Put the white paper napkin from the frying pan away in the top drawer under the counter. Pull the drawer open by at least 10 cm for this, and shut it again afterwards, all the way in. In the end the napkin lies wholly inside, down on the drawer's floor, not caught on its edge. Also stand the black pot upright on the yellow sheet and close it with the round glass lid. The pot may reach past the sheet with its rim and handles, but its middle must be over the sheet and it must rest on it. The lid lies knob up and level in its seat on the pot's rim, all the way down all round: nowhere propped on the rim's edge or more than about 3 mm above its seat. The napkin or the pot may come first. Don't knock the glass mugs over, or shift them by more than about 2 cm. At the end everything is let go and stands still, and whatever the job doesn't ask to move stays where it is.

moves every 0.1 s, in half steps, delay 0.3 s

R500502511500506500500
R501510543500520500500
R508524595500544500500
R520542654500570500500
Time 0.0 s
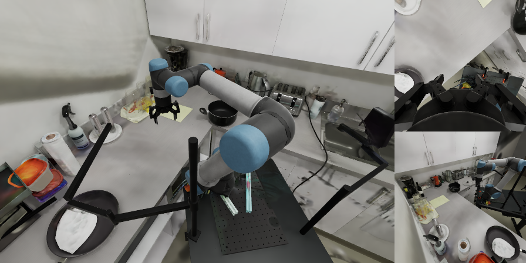C542 R467648433500600501594500534085

R544562716500600500500
R580582768499624502500
R574570721497604501500
R615586743497618501500
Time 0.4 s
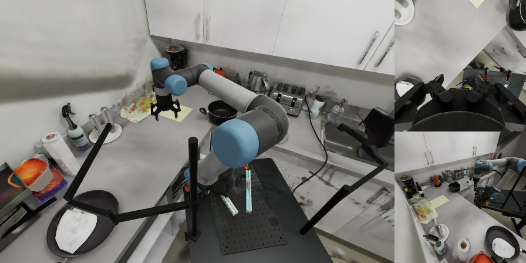C542 R468651446500600502599500515085

R595566676497586501500
R640586705499606502500
R614568653500580500500
R667592683500604500500
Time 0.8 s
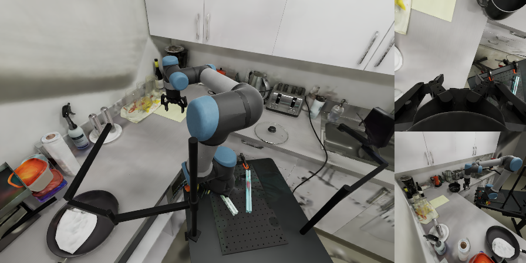C542 R478660475500600501595500468085

R635572637500580500500
R690596657498602499500
R651574617497580501500
R702598628497598501500
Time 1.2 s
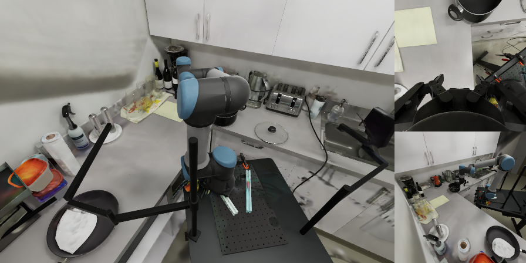C542 R494669496500600501576500435085

R660576593499576502500
R703594596500592500500
R732606587500600500500
R691588566500580500500
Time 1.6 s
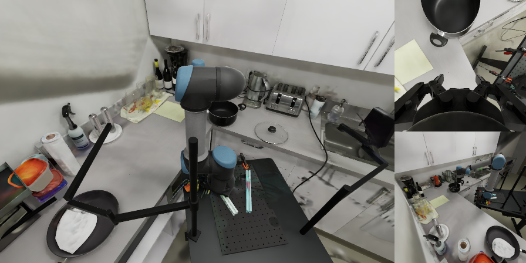C542 R515679511500600500547500412085

R700590554499582502500
R680582538499572502500
R649568525499560502500
R605550515500542500500
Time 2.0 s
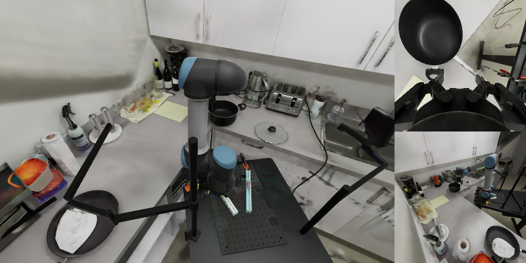C542 R539690521500600500512500401085

R564532506500526500500
R533518502498514499500
R517510500498508499500
R509506499
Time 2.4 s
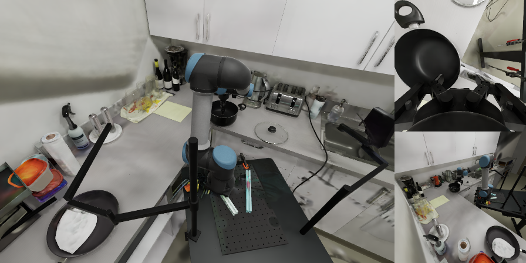C542 R555697524500600500489500401085

R504504500
R503504499
hold
hold
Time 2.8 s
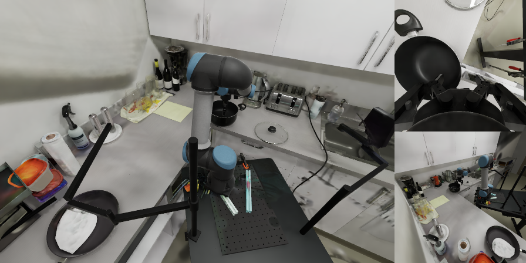C542 R557698524500600500486500401085

hold
hold
hold
R498510499502498501494
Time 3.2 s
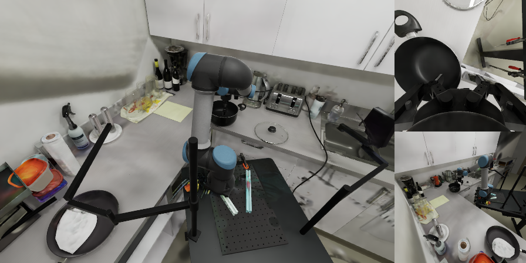C542 R557698524500600499486500401085

R496520499502498501494
R496530499500498500489
R494538498500500500489
R494542498499500502488
R492544497500500500489
R492534497500500500494
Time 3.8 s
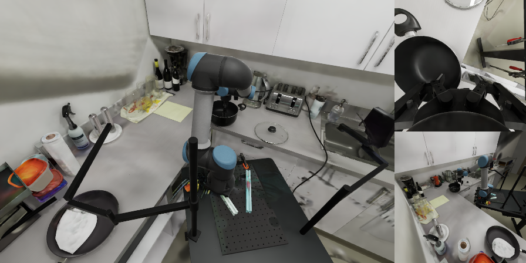C542 R557701524500600500486500401079

R492534497500500500489
R492532499500500500494
R492530499500498500495
R492530499500498500489
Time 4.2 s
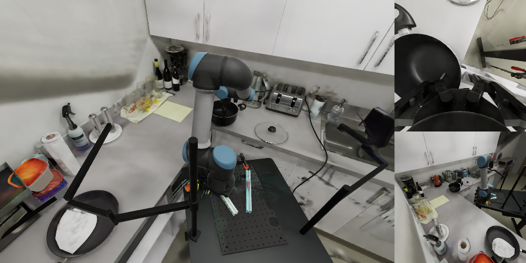C542 R557705524500600500486500401068

R492528497500498500493
R492526497500500500494
R494524498500500500495
R494522498500500500494
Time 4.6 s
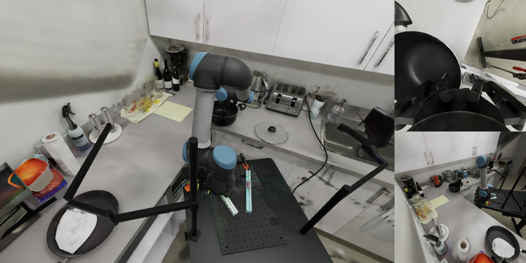C542 R557708524500600500486500401063

R494520498500500500495
R492518497500498500495
R492518497
R492516497
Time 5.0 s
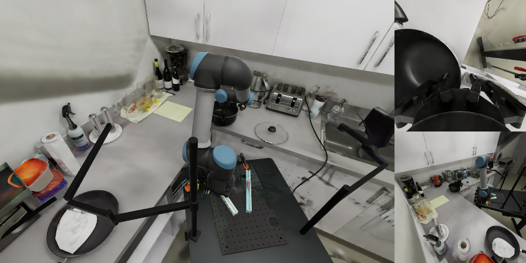C542 R557711524500600500486500401057

R494516498
R494514498
R494512500499500502494
R494512500499500502494
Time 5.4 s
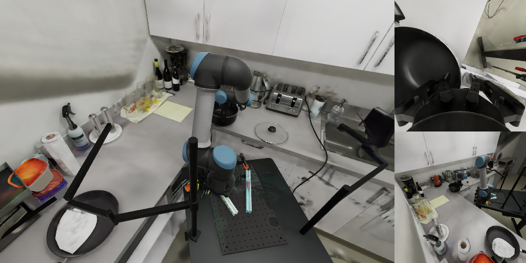C542 R556713524500600500486500401052

R494510500499500502494
R494510498
R494510498
R494510498
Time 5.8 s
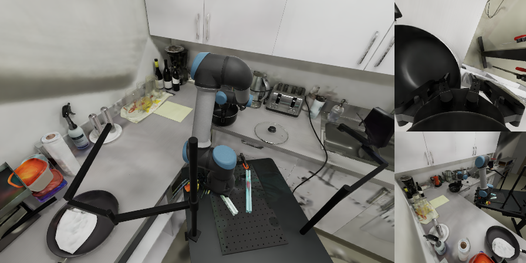C542 R556714524500600500486500401046

R494510498
R496510499
R496510499
R494510498
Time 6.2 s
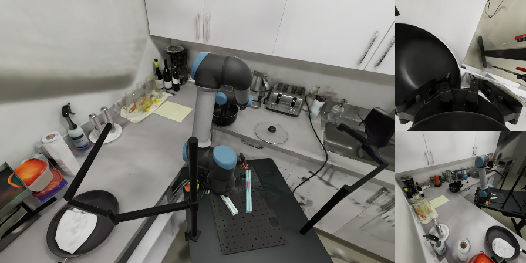C542 R556715524500600500486500401046

R494510498
R494508498
R494506500
R494504500
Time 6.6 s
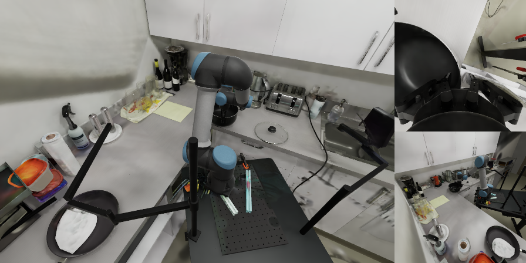C542 R556716524500600500486500401046

R496502500
R496502499
hold
hold
hold
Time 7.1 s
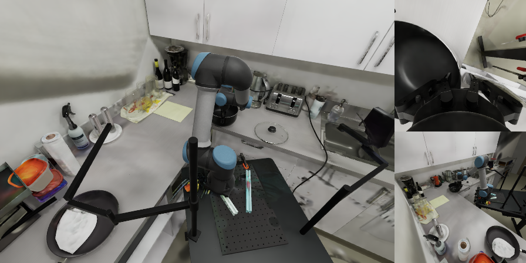C542 R556717524500600500486500401046

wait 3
R500498500501500498460
R500498500501500498460
R500498500501500498460
hold
R501498503500500500468
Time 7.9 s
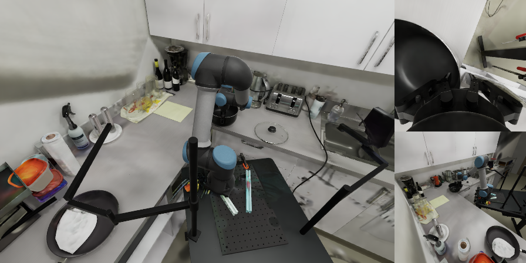C542 R555717524500600500486500401045

R501498503500500500482
R501498503500500500494
R501498503500500500494
hold
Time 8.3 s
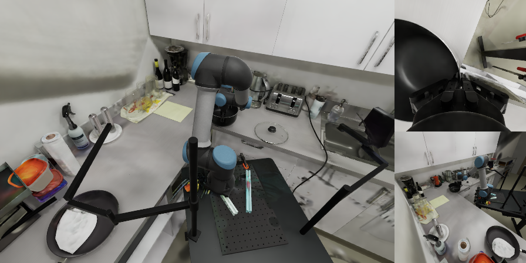C542 R555717524500600500486500401006

hold
hold
hold
hold
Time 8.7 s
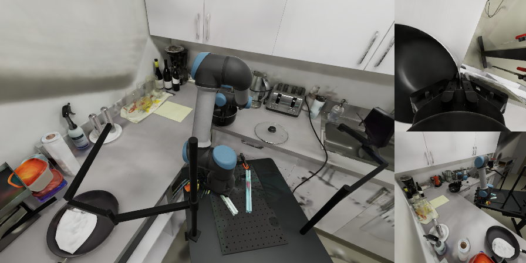C542 R555717524500600500486500401004

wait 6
R498490499
R498478499
R499472497
R500462500
R500456500
R502456501
R501452503
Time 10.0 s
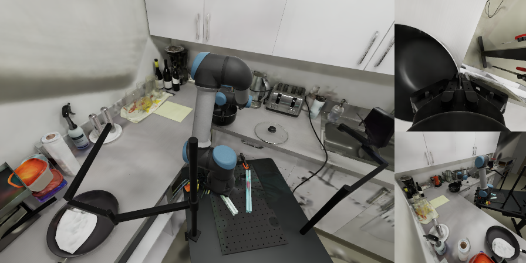C542 R555715524500600499486499401004

R501450503
R501454503
R501464503
R501474503
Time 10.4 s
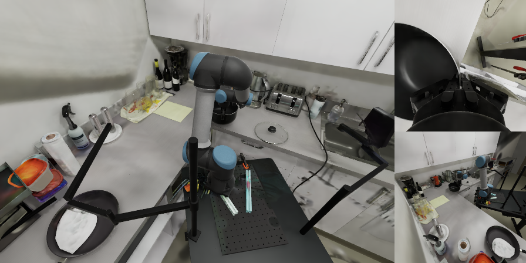C542 R555710524500600499486499401004

R501482503
R501488503
R501492503
R501496503
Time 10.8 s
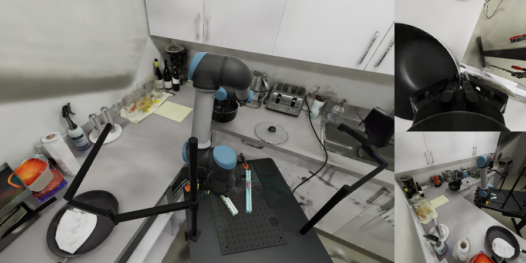C542 R555706524500600499486499401004

hold
hold
hold
hold
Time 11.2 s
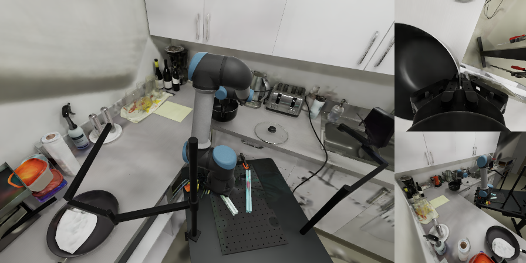C542 R555705524500600500486500401004

R487502512500492500496
R447500546500474500496
R386500595500448500496
R311504637500420500496
R329506618498430499496
R271510631498414499496
R321510594497436501496
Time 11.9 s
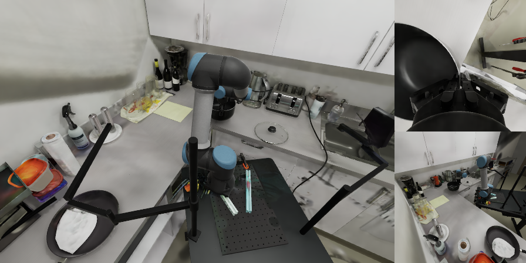C542 R548705531500600500499500400004

R270516599497422501496
R234522592497414501496
R279520568498430499496
R271522554498430499496
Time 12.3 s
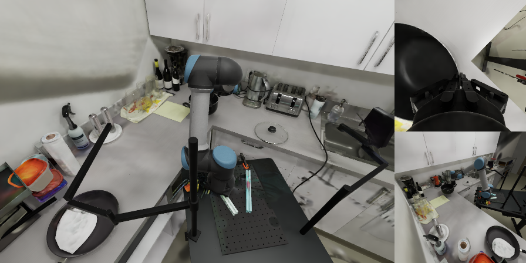C542 R524705546500600500531500405004

R315520534498446499496
R366518521498462499496
R414514509498476499496
R454512504498486499496
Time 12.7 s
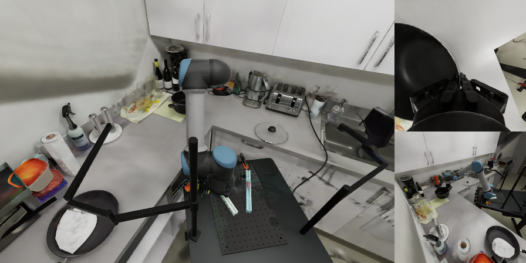C542 R496707555500600500558500418004

R477510500498492499496
R490508498
R494508498
R499506497
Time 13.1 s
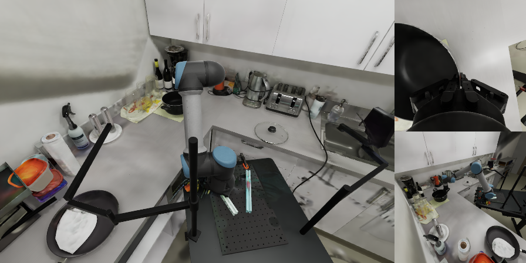C542 R486707557500600500566500425004

R499504497
hold
hold
hold
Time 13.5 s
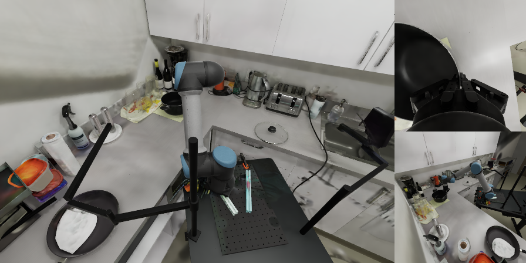C542 R485708556500600500567500426004

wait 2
R502506501
R502512501
R502516501
R502520501
R503520499
R503520499
R503520499
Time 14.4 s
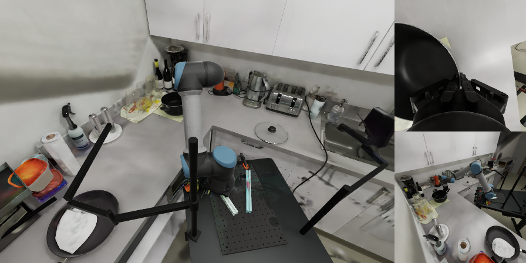C542 R485709556500600500567499426004

R503520499
R503518499
R503518499
R503514499
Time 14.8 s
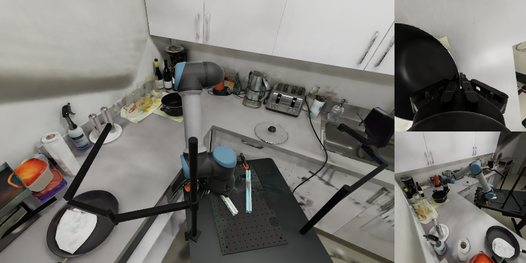C542 R485711556500600500567500426004

R503514499
R501512498
R503512499
R503512499
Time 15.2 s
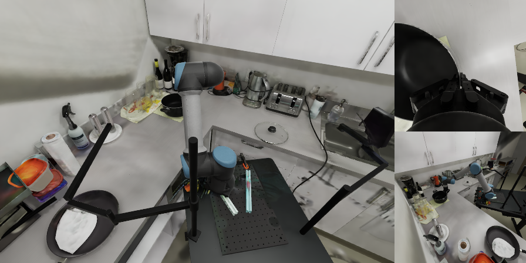C542 R485713556500600500567500426004

R503512499
R503512499
R501510498
R501510498
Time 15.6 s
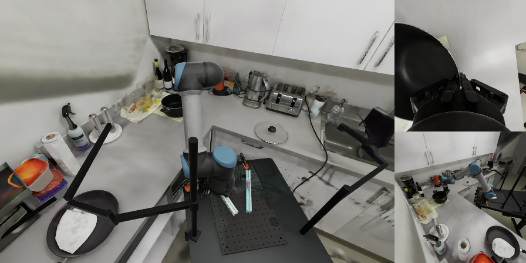C542 R485714557500600500567500426004

R501512498
R503512497
R501514496
R501514496
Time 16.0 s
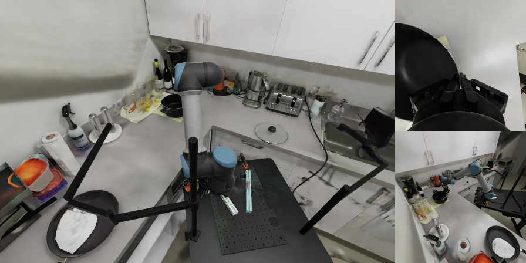C542 R485714557500600500567500426004

R501512496
R501512496
R501510496
R501508496
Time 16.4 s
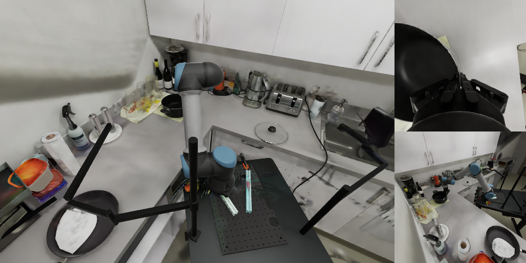C542 R485715557500600500567500426004

R501508496
R501506496
R501504498
hold
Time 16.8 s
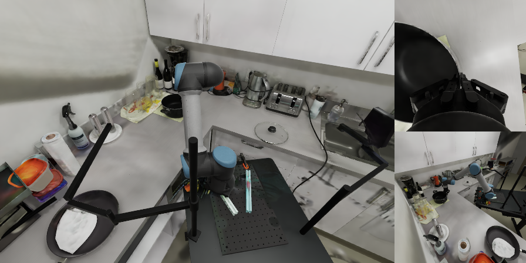C542 R485716557500600500567500425004

hold
R501502498500500500522
R503502499500500500522
R503502499500500500522
R501500498500500500522
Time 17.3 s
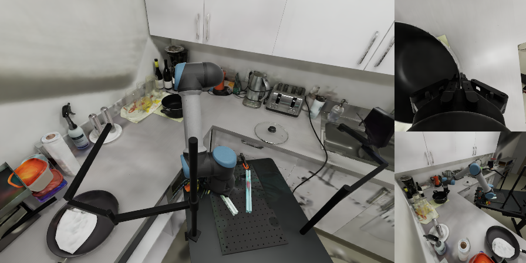C542 R485716556500600500567500425004

R502500501500500500511
hold
hold
hold
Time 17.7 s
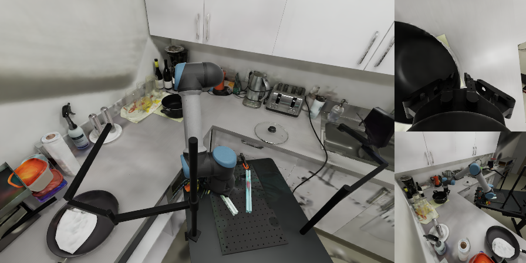C542 R485717556500600500567500425026

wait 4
R499486502500500500510
R500474500500500500510
R500468500500500500510
R500458500500500500519
R500452500502500501511
R499454502502500501509
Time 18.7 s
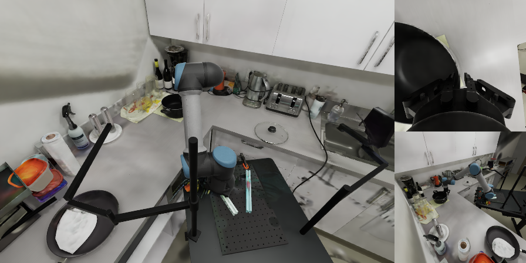C542 R485716556500600499567499425034

R499450502502500501522
R499448502502500501514
R499452502500500500512
R500450500500500500525
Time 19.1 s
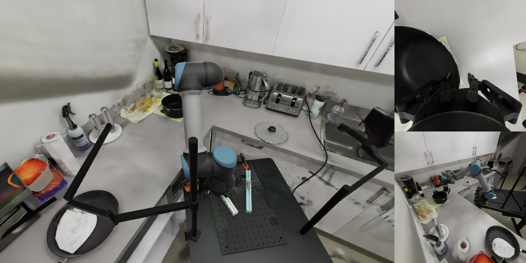C542 R485711556500600499567499425045

R500448500500500500514
R500452500502500501512
R500462500502500501512
R500472500
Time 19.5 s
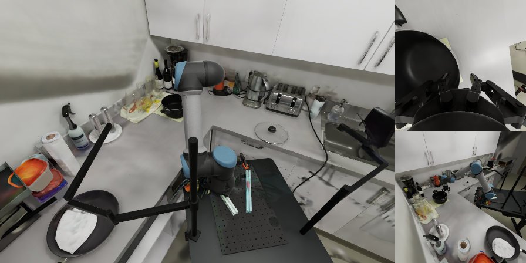C542 R485706556500600499567499425057

R500480500
R499486502
R499488502
R499490502
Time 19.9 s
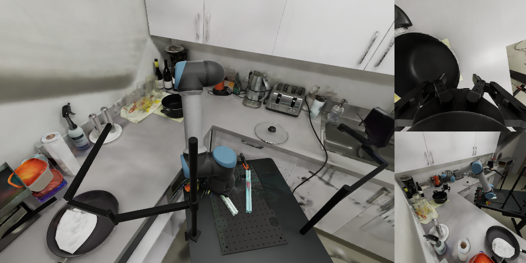C542 R485703556500600499567499425070

R500494500
hold
hold
hold
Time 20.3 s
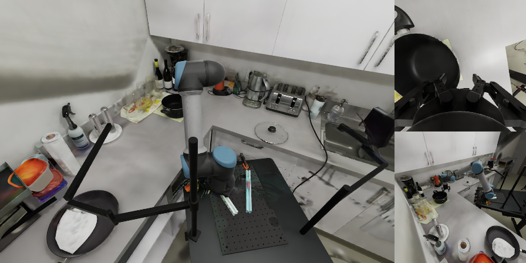C542 R485701556500600500567500425070

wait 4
R512504502498502499500
R549506512500506500500
R608508525500510500500
R680512536500516500500
R755516542500522500500
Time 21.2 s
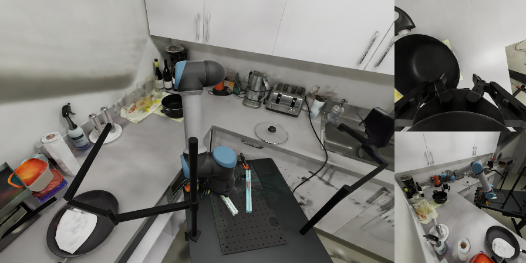C542 R486701557500600500566500425070

R718512533500518500500
R768514524500522500500
R702510512500516500500
R762514500500522500500
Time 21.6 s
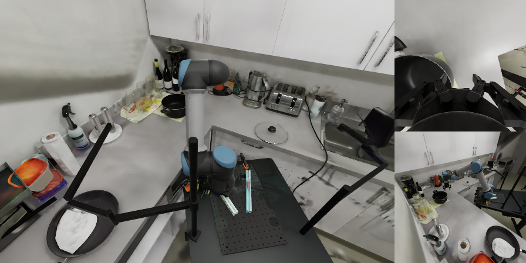C542 R508703561500600500561500421070

R704510496500518500500
R770514478500524500500
R711510477500518500500
R777514453500524500500
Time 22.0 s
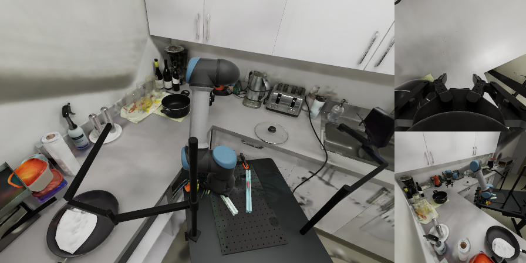C542 R536705563500600500554500416070

R716510458500518500500
R776514427500524500500
R713510437500518500500
R764512401500524500500
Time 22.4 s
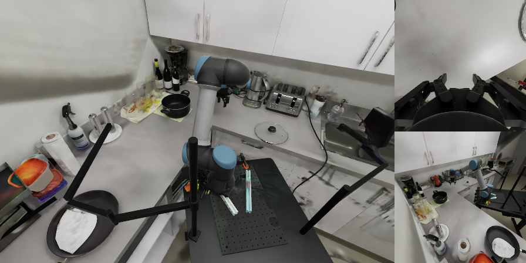C542 R565706559500600500547500412070

R702510419500518500500
R746512381500524500500
R686508406500518500500
R722512371500522500500
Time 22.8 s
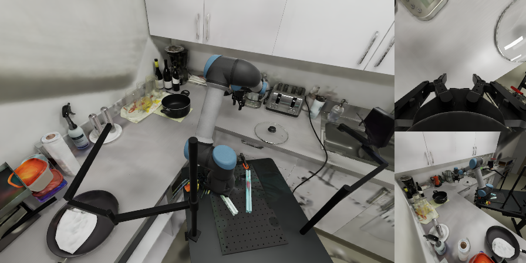C542 R594708550500600500539500408070

R737514342500524500500
R691510368500520500500
R694512350500520500500
R677510350501520498500
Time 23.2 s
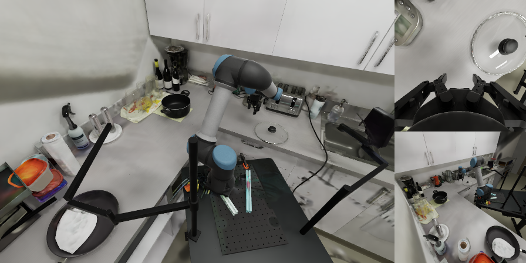C542 R620710537500600499531500405070

R657510355501518498500
R624508382501516498500
R582504417500510500500
R548502450500506500500
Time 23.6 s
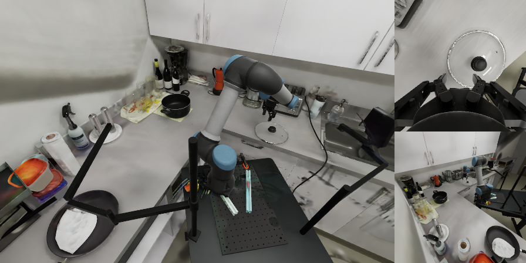C542 R643711519500600500522500403070

R525500473
R511498487
R507498494
R503498497
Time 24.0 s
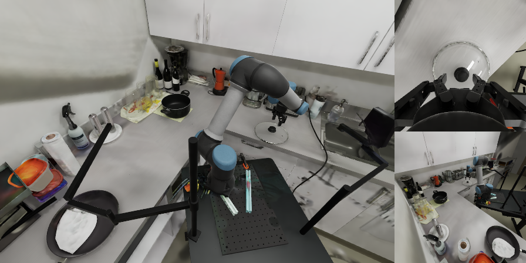C542 R653712509500600500518500402070

hold
hold
hold
hold
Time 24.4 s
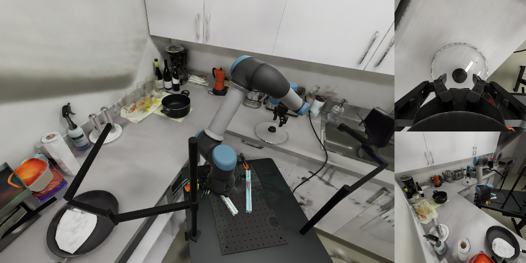C542 R653712509500600500518500402070

R491508501
R484516498
R481518499
R477522498
R477524500
R477524500
R478520501
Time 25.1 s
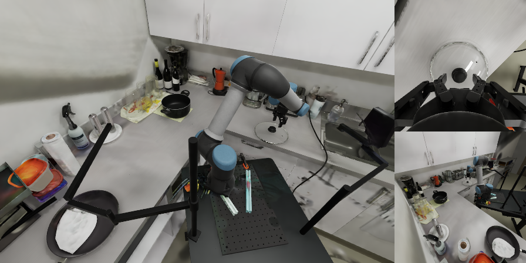C542 R652713508500600500518500402070

R482520502
R485522501
R487522501
R487524501
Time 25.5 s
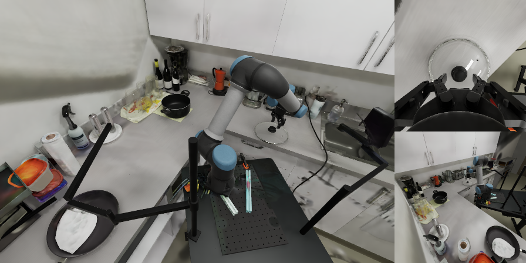C542 R650716508500600500518500402070

R489522502
R489522502
R490522503
R493522502
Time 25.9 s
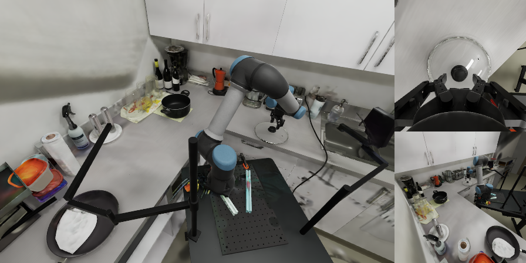C542 R649717507500600500518500402070

R495522502
R495522502
R495520502
R495520502
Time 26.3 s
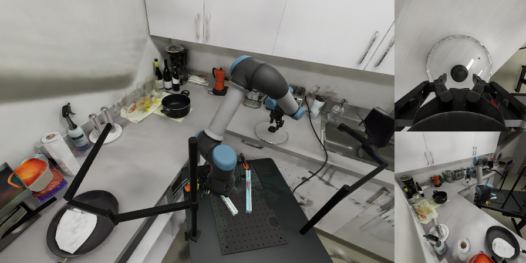C542 R648719507500600500518500402070

R495518502499500502494
R495518502499500502494
R495518502499500502494
R495518502
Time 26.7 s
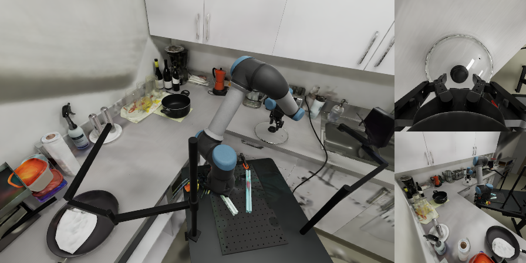C542 R648720507500600500518500402070

R495518502
R495516502
R495516502
R495516502
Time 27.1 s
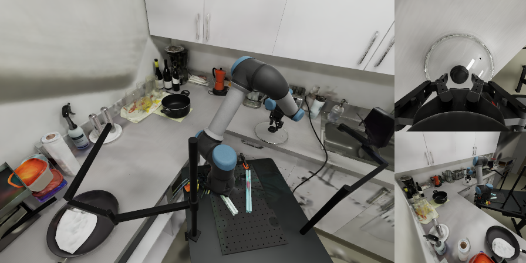C542 R648721508500600500518500402064

R495518502
R495518502
R495516502
R495514502
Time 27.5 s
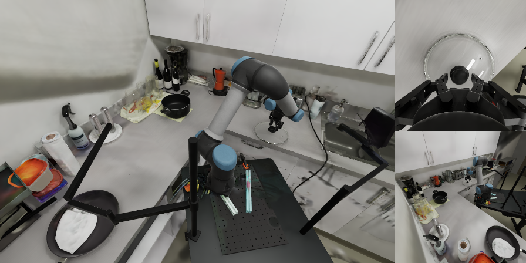C542 R648722508500600500518500402064

R495512502
R495510502
R495510502
R496506500
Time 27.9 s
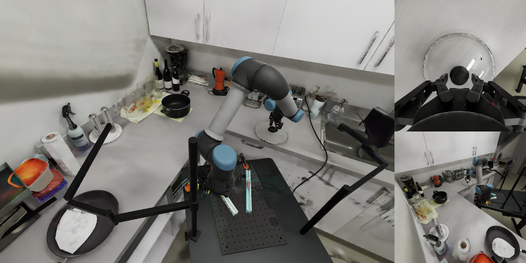C542 R648723508500600500518500402064

R497504501
hold
hold
hold
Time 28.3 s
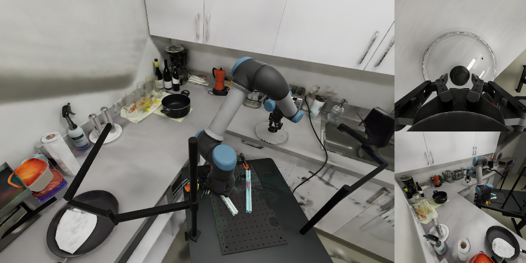C542 R648724508499600500518500402064

hold
R502498501501500498460
R500498500501500498460
R500498500501500498460
hold
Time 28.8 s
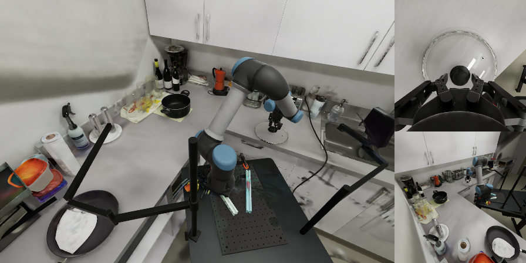C542 R648725508499600500518500402064

R501496498500500500460
R500500500500500500460
R500500500500500500460
R500500500500500500460
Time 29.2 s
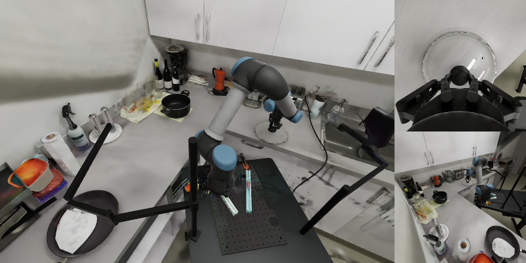C542 R648725508500600500518500402044

hold
R502468501
R503400503
R502330501
R502308501
R500342500
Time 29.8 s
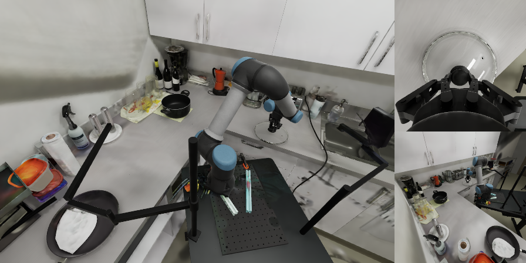C542 R647723508500600500518500402044

R500390500
R500434500
R502462501
R504478501
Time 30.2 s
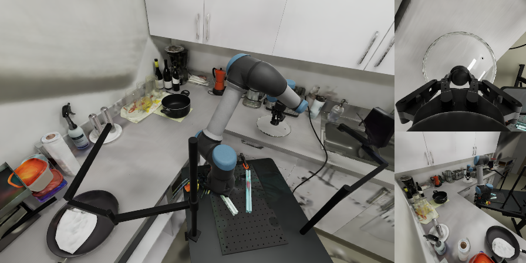C542 R647704508499600500518500402044

R504484501
R503488503
R504492501
R502496501
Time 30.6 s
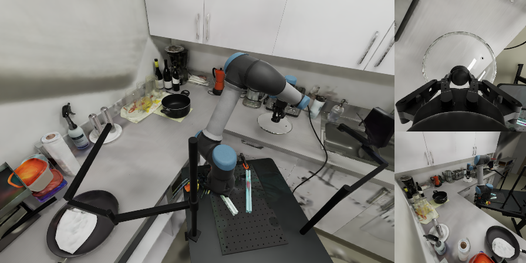C542 R647700508499600500518500402044

hold
hold
hold
R500504500
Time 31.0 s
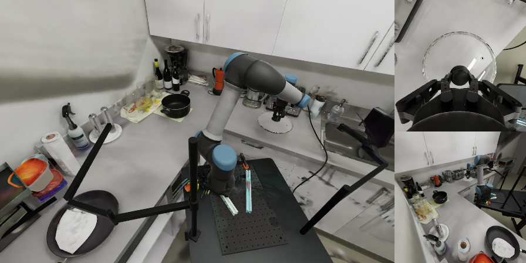C542 R648699508500600500518500402044

R500504500
R500504500
R500504500
R498504499
R498504499
R492504510500496500490
R472500543500488500490
R437496590500474500490
R392492648500458500490
R338486703500440500490
R358488672500450500490
R309484702500438500490
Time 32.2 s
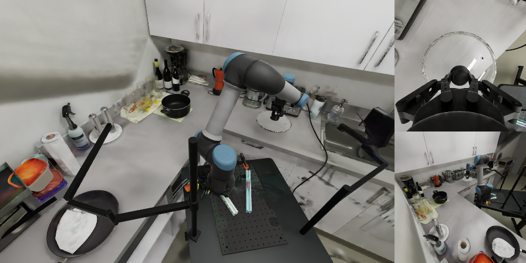C542 R643699514500600500524500403044

R351488650500452500490
R288484682500438500490
R332488639500452500490
R259486669500436500490
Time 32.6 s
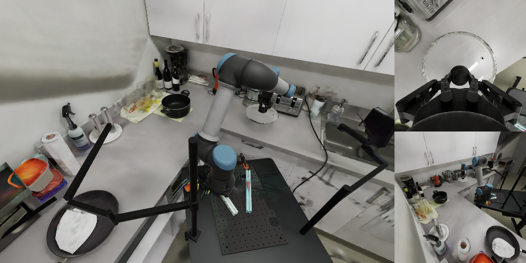C542 R624697537500600500546500411044

R306488629500450500490
R226486653498434499490
R283488614498448499490
R201486629498432499490
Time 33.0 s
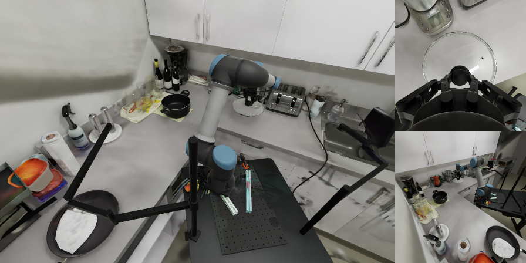C542 R601696556500600500565500424044

R263490594500448500490
R184488599500432500490
R252490571500448500490
R180488566499434502490
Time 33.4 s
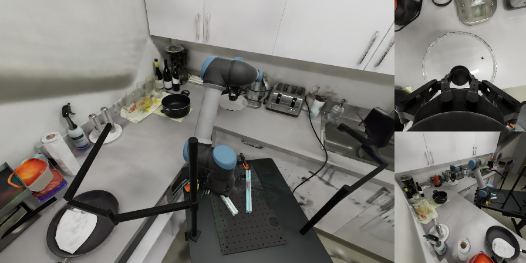C542 R571694571500600500582500442044

R251490545499450502490
R187490534500438500490
R260492521500454500490
R209490504500444500490
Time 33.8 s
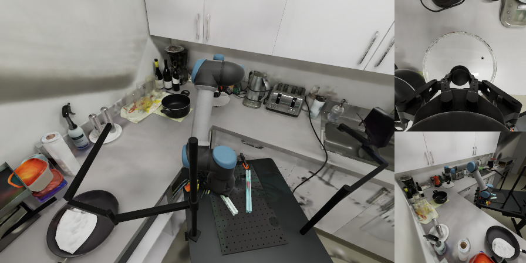C542 R537693581500600500593500464044

R279492498500458500490
R244492485500450500490
R236492471500450500490
R288494473498460499490
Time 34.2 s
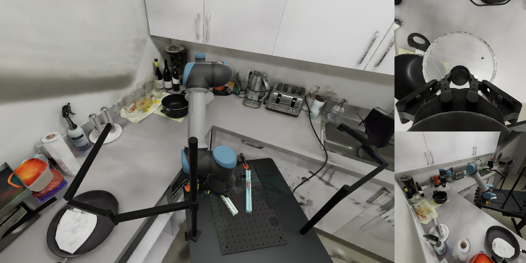C542 R506692583500600500599500485044

R303494468498462499490
R349496470498472499490
R396498477500480500490
R435498485500488500490
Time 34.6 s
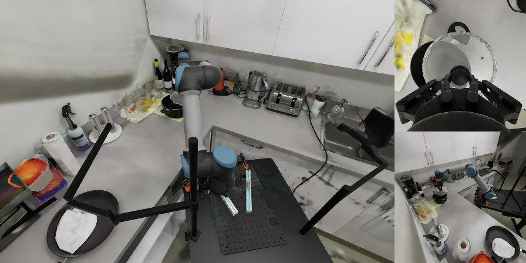C542 R478691580500600500600500503044

R465498491500492500490
R482498496
R492498499
R496498500
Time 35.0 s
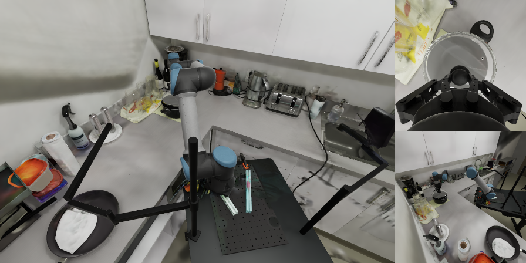C542 R466691578500600500599500511044

R497500501
R498500499
hold
hold
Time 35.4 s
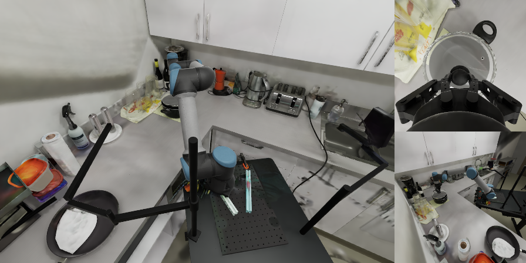C542 R465691578500600500599500512044

hold
R502510501
R502518501
R502526501
R504532500
R504528500
R504526500
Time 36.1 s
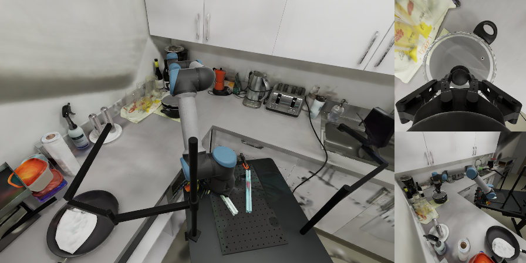C542 R465692578500600500599500513044

R504524500
R504522500
R504522500
R504522500
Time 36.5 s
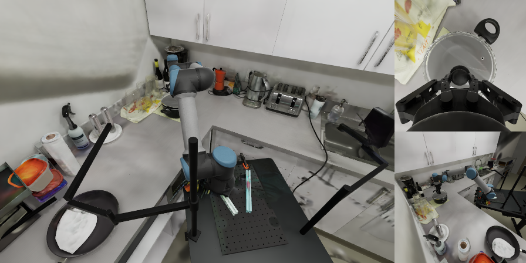C542 R465695578500600500599500513044

R505520498
R506518496
R507516494
R508512496
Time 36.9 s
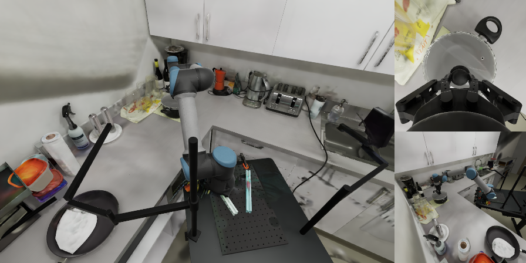C542 R465697577500600500599500513044

R509508499
R508504503
R506502507
R504502506
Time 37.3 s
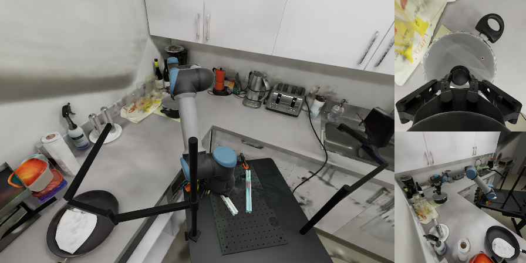C542 R465699577500600500599500513044

R500502506
R500502504
R499502502
R501502498
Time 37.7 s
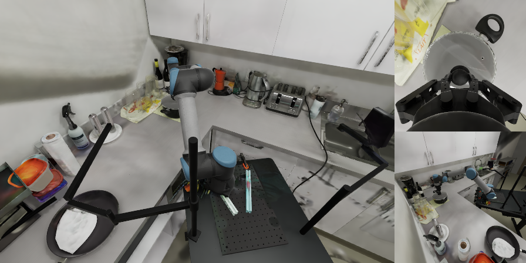C542 R465699577500600500599500513044

R499502497
R500502496
R500502494
R503502492
R505502493
R507502494
R507502494
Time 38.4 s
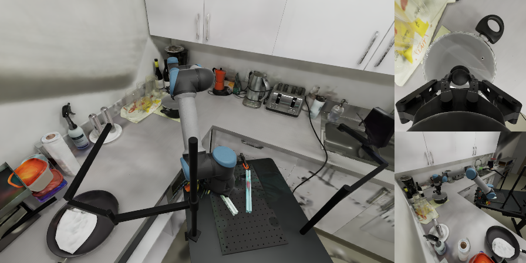C542 R465699578500600500599500513044

R506502496
R504502500
R504502501
hold
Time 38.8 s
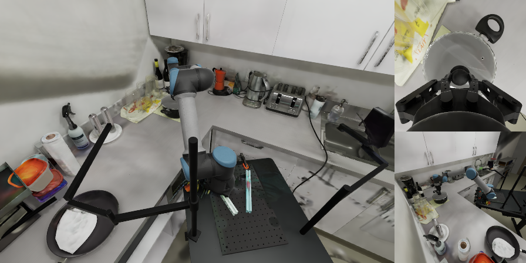C542 R465699577500600500599500513044

hold
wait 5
R502502501500502500518
R502502501500502500518
R500502500500500500518
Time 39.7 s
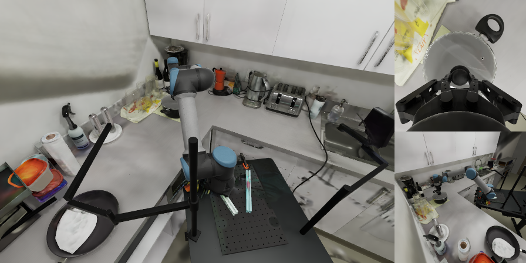C542 R465699577500600500599500513044

R500502500500500500518
R500502500500500500514
hold
hold
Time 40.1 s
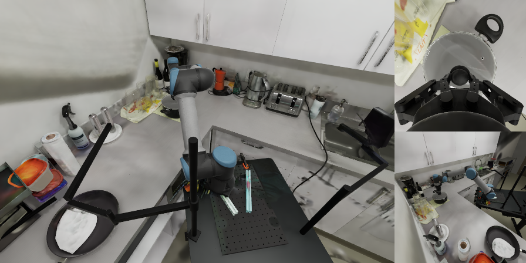C542 R465699577500600500599500512061

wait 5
R500488500
R500474500
R500472500
R500462500
R499454502
R499456502
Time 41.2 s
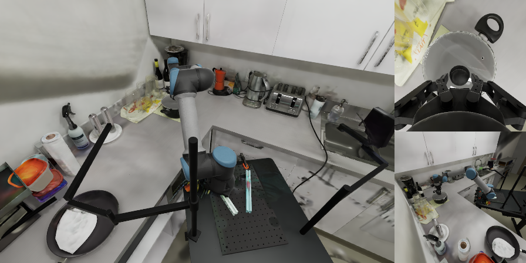C542 R465699577500600499599500512062

R499450502502500501483
R499446502502500501483
R499452502502500501483
R499448502
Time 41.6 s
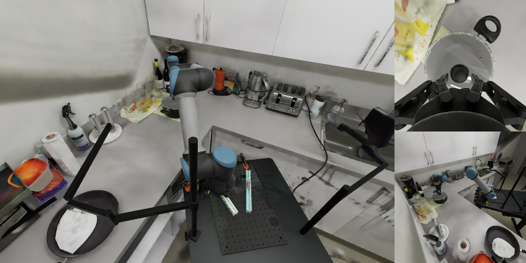C542 R465695577500600499599500512062

R499446502502500501479
R499450502502500501483
R499460502502500501483
R499468502502500501483
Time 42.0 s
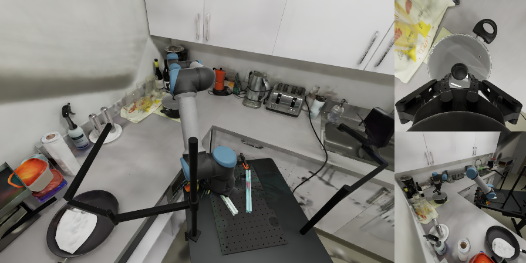C542 R465691577500600499599500512045

R499476502
R499480502
R499484504
R499484504
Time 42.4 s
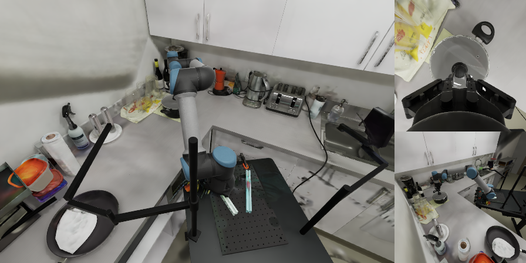C542 R465688577500600499599500512028

R499486502
R499488502
R500494500
hold
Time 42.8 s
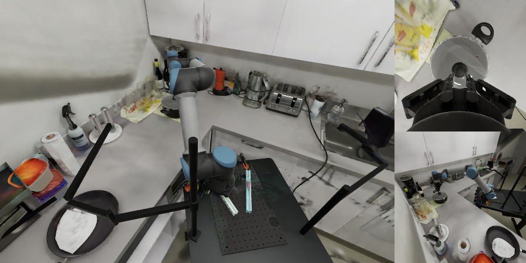C542 R465687577500600499599500512028

hold
hold
hold
R500504500
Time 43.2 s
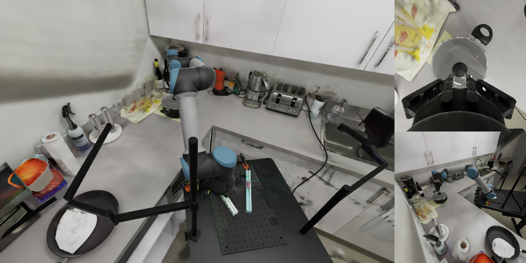C542 R465685577500600500599500512028

R500504500
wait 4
R510508497499502497500
R533516491496506492500
R571530479494512483500
R620544463489518471500
R670556443485526458500
R717562420481532446500
R758564395477536434500
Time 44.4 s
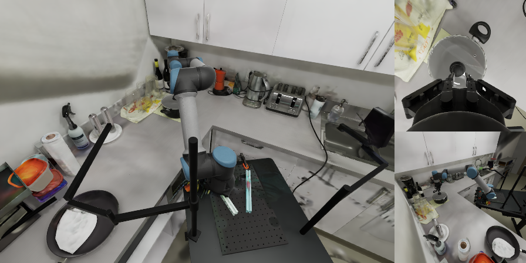C542 R470688576504600498599496509028

R710548411481528446500
R731542389480528439500
R750534366478528432500
R701522388482522444500
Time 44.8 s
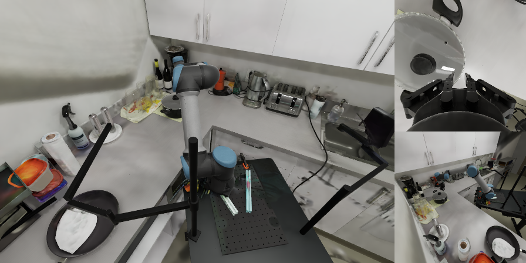C542 R496697567525596488597474497028

R728516362479522435500
R743506336476520427500
R695500365481516442500
R712490339477514434500
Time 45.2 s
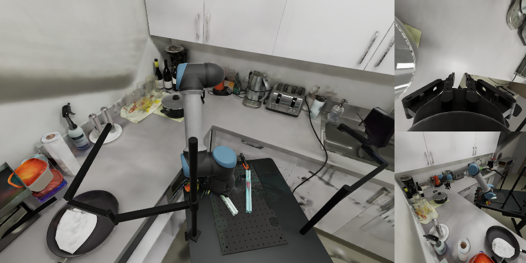C542 R523701553546585476586451491028

R719476322476510427500
R672476356479506441500
R681468338477502436500
R676458328475496433500
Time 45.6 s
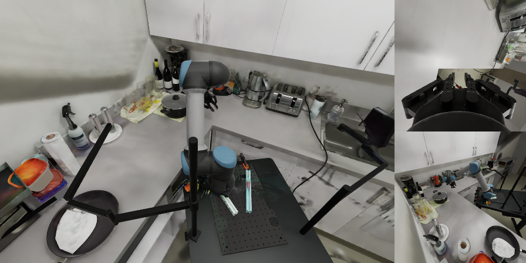C542 R549702534565567465569428491028

R677452314472488430500
R637458352478488445500
R625456352477484447500
R609456359478478449500
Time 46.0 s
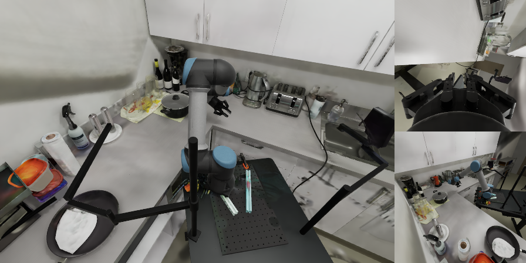C542 R571698514580543459547412499028

R601456358477474451500
R589460362476470455500
R572466373478468460500
R553474390480468467500
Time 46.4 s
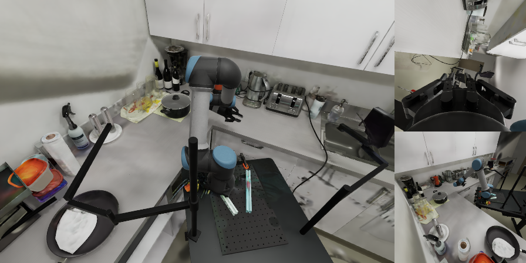C542 R586694496590519462525404511028

R538480408484472475500
R524486428487476483500
R514490450490482488500
R507494469494488493500
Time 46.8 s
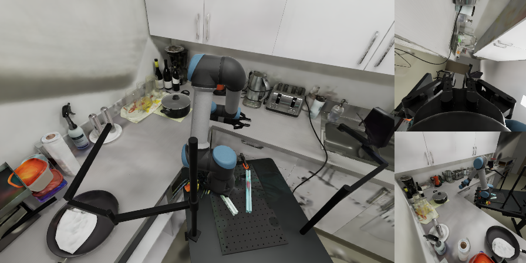C542 R595690481596501473507403522028

R504496484497492497500
R503496492
R501496496
hold
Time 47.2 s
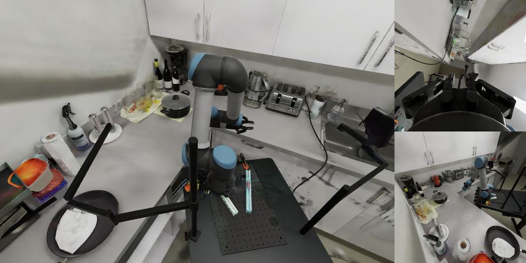C542 R597689475598495480501404527028

hold
hold
hold
R502508507501498498500
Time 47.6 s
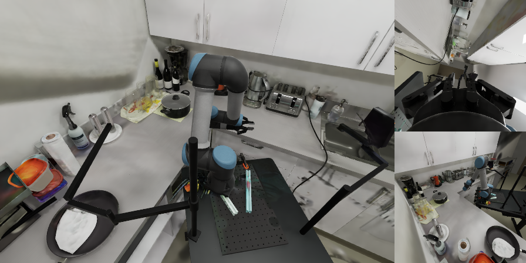C542 R597689474598495481500404527028

R507530522501494496500
R512564543504484495500
R516608566507474494500
R518654583510462495500
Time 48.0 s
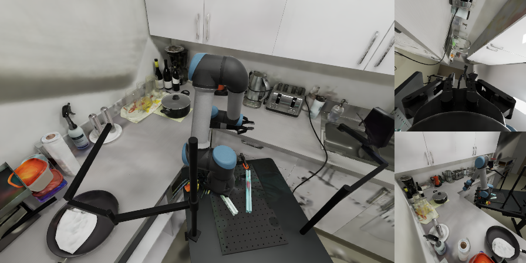C542 R597689475598495482500404526028

R516700591513454500500
R508738588516448508500
R504696565514460509500
R493712553513458516500
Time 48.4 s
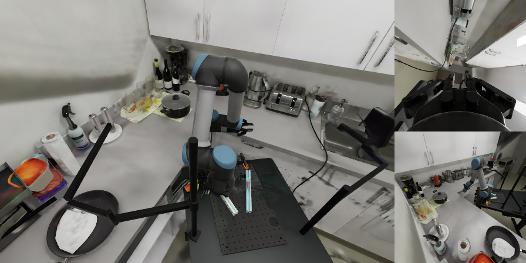C542 R599702483599493493494403523028

R482720536514460520500
R476728525514462524500
R470716512514466526500
R473674503511474523500
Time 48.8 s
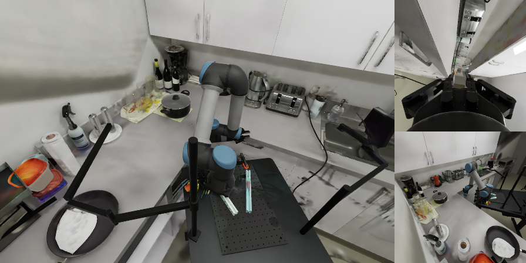C542 R599727491599497511495401516028

R480620497507482515500
R487574495505490510500
R492540497502494505500
R496522499
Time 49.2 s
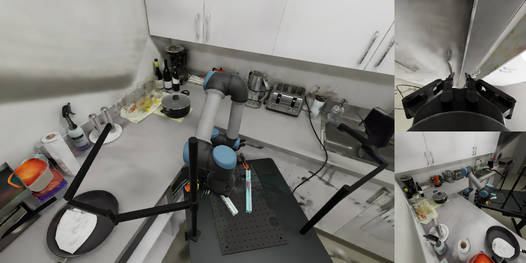C542 R596751493597506525503401510028

R498512499
R499508497
R501506498
hold
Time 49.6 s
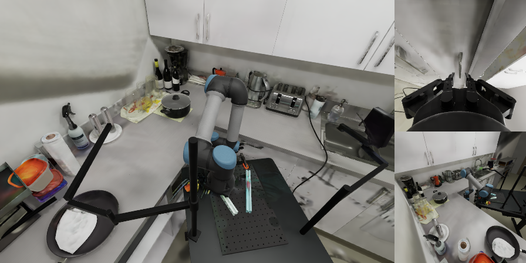C542 R595755493596507527505401509028

hold
hold
hold
hold
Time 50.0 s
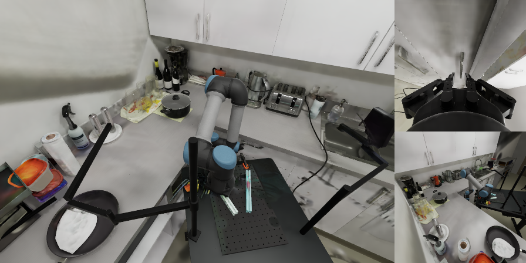C542 R595756493596508528505401509028

hold
R504498508
R510498514
R511496517
R513496522
R515496523
R514496524
R514496520
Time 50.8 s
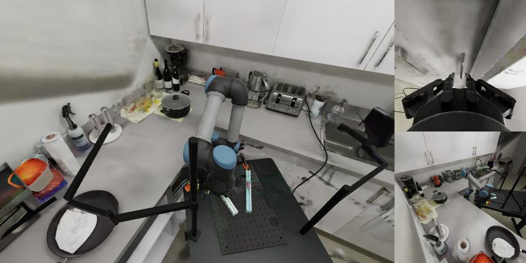C542 R596756494596508527505401510028

R512494519500500500495
R513494517500500500495
R513494517500500500495
R511496517
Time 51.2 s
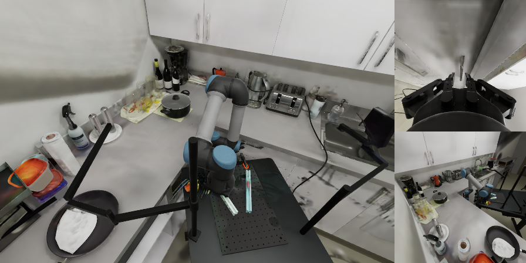C542 R598756496596508527505401510028

R510496514
R508496514
R508496514
R508496514
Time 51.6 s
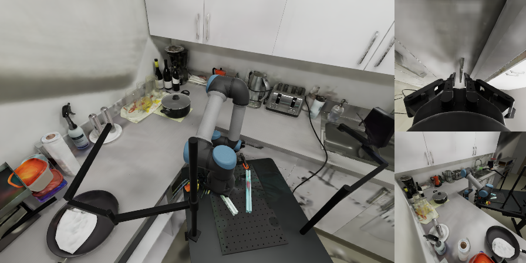C542 R599756498596508527505401510023

R509494512
R509494512
R507494511
R505496508
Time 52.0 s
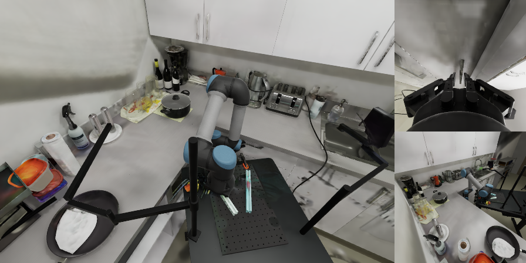C542 R600756499596508527505401510023

R505496508503500499495
R505496508503500499495
R505496508503500499495
R505496508
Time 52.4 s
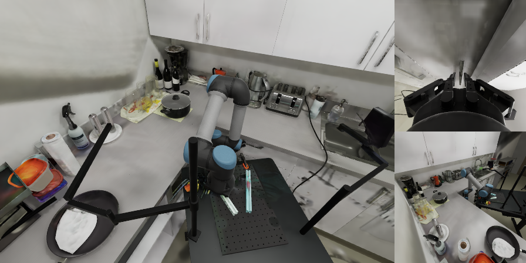C542 R601756500596508527505401510023

R505498508
R505498508
R505498508
R505498508
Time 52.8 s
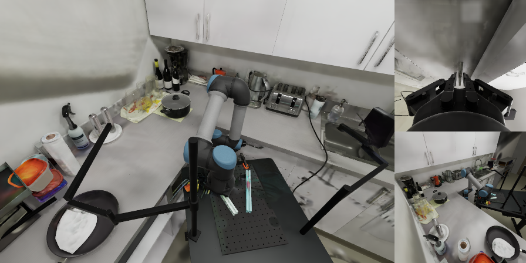C542 R601756501596507527505401509018

R504498508
R502498505
R502498505
hold
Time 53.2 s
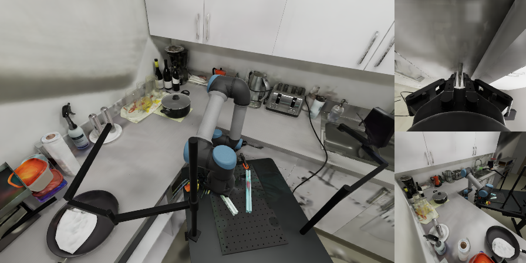C542 R602756501596507527505401509018

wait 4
R500498500500500500482
R500498500500500500482
R500500500500500500482
hold
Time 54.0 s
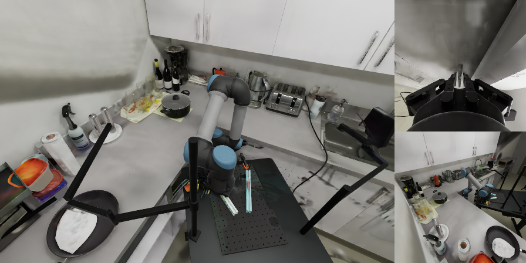C542 R602756502596507527505401509018

R496502499500500500490
R496502499500500500490
R496502499500500500490
R496502499
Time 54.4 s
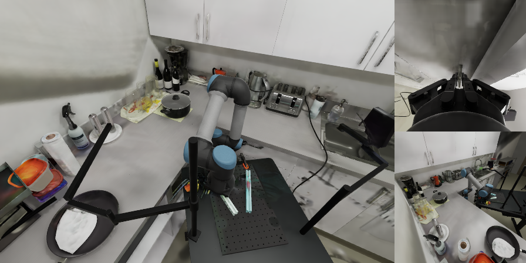C542 R602755502596507527505401509010

R496502499
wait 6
R495502496
R491502490
R486502480
R481502472500502500490
R479502465
R476502461498504499490
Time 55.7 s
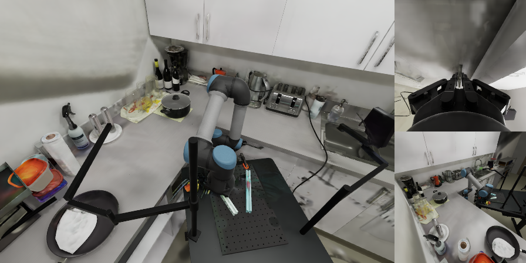C542 R602755501596507527505401509010

R475502459498506499490
R473502456498506499490
R473502456498506499490
R473502456
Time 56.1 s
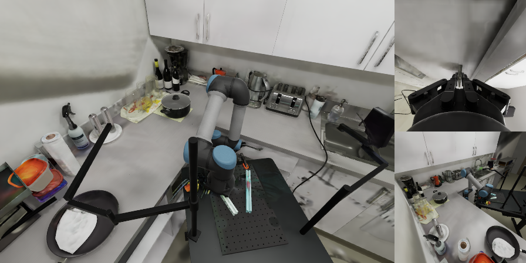C542 R599755497596507525505401509010

R473502456498506499490
R473502456
R474502454498506499490
R474502454
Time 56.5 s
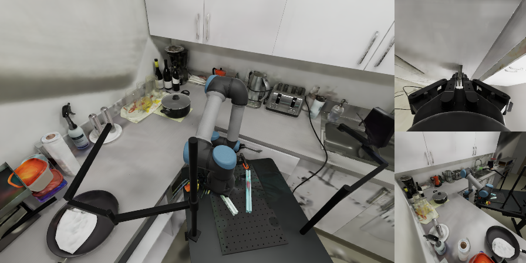C542 R597755492597507523505401509010

R474502454500506500490
R474502454
R474502454499506502490
R474502454497506501490
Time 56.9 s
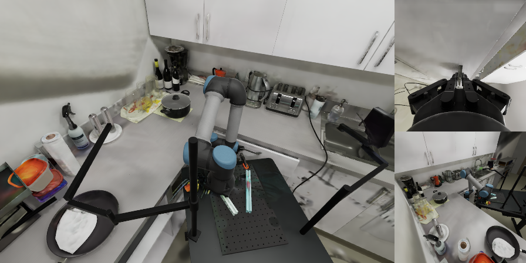C542 R594755487598506520504401509010

R474502454497506501490
R474502454498506499490
R476502455498506499490
R475502457
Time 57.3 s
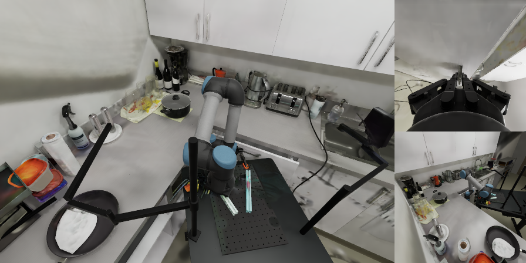C542 R591755481598507517505401509010

R481502465
R483502466498504499490
R484502469
R484502469498504499490
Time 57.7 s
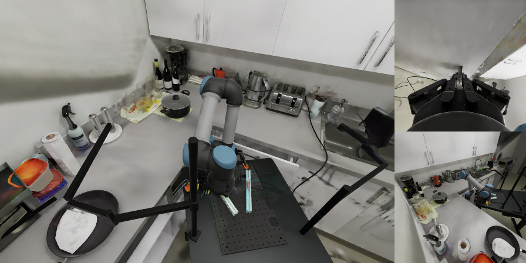C542 R588755477599506515505401509010

R484502469
R485502471
R486502474497504501490
R488502474
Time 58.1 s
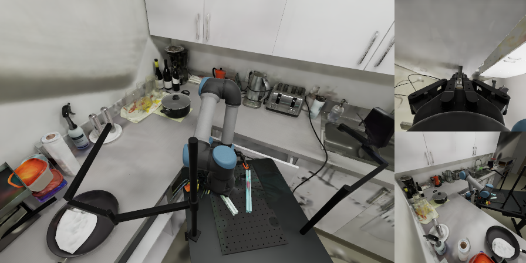C542 R587755473599506513505401509010

R489502479
R490502479
R492502482
R492502482498502499490
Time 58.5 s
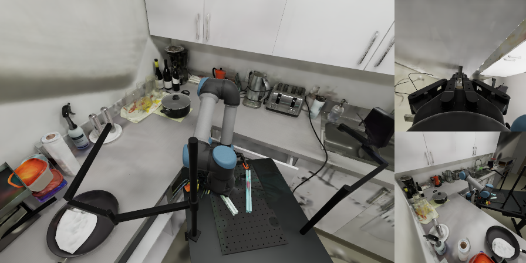C542 R585755471599506512505401509010

R491502484
R493502485
R493502485
R493502485
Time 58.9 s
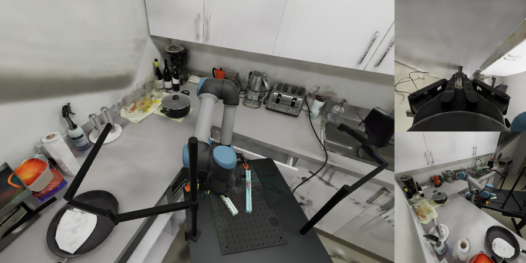C542 R584755469599506511505401509010

R494502487
R494502487
R494502487
R494502487
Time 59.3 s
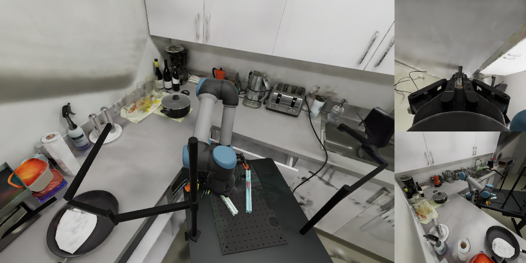C542 R584755468599506511505400509010

R494502487
R495502490
R495502490
R495502490
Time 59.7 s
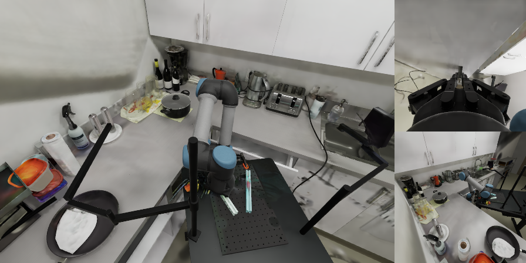C542 R583755467599506511505400509010

R495502490
R496502488
R495502490
R495502490497502501520
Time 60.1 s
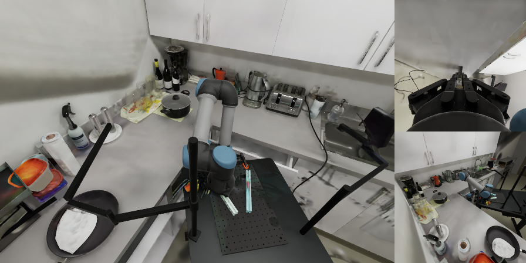C542 R583755466599506511505401509010

R496502492497502501520
R498502493497502501520
R500502496497500501520
R499500497500500500511
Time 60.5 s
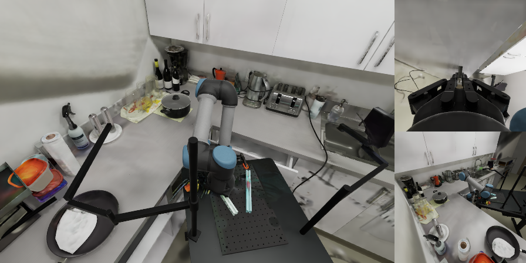C542 R582755465599506510505401509010

hold
hold
hold
hold
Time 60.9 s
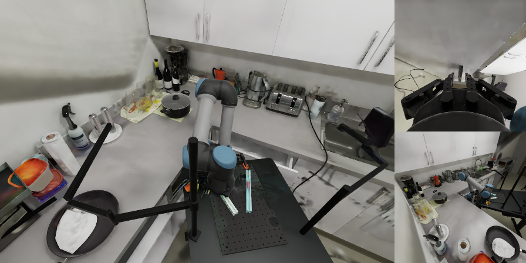C542 R582756465599506510505401510030

hold
hold
hold
hold
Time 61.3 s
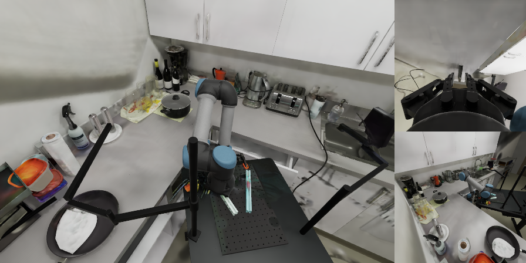C542 R582755465599506510505401509030

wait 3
R499502491498502499500
R500502483498504499500
R499500474500506500500
R499500468500508500500
R498498465500508500500
R498496465500508500500
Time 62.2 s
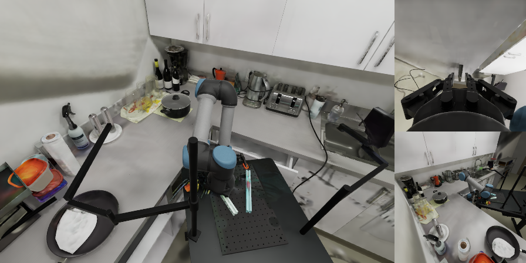C542 R582756464599506509505401510030

R500484472500506500500
R501472481
R500470489
R501464496
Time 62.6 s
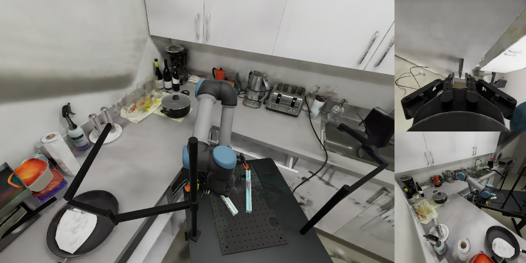C542 R582755460600506506505401510030

R501458498
R502462501
R504460501496500499500
R505456504492500499500
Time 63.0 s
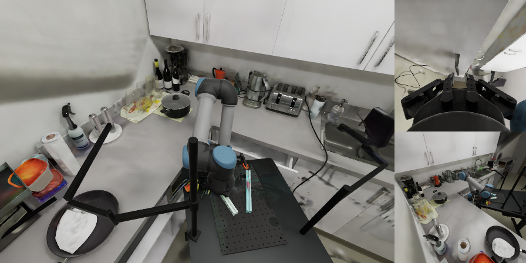C542 R582752458600506505505401510030

R504460506490500498500
R507458509477498500500
R510458514466496500500
R510464512466496500500
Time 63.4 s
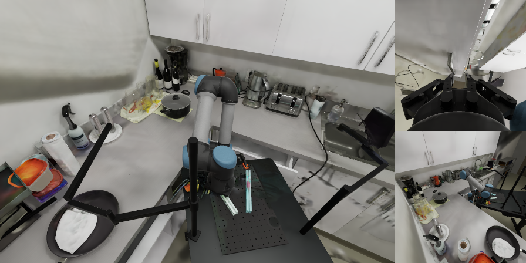C542 R582747458600506506505401512030

R513464516457496501500
R515462518452496502500
R513468516459496502500
R513466516455496501505
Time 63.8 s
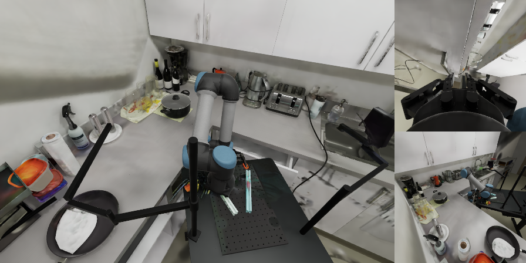C542 R582743460600507506505403525030

R515464518451494501505
R512470515460496500505
R513466516455496501507
R515464516452494502500
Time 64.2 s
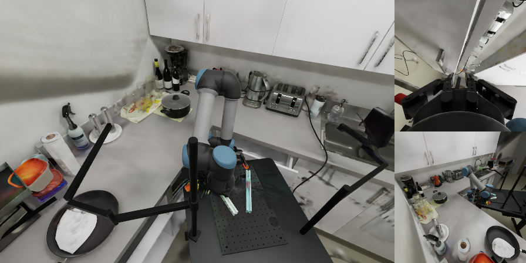C542 R584739462599509507505410544030

R512470513460496500500
R513466516455496501500
R515464518452496502500
R513470516460496500500
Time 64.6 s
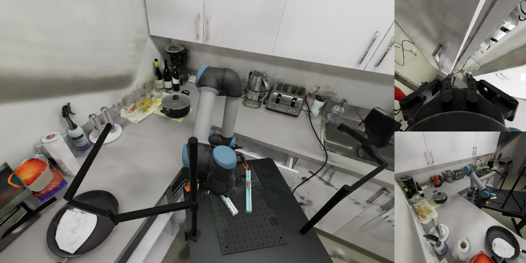C542 R585736463599510508504420560036

R515466518457496501500
R515464518452494502500
R513468516461496501500
R510476512470496500500
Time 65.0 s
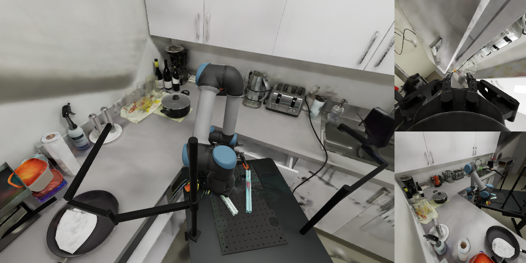C542 R586732465599512508503433574037

R507482509483498500500
R506488507492500499500
R505492504
R505494504
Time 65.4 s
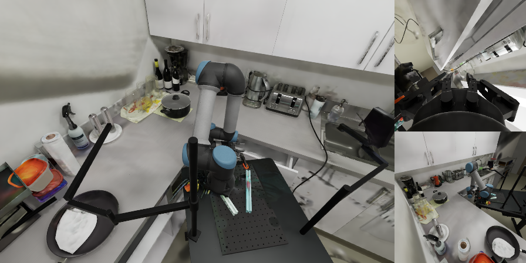C542 R587729466599514508501446584037

R505496504
R503496503
R504498501
hold
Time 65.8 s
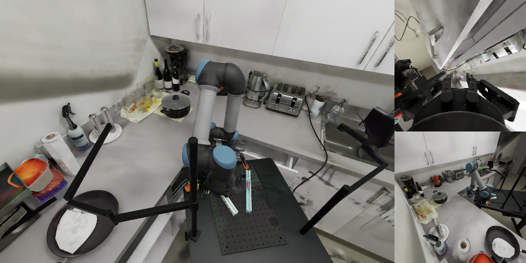C542 R588729467599514507501447585037

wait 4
R495496502
R485484505504498495500
R469464510510498491500
R446442514518496485500
R421420513527496480500
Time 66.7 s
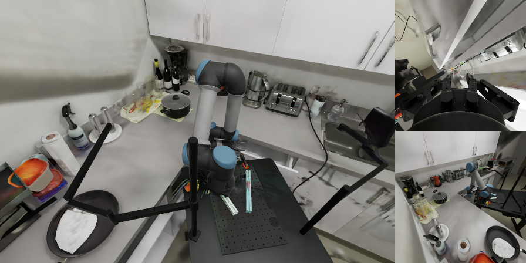C542 R588728467599514507501447585037

R395406508535498479500
R368400499544498484500
R345404481552500491500
R326416464558500504500
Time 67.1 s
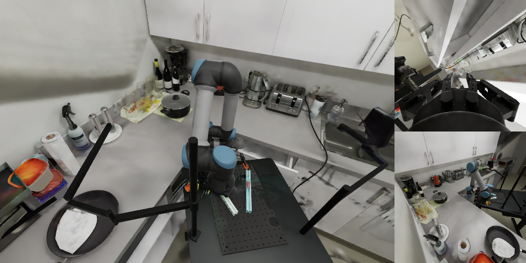C542 R581721469599506509496440580037

R309438445561498520500
R294464429560496539500
R280496415554490560500
R266524406545482580500
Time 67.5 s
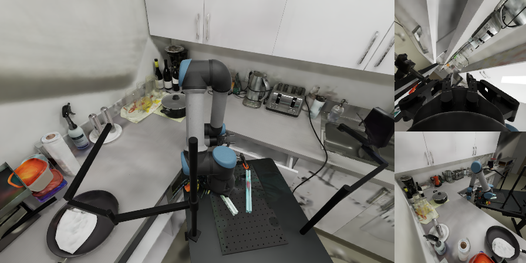C542 R563709467600500509494424565037

R251548396534472598500
R304546418522472580500
R291552408510464589500
R277552395501452596500
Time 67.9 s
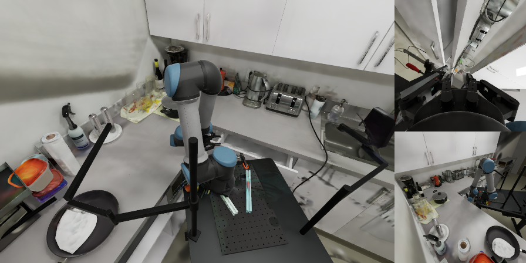C542 R537708457596521515512412545037

R321542413498460576500
R295538391491448584500
R280528368482438589500
R324518388485448571500
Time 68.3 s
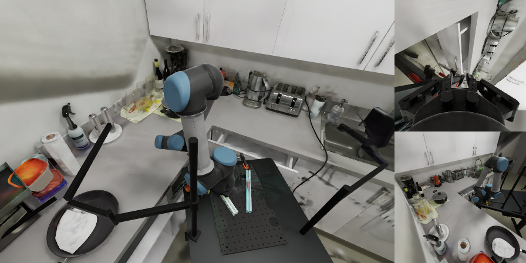C542 R512714446579554531538419545037

R310506362479438575500
R311492341476432576500
R309478317472424577500
R353478348478438560500
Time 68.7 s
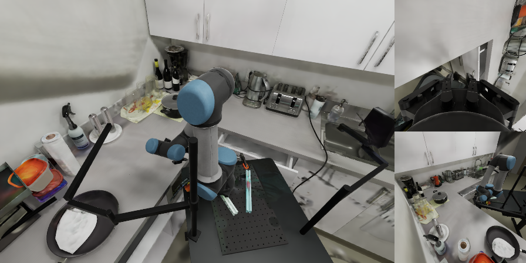C542 R488717433549577541551437559037

R370470344477438556500
R393466350480442550500
R412464361480448542500
R433468386486458533500
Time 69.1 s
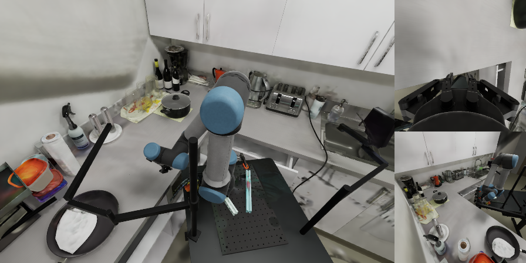C542 R468715414512590541547458578037

R459478421490470522500
R477486451493482512500
R489494472495490507500
R497498486497496503500
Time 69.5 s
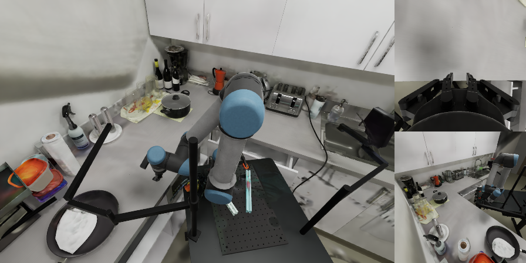C542 R457711399489593535537471588037

R499500491
R500502496
R501502496
hold
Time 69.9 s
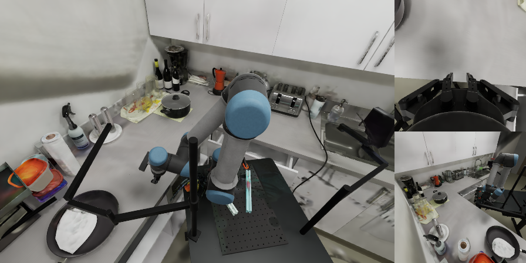C542 R456710397485593533534474590037

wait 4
R492500497499498502500
R470500489497494508500
R437500475493486514500
R398498454487476523500
R360496434482466532500
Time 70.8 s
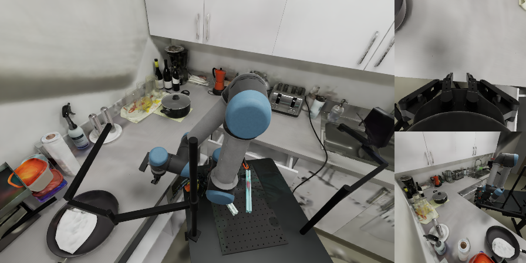C542 R456711396484593532534474591037

R329494414479456541500
R308490396476448549500
R299488379476442555500
R302484366477436558500
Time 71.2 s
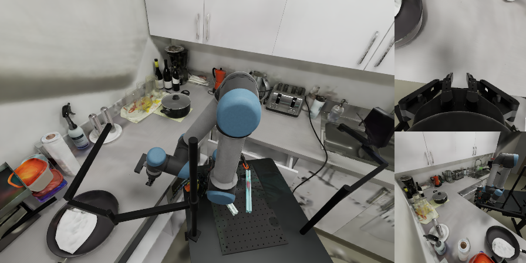C542 R443711390472593525526483595037

R316482358478434560500
R335480356481434559500
R361480362486438557500
R391482375488444551500
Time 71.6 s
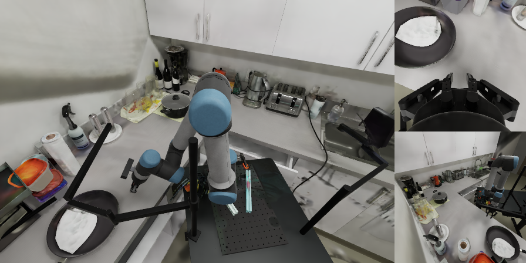C542 R419709376448585506505496600037

R418486393493452542500
R444490420495464532500
R466494447497476520500
R481496470498486512500
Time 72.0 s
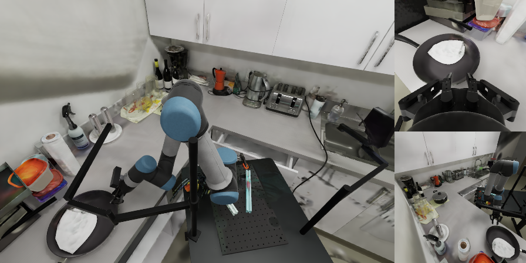C542 R403707360431571485480501598037

R488498485500492506500
R494498493
R494500498
hold
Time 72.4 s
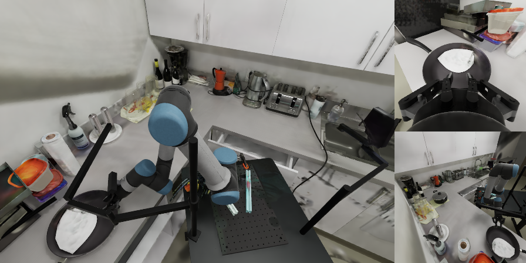C542 R400706353427565477471501596037

hold
hold
hold
hold
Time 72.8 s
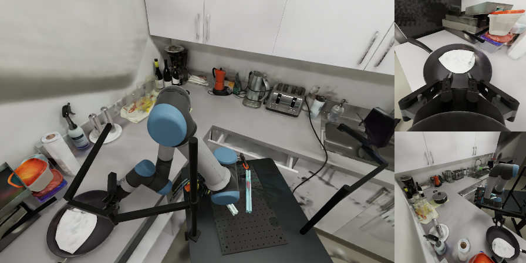C542 R399706353427565477470500595037

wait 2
R497504501499504497500
R485516505496512492500
R467532509495524483500
R446550514492540476500
R428564516492554469500
R417574516492566465500
R412576514494576464500
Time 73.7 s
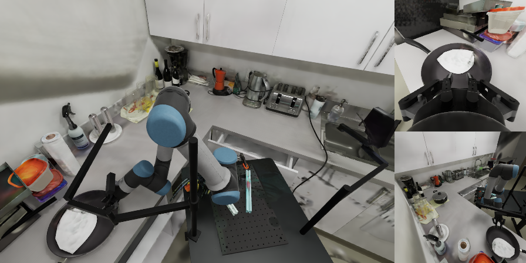C542 R396709354428567480476502597037

R413570511498582465500
R417560506502582471500
R427546501506578477500
R437532496510570484500
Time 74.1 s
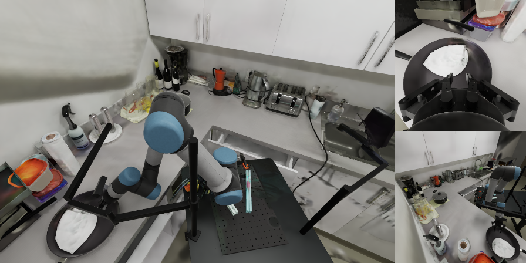C542 R386717356436577497504507600037

R451520495510560491500
R464512493510544495500
R478506496507530498500
R487504495504516500500
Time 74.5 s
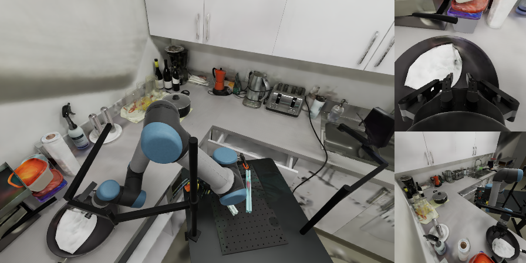C542 R377723356446582518535503593037

R494502498503508499500
hold
hold
hold
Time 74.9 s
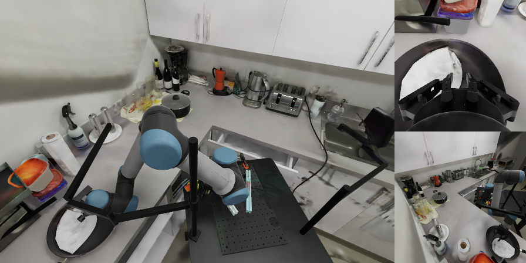C542 R375723356449582526546500589037

hold
hold
R500506500500500500513
R497510501500500500513
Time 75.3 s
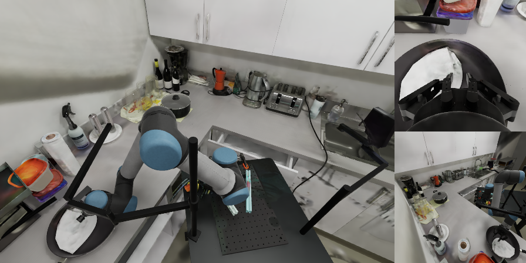C542 R375723356450582527547500588037

R497512501500500500513
R496510500500500500512
R495510502499500502511
R495510502499500502509
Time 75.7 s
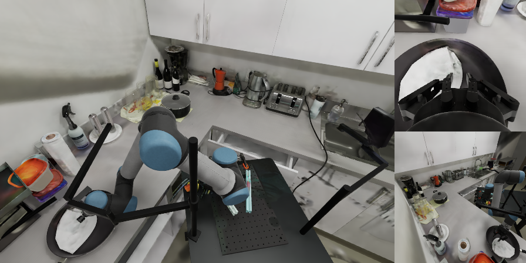C542 R375724356450582527547500588048

R495510502499500502509
R497510503499500502509
R497508503
R497508503
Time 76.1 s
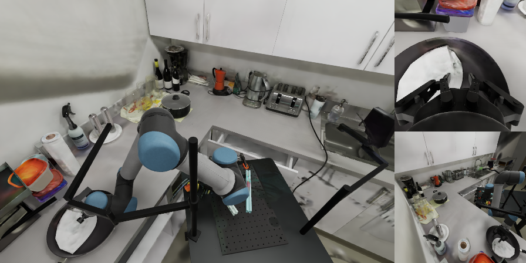C542 R374726356450582527547500588057

R496508505
R496508505
R496506505
R496506505
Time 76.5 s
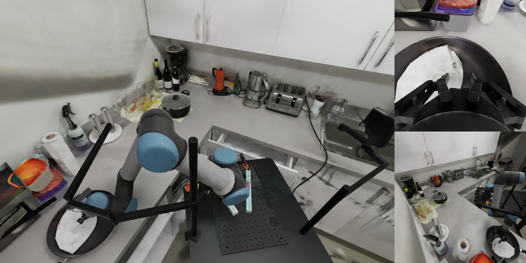C542 R374727356449582527547500588059

R496504505
R496506505
R496506505
R495506507
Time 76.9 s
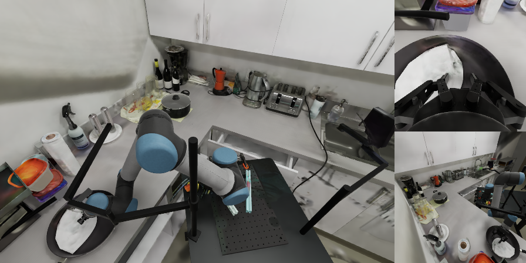C542 R374728356449582527547500588059

R495506507
R495506507
R496506505
R496504505
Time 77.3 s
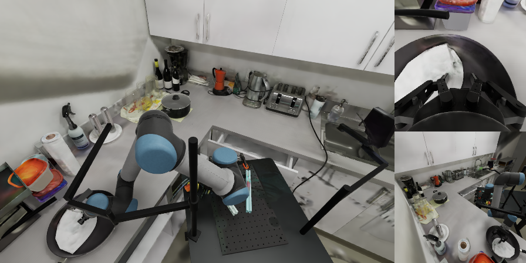C542 R374729356449582527547500588059

R496502505
R496500505
R496500505
R498498506
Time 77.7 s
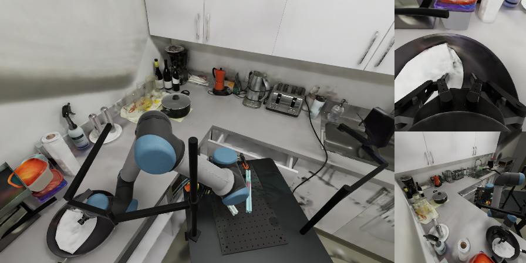C542 R373729356449582527547500588059

R499498504
hold
hold
hold
hold
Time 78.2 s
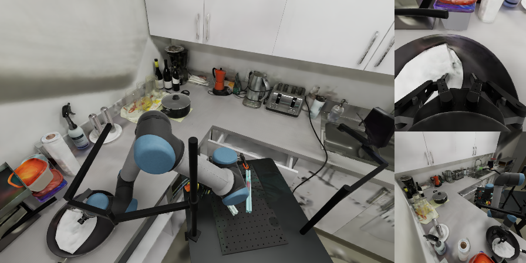C542 R373729357449582527547500588059

R501500498501500498460
R501500498501500498460
R501500498501500498460
hold
R501498498500500500460
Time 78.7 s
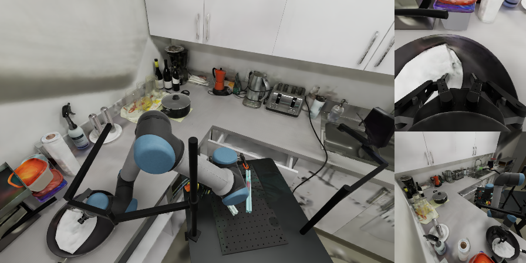C542 R373730357450582527547500588058

R501500498500500500469
R506500500500500500481
R504500500500500500481
R504500500500500500491
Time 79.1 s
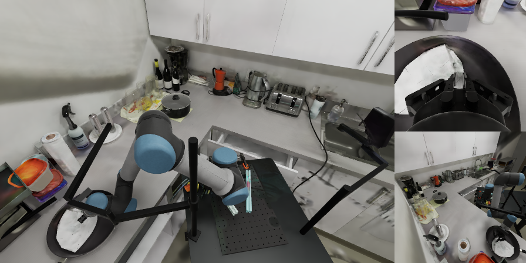C542 R373729357450582527547500588019

R503498499500500500491
R503498499500500500491
hold
hold
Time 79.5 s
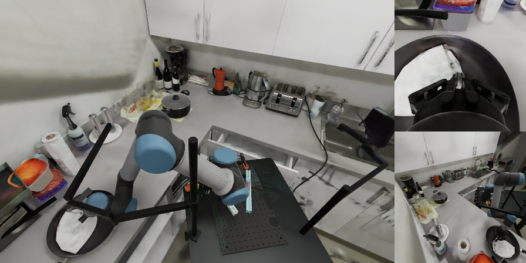C542 R373729357450582527547500588009

hold
hold
hold
hold
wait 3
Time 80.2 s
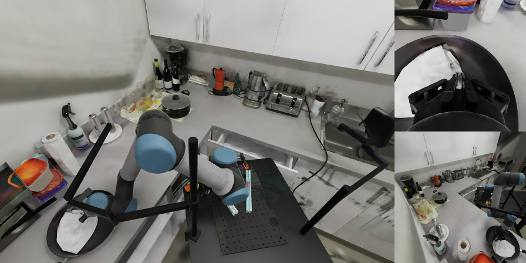C542 R373729357450582527547500588009

hold
R500498506497498501491
R502488522494494504491
R507474545491488507491
R515452574484482513491
R525428599484474522491
R540402617482466532491
R558376628485458541491
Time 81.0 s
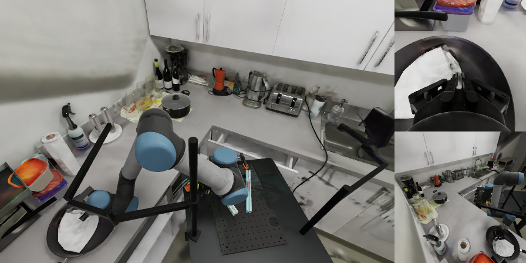C542 R374727359447582523544503590009

R576354628492454550491
R596334621502450558491
R615322604513450562491
R627320585522452563491
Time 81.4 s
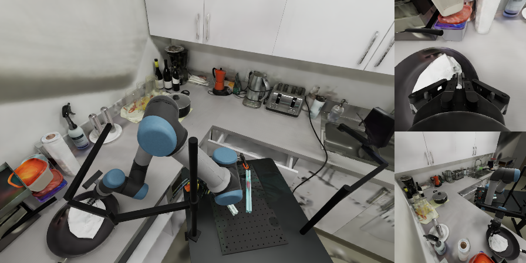C542 R379715373435575508530515594009

R631328561529456562491
R628344541532462557491
R613370524531468548491
R587404513527478538491
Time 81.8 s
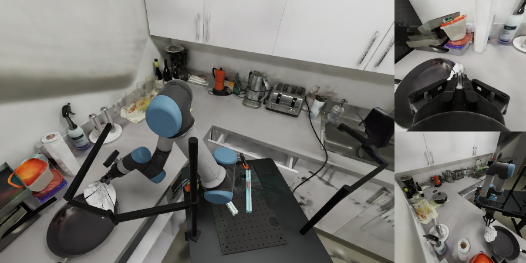C542 R392694385417556496506515599009

R557438506519486524491
R533466504512492515491
R516482502505496508491
R508492503
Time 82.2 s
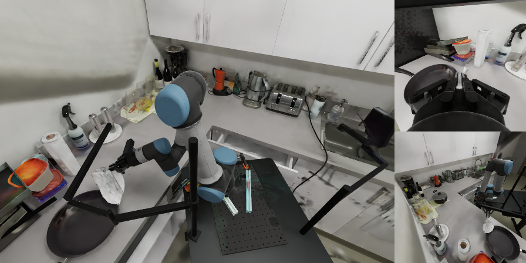C542 R405679388409540491491503600009

R503496503
R501498503
hold
hold
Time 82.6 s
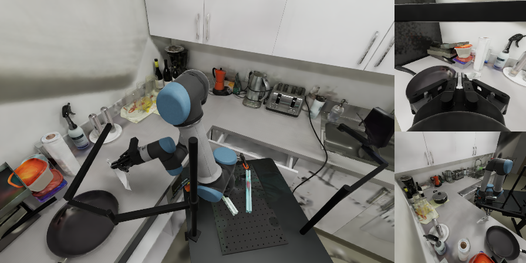C542 R407677388408537490489500599009

hold
hold
hold
hold
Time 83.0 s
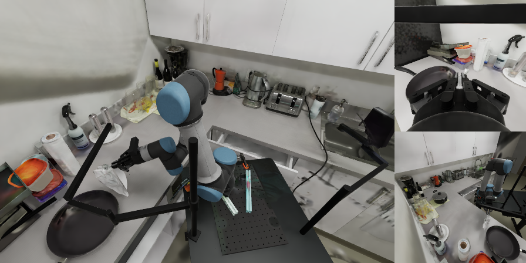C542 R407677388408537490489500599009

hold
hold
hold
hold
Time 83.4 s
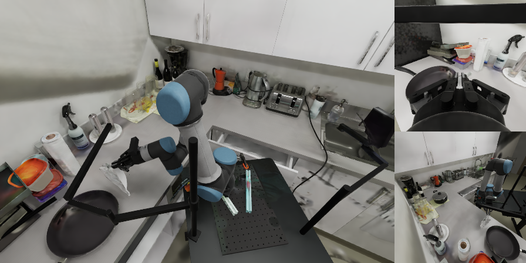C542 R407677388408537490489500599009

R501498513501502498491
R505492549501508496491
R517484600503518492491
R536474658502528490491
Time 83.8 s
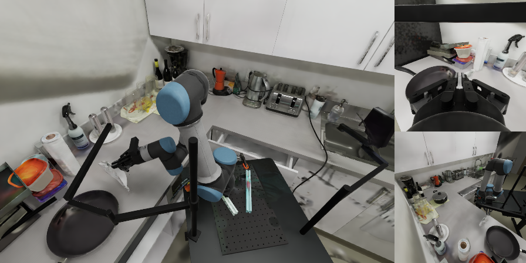C542 R407677388408537490490500599009

R559468709503540486491
R589464744502548484491
R579470697500540487491
R603470702500542487491
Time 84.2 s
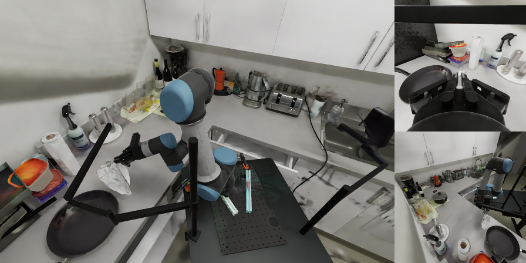C542 R409676402409541498498500600009

R623474699498546489491
R645476702496550488491
R659480693496552488491
R658486669493548489491
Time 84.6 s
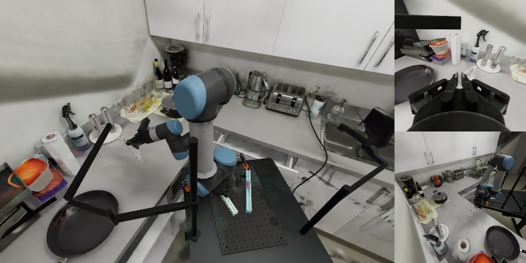C542 R420672428413546515516499599009

R640490635495542492491
R608494595496532494491
R572496558497520497491
R542498530498512499491
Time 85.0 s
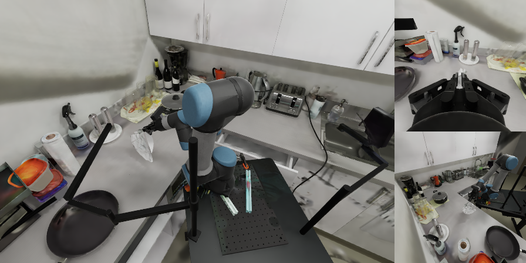C542 R438670451420551531536500593009

R522498515500506500491
R511498506
R506498502
hold
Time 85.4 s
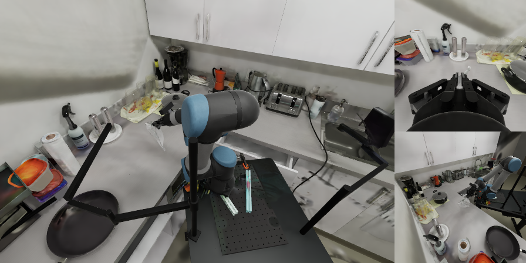C542 R446670458424553537544501590009

hold
hold
hold
hold
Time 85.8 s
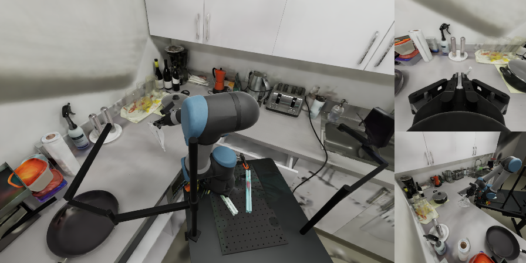C542 R447670458424553538545501590009

hold
R504504512498502499491
R522510544496510494491
R553518594492522486491
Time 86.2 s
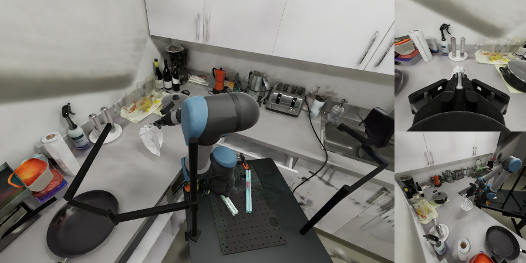C542 R447670458424553538545500590009

R597530648489534477491
R647540699482548468491
R630534667484540473491
R677542686478548466491
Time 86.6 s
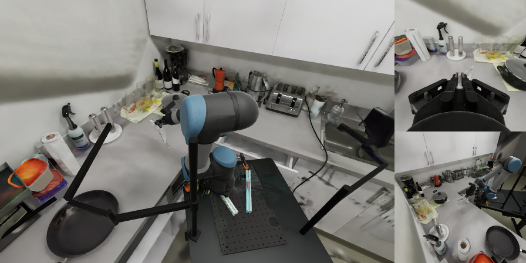C542 R451671464427556541549501587009

R727548694471554462491
R693540654476544468491
R749544657467552462491
R692532609474538471491
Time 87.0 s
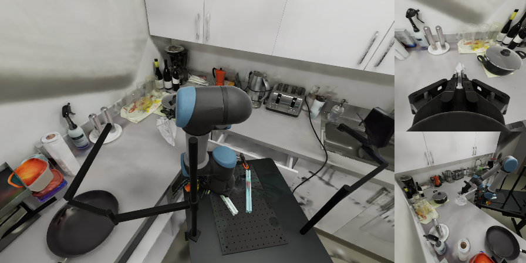C542 R469676487444568548565499576009

R750536609465546468491
R694526575473534475491
R754530568464542472491
R699522545472532479491
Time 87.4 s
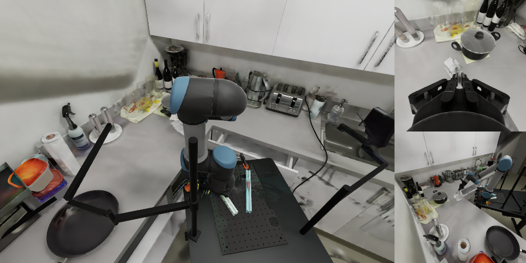C542 R495681504464580548578497562009

R755524532460538477491
R798522507451542476491
R747518499458534480491
R772514472452538480491
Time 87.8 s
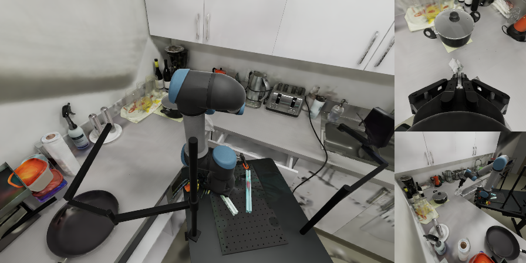C542 R522684512480589542587496550009

R774506445449536483491
R715504449459528489491
R713498429457528490491
R695494422460524494491
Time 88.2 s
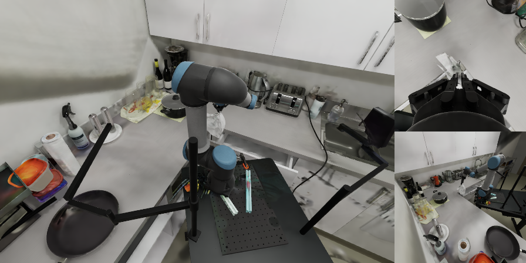C542 R554686511494596526593496536009

R675492419463522497491
R638492431471516498491
R594494452479512499491
R555496471487506500491
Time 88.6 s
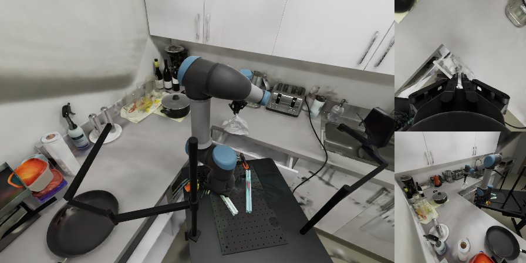C542 R579686503500600509597498525009

R529498485494504500491
R515500493
R510500497
R506500500
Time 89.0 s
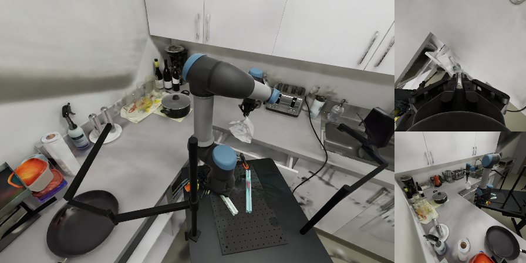C542 R590685497500600501598500521009

hold
hold
hold
hold
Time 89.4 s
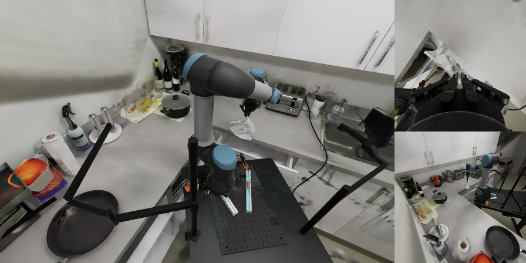C542 R591685497500600500598500521009

hold
hold
hold
hold
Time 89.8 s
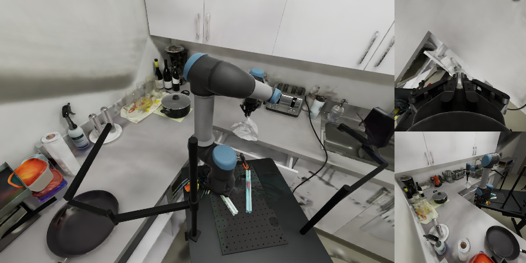C542 R591685497500600500598500521009

hold
hold
hold
hold
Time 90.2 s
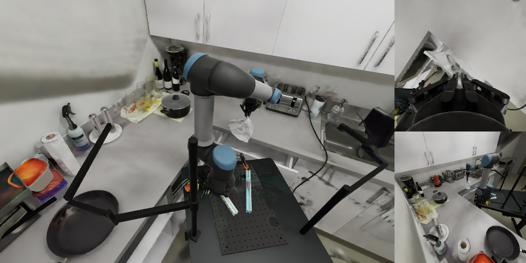C542 R591685497500600500598500521009

R501520503
R506568507
R509632510
R506692507
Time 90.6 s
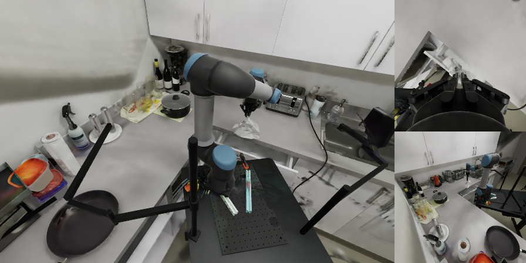C542 R591685497500600500598500521009

R499728497
R490730488
R483690481
R485632482
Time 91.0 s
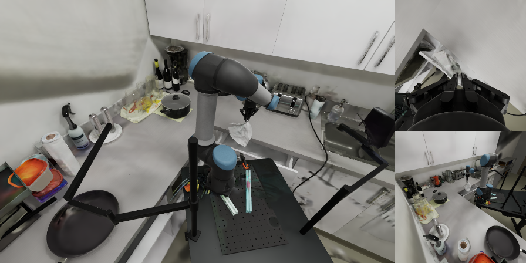C542 R593701498500600500598500520009

R488580487
R493542491
R496522494
R497512497
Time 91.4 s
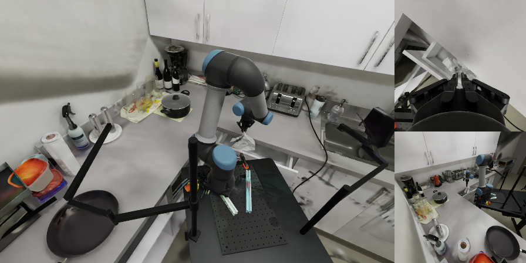C542 R591722496500600500598500521009

R499506497
R499504497
hold
hold
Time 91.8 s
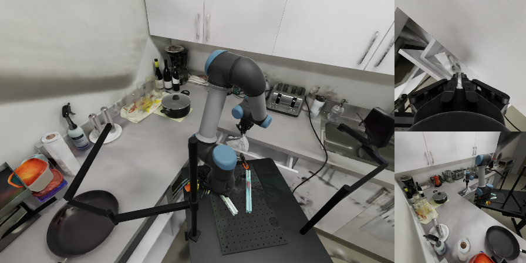C542 R591725496500600500598500521009

hold
hold
hold
hold
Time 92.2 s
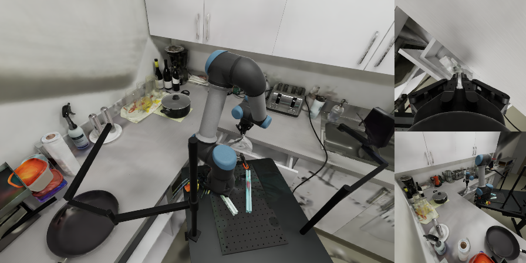C542 R590725496500600500598500521009

hold
hold
hold
hold
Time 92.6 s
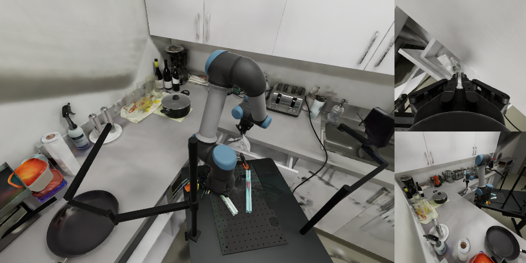C542 R591725496500600500598500521009

hold
R502508501500504500491
R504538500500516500491
R506578496500532500491
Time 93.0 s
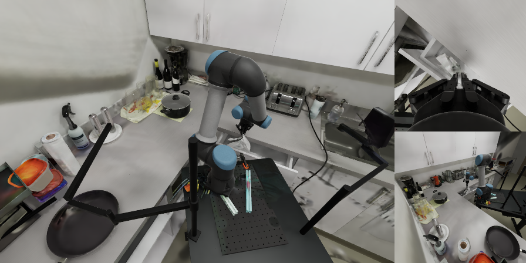C542 R590725496500600500598500521009

R502624488500550500491
R498658478500566500491
R489678466500576500491
R482678457500578500491
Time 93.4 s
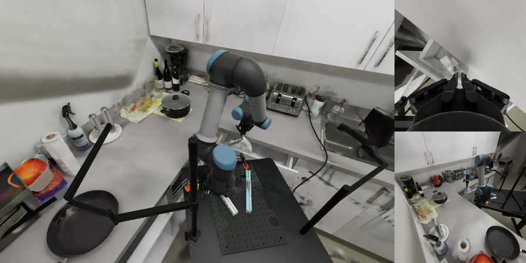C542 R591730496500600500599500513009

R478660456499572502491
R478624460499558502491
R483584470499538502491
R488550481500524500491
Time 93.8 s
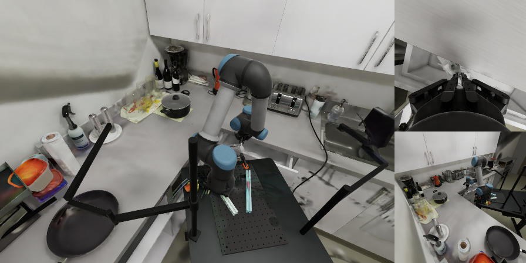C542 R590751492500600500598500482009

R491526488498512499491
R494514493498506499491
R496508494
R497506497
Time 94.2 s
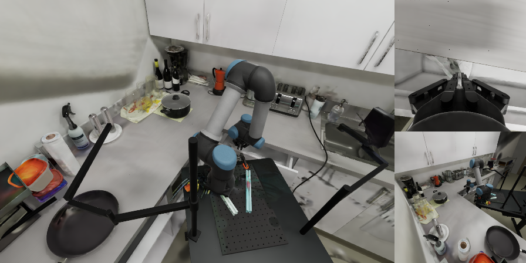C542 R589760489500600500594500467009

R497504497
R496502499
hold
hold
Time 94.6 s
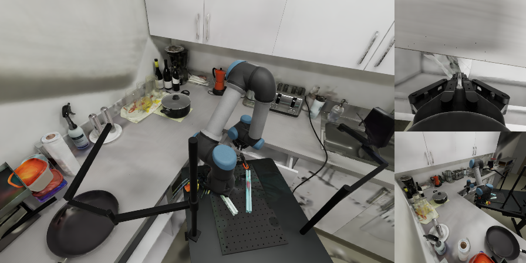C542 R588761488500600500594500465009

hold
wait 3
R502500501502500501529
R502500501502500501529
R502500501502500501529
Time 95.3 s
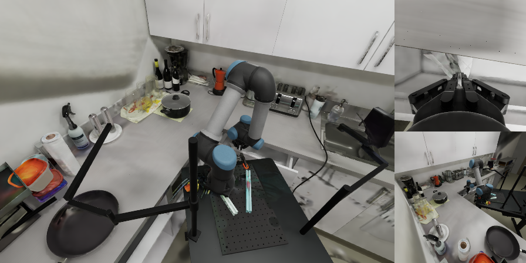C542 R588761488500600499594500466009

R502500501500500500529
R502500501500500500519
R503500499500500500505
hold
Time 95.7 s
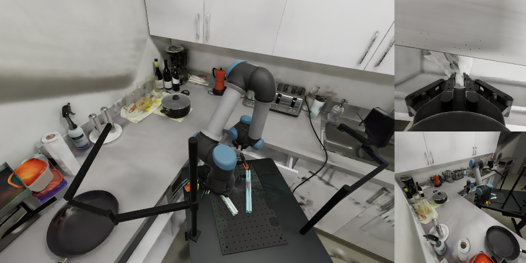C542 R588761488500600500594500466033

hold
hold
hold
hold
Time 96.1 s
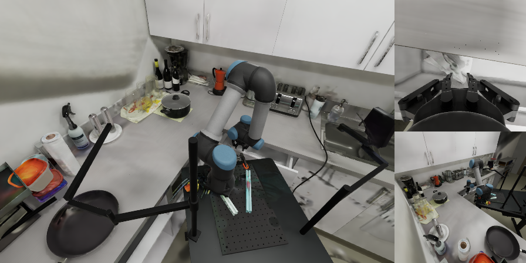C542 R588761488500600500594500466038

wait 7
R499484502500504500500
R502446507500510500500
R500396511500520500500
R495354509500528500500
R488334504500532500500
R484352498500528500500
R484394496500520500500
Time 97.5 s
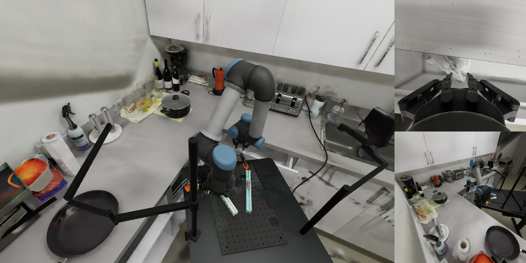C542 R589754489500600500592500461038

R489434496500512500500
R491464497500506500500
R494482498
R494492500
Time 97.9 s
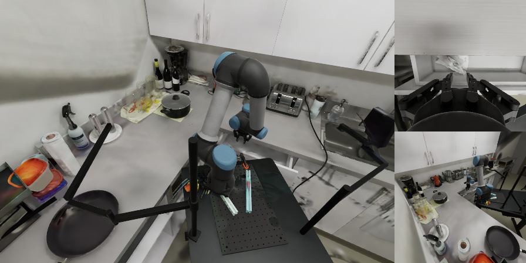C542 R588738489500600500587500451038

R496496500
R496498500
hold
hold
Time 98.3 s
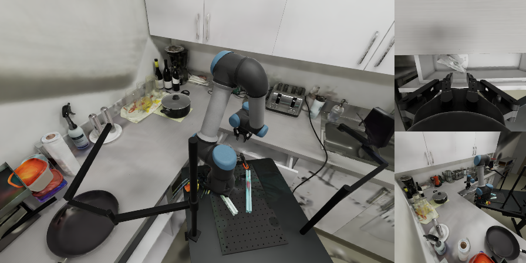C542 R587736489500600500587500450038

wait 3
R493502491501504498494
R485502484502506494494
R478502479503508492494
R471502474503508491489
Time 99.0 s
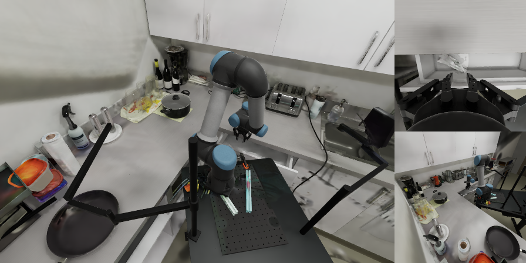C542 R587735489500600500587500450038

R468502471503510491494
R470502472505510491495
R469502469505510491489
R469502469506510489494
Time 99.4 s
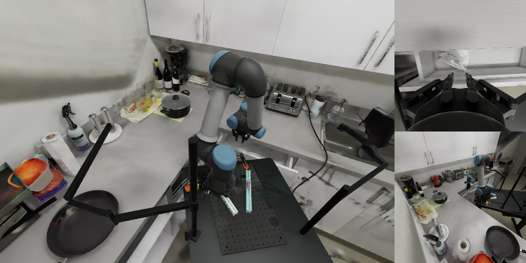C542 R584736486503600501585498447032

R468500471505510491494
R468500471506510489488
R466500471504510489494
R468500471504510489494
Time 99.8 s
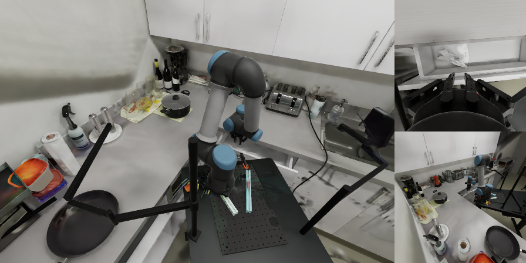C542 R580736483507600503583496444022

R469502469504510489489
R469502469506510489494
R468502471505510491494
R468504471505510491489
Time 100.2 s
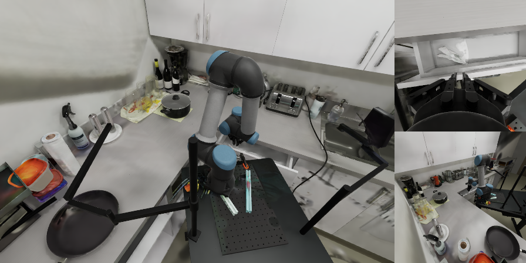C542 R576736479511599504580494440016

R466508471505512491494
R468510471505512491494
R468516476506514489491
R468522478506516489500
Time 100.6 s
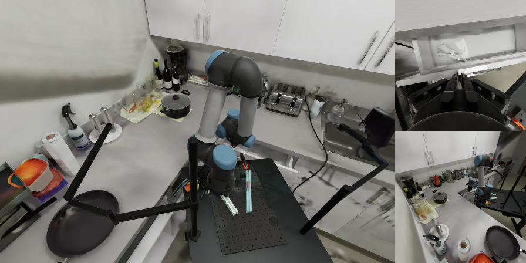C542 R572737476515599506577492437010

R471524481506516489500
R473532486508518490495
R478536490508520490500
R481536493510520491500
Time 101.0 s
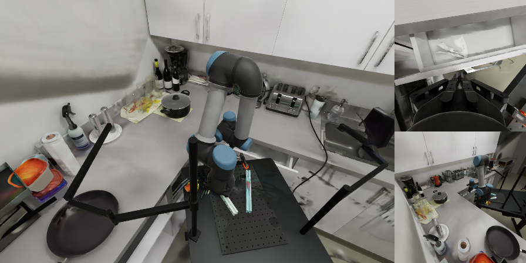C542 R568738473520598508573490432002

R484540498510520491500
R487542501509520493499
R489542502509518493499
R490544503508520495499
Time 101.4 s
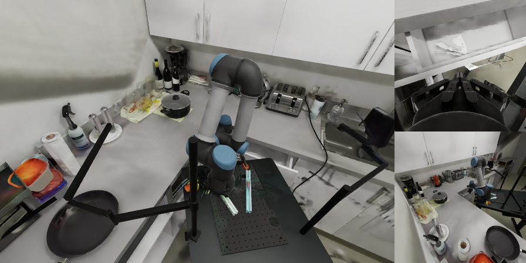C542 R565742472525596510567490426001

R490546505509520493499
R492542505508518495499
R494542511508518490499
R497542514507518488499
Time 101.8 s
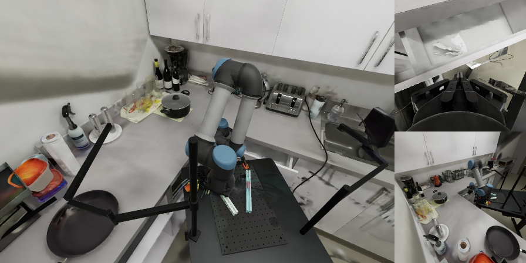C542 R564747472528595511560491421001

R499538515506514489499
R504530523504508484499
R511522529502504482499
R512516530500500483499
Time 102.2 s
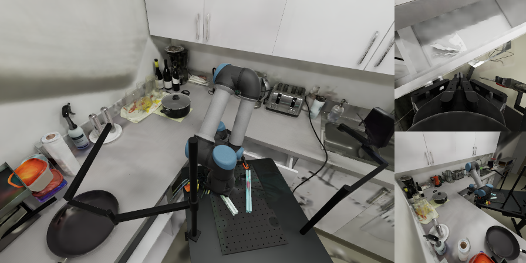C542 R563752473533594512554492416001

R517510534499498480499
R520508537497496480499
R519506535496494482499
R520506537497494480499
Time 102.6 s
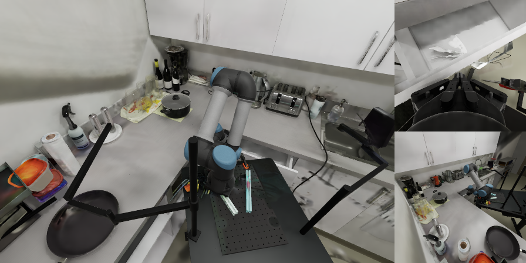C542 R564754476540591512552488415001

R522504538495492479499
R521504535496494482499
R523504536497492480499
R522504538495492479499
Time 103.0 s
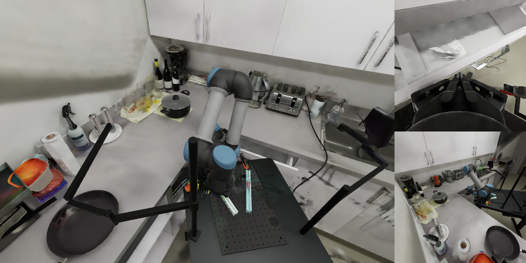C542 R567755481547588512553483417001

R521504535497494480499
R520504537495494479499
R522504538496492477499
R519504535496494482499
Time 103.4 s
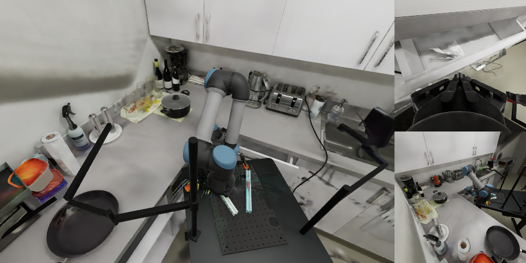C542 R569755485554584512554477419001

R521504535497492480499
R522506538499492478499
R519506535499492480499
R520508537501492479499
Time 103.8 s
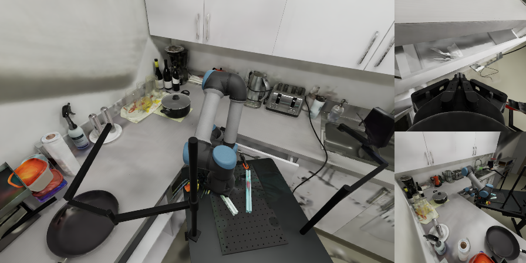C542 R572755489560579512554471421001

R522508538503490480499
R519508535504490482499
R521512535507490481499
R520514537509488480499
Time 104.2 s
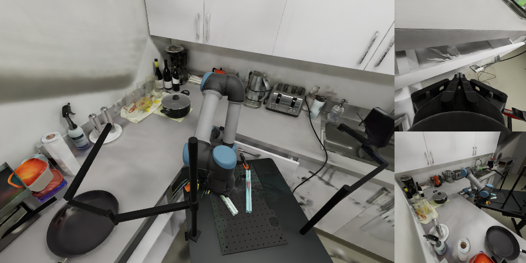C542 R574756494566574514554467422001

R518514532509490482499
R517516534513488481499
R517518534515486482499
R517516530514486484499
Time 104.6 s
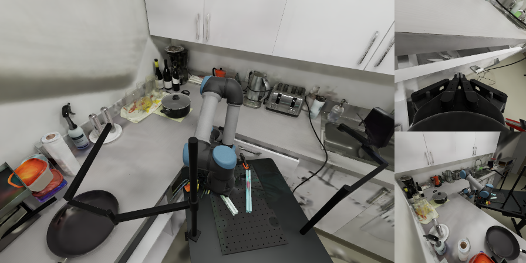C542 R576757498571568520555465424001

R517516530514486484499
R518516528514486484499
R518518528514486484499
R513516522513490488499
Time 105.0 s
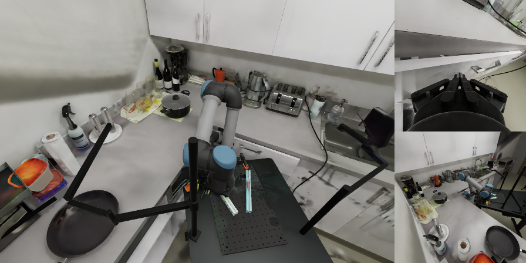C542 R578758502574561528556466425001

R514516520512490490499
R512514519512492490499
R513514517510492491499
R513514517510492491499
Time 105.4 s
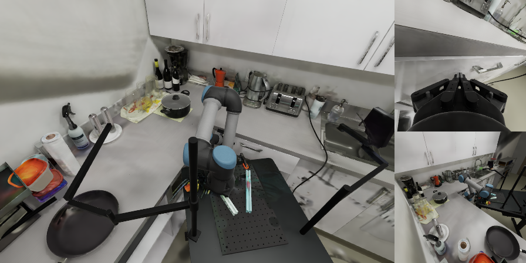C542 R580760505576555535558466426001

R511512517510492491499
R512512515507494492499
R510510514507494494499
R510510512504496495499
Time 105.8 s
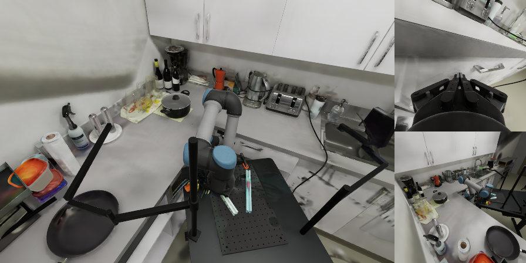C542 R581761508577550540560468427001

R510508512503496497499
R511508510
R508506507
R508506507
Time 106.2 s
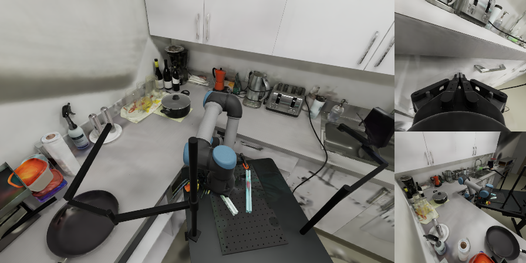C542 R582761509577547543560468427001

R506506507
R508506507
R508506507
R508504507
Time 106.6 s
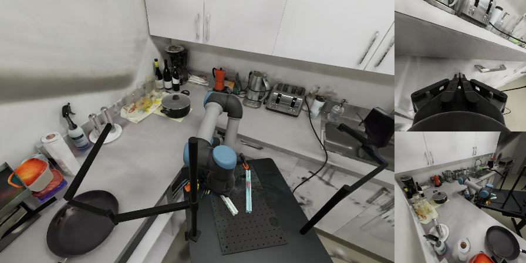C542 R582762510577546544561468427001

R508504507
R508504507
R508502507
R508502507
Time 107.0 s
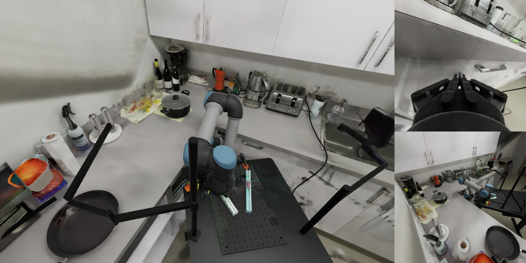C542 R583762511577546544561468428001

R508500507
R508500507
R509500510
R508500507
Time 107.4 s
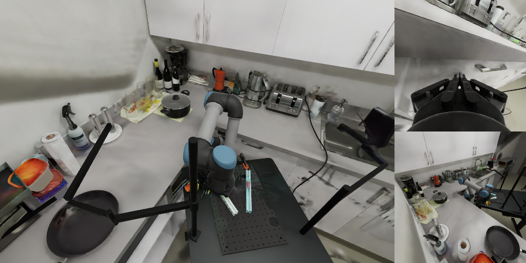C542 R583762512577546544561468428001

R508500507
R500500500
hold
hold
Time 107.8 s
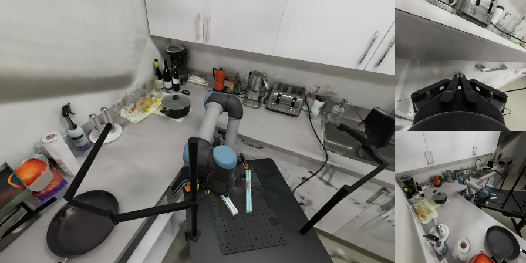C542 R583762512577546544561468427001

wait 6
R496496492500500500514
R493492485
R490490479
R488488474497502501511
R488488474495502502500
R488486474494504504500
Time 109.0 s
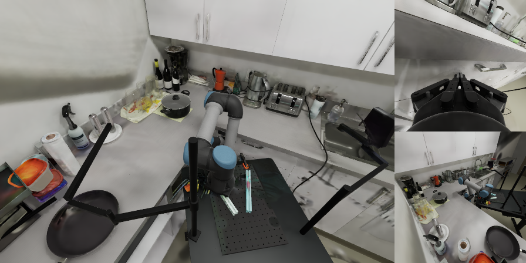C542 R583762511577546544561468427012

R489488477493504506500
R491488478491506507516
R490490479491508507517
R492490482489508507517
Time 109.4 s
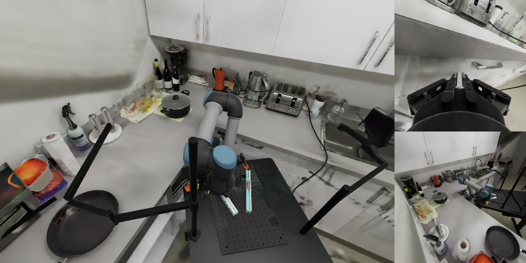C542 R582761508577548542560467427012

R492490482489510507516
R493490485489508507500
R493492485491508507500
R494492487492506505500
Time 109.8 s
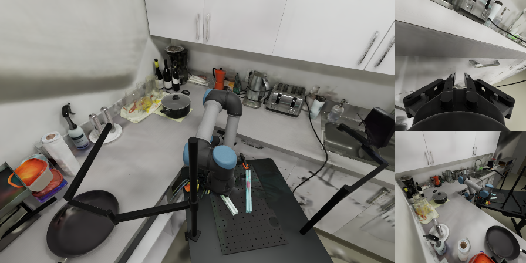C542 R581760506577552538559466427029

R493494489493506506517
R495494490493506506517
R495494492494506504517
R495494492494504504517
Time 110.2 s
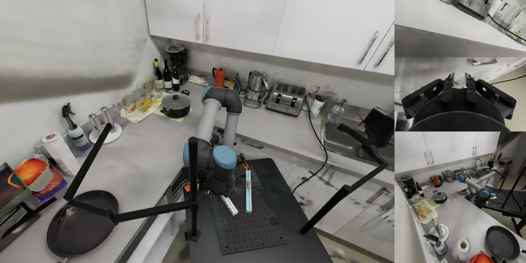C542 R580759505576555534558465426028

R495494492494504504500
R495496492494504504500
R495496492494504504500
R497496490494504504500
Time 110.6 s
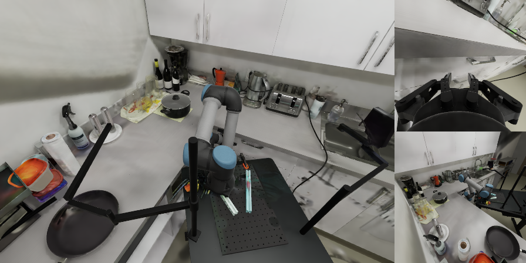C542 R579758504576557531557465426045

R497496490494504504500
R497494490494504504500
R496494492494504504500
R495494492494504504500
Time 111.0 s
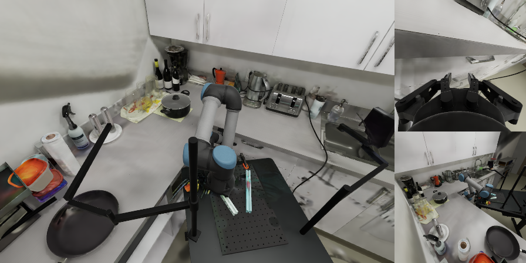C542 R579758503576559528556464425045

R496496492495504502500
R496496494
R498498495
R499498497
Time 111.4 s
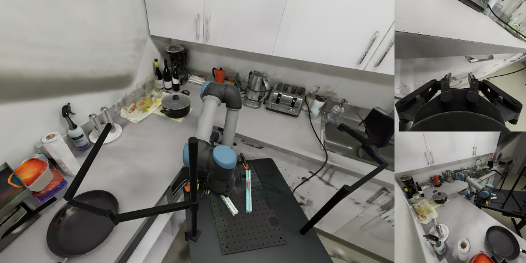C542 R579758502575561525555463425045

hold
hold
hold
hold
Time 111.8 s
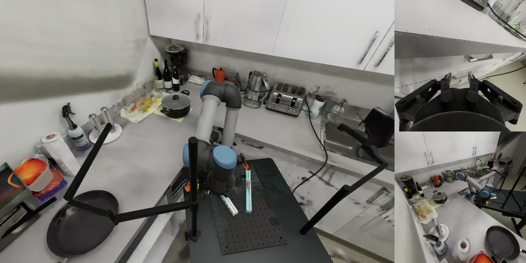C542 R578757502575561524555463425045

hold
hold
hold
hold
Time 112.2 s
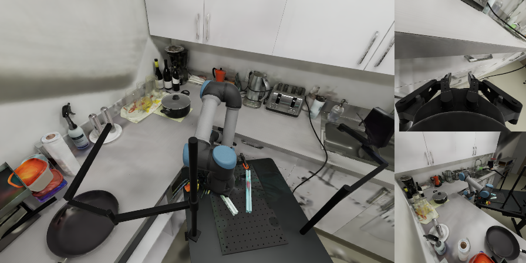C542 R578757502575562524555462425045

hold
hold
hold
hold
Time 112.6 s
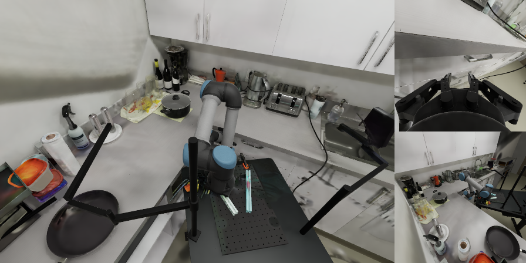C542 R578757502575562524555462425045

hold
hold
hold
hold
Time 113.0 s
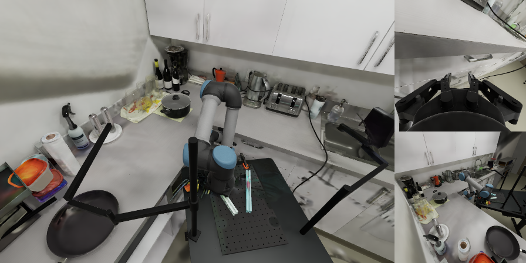C542 R578757502575562524555462425045

done
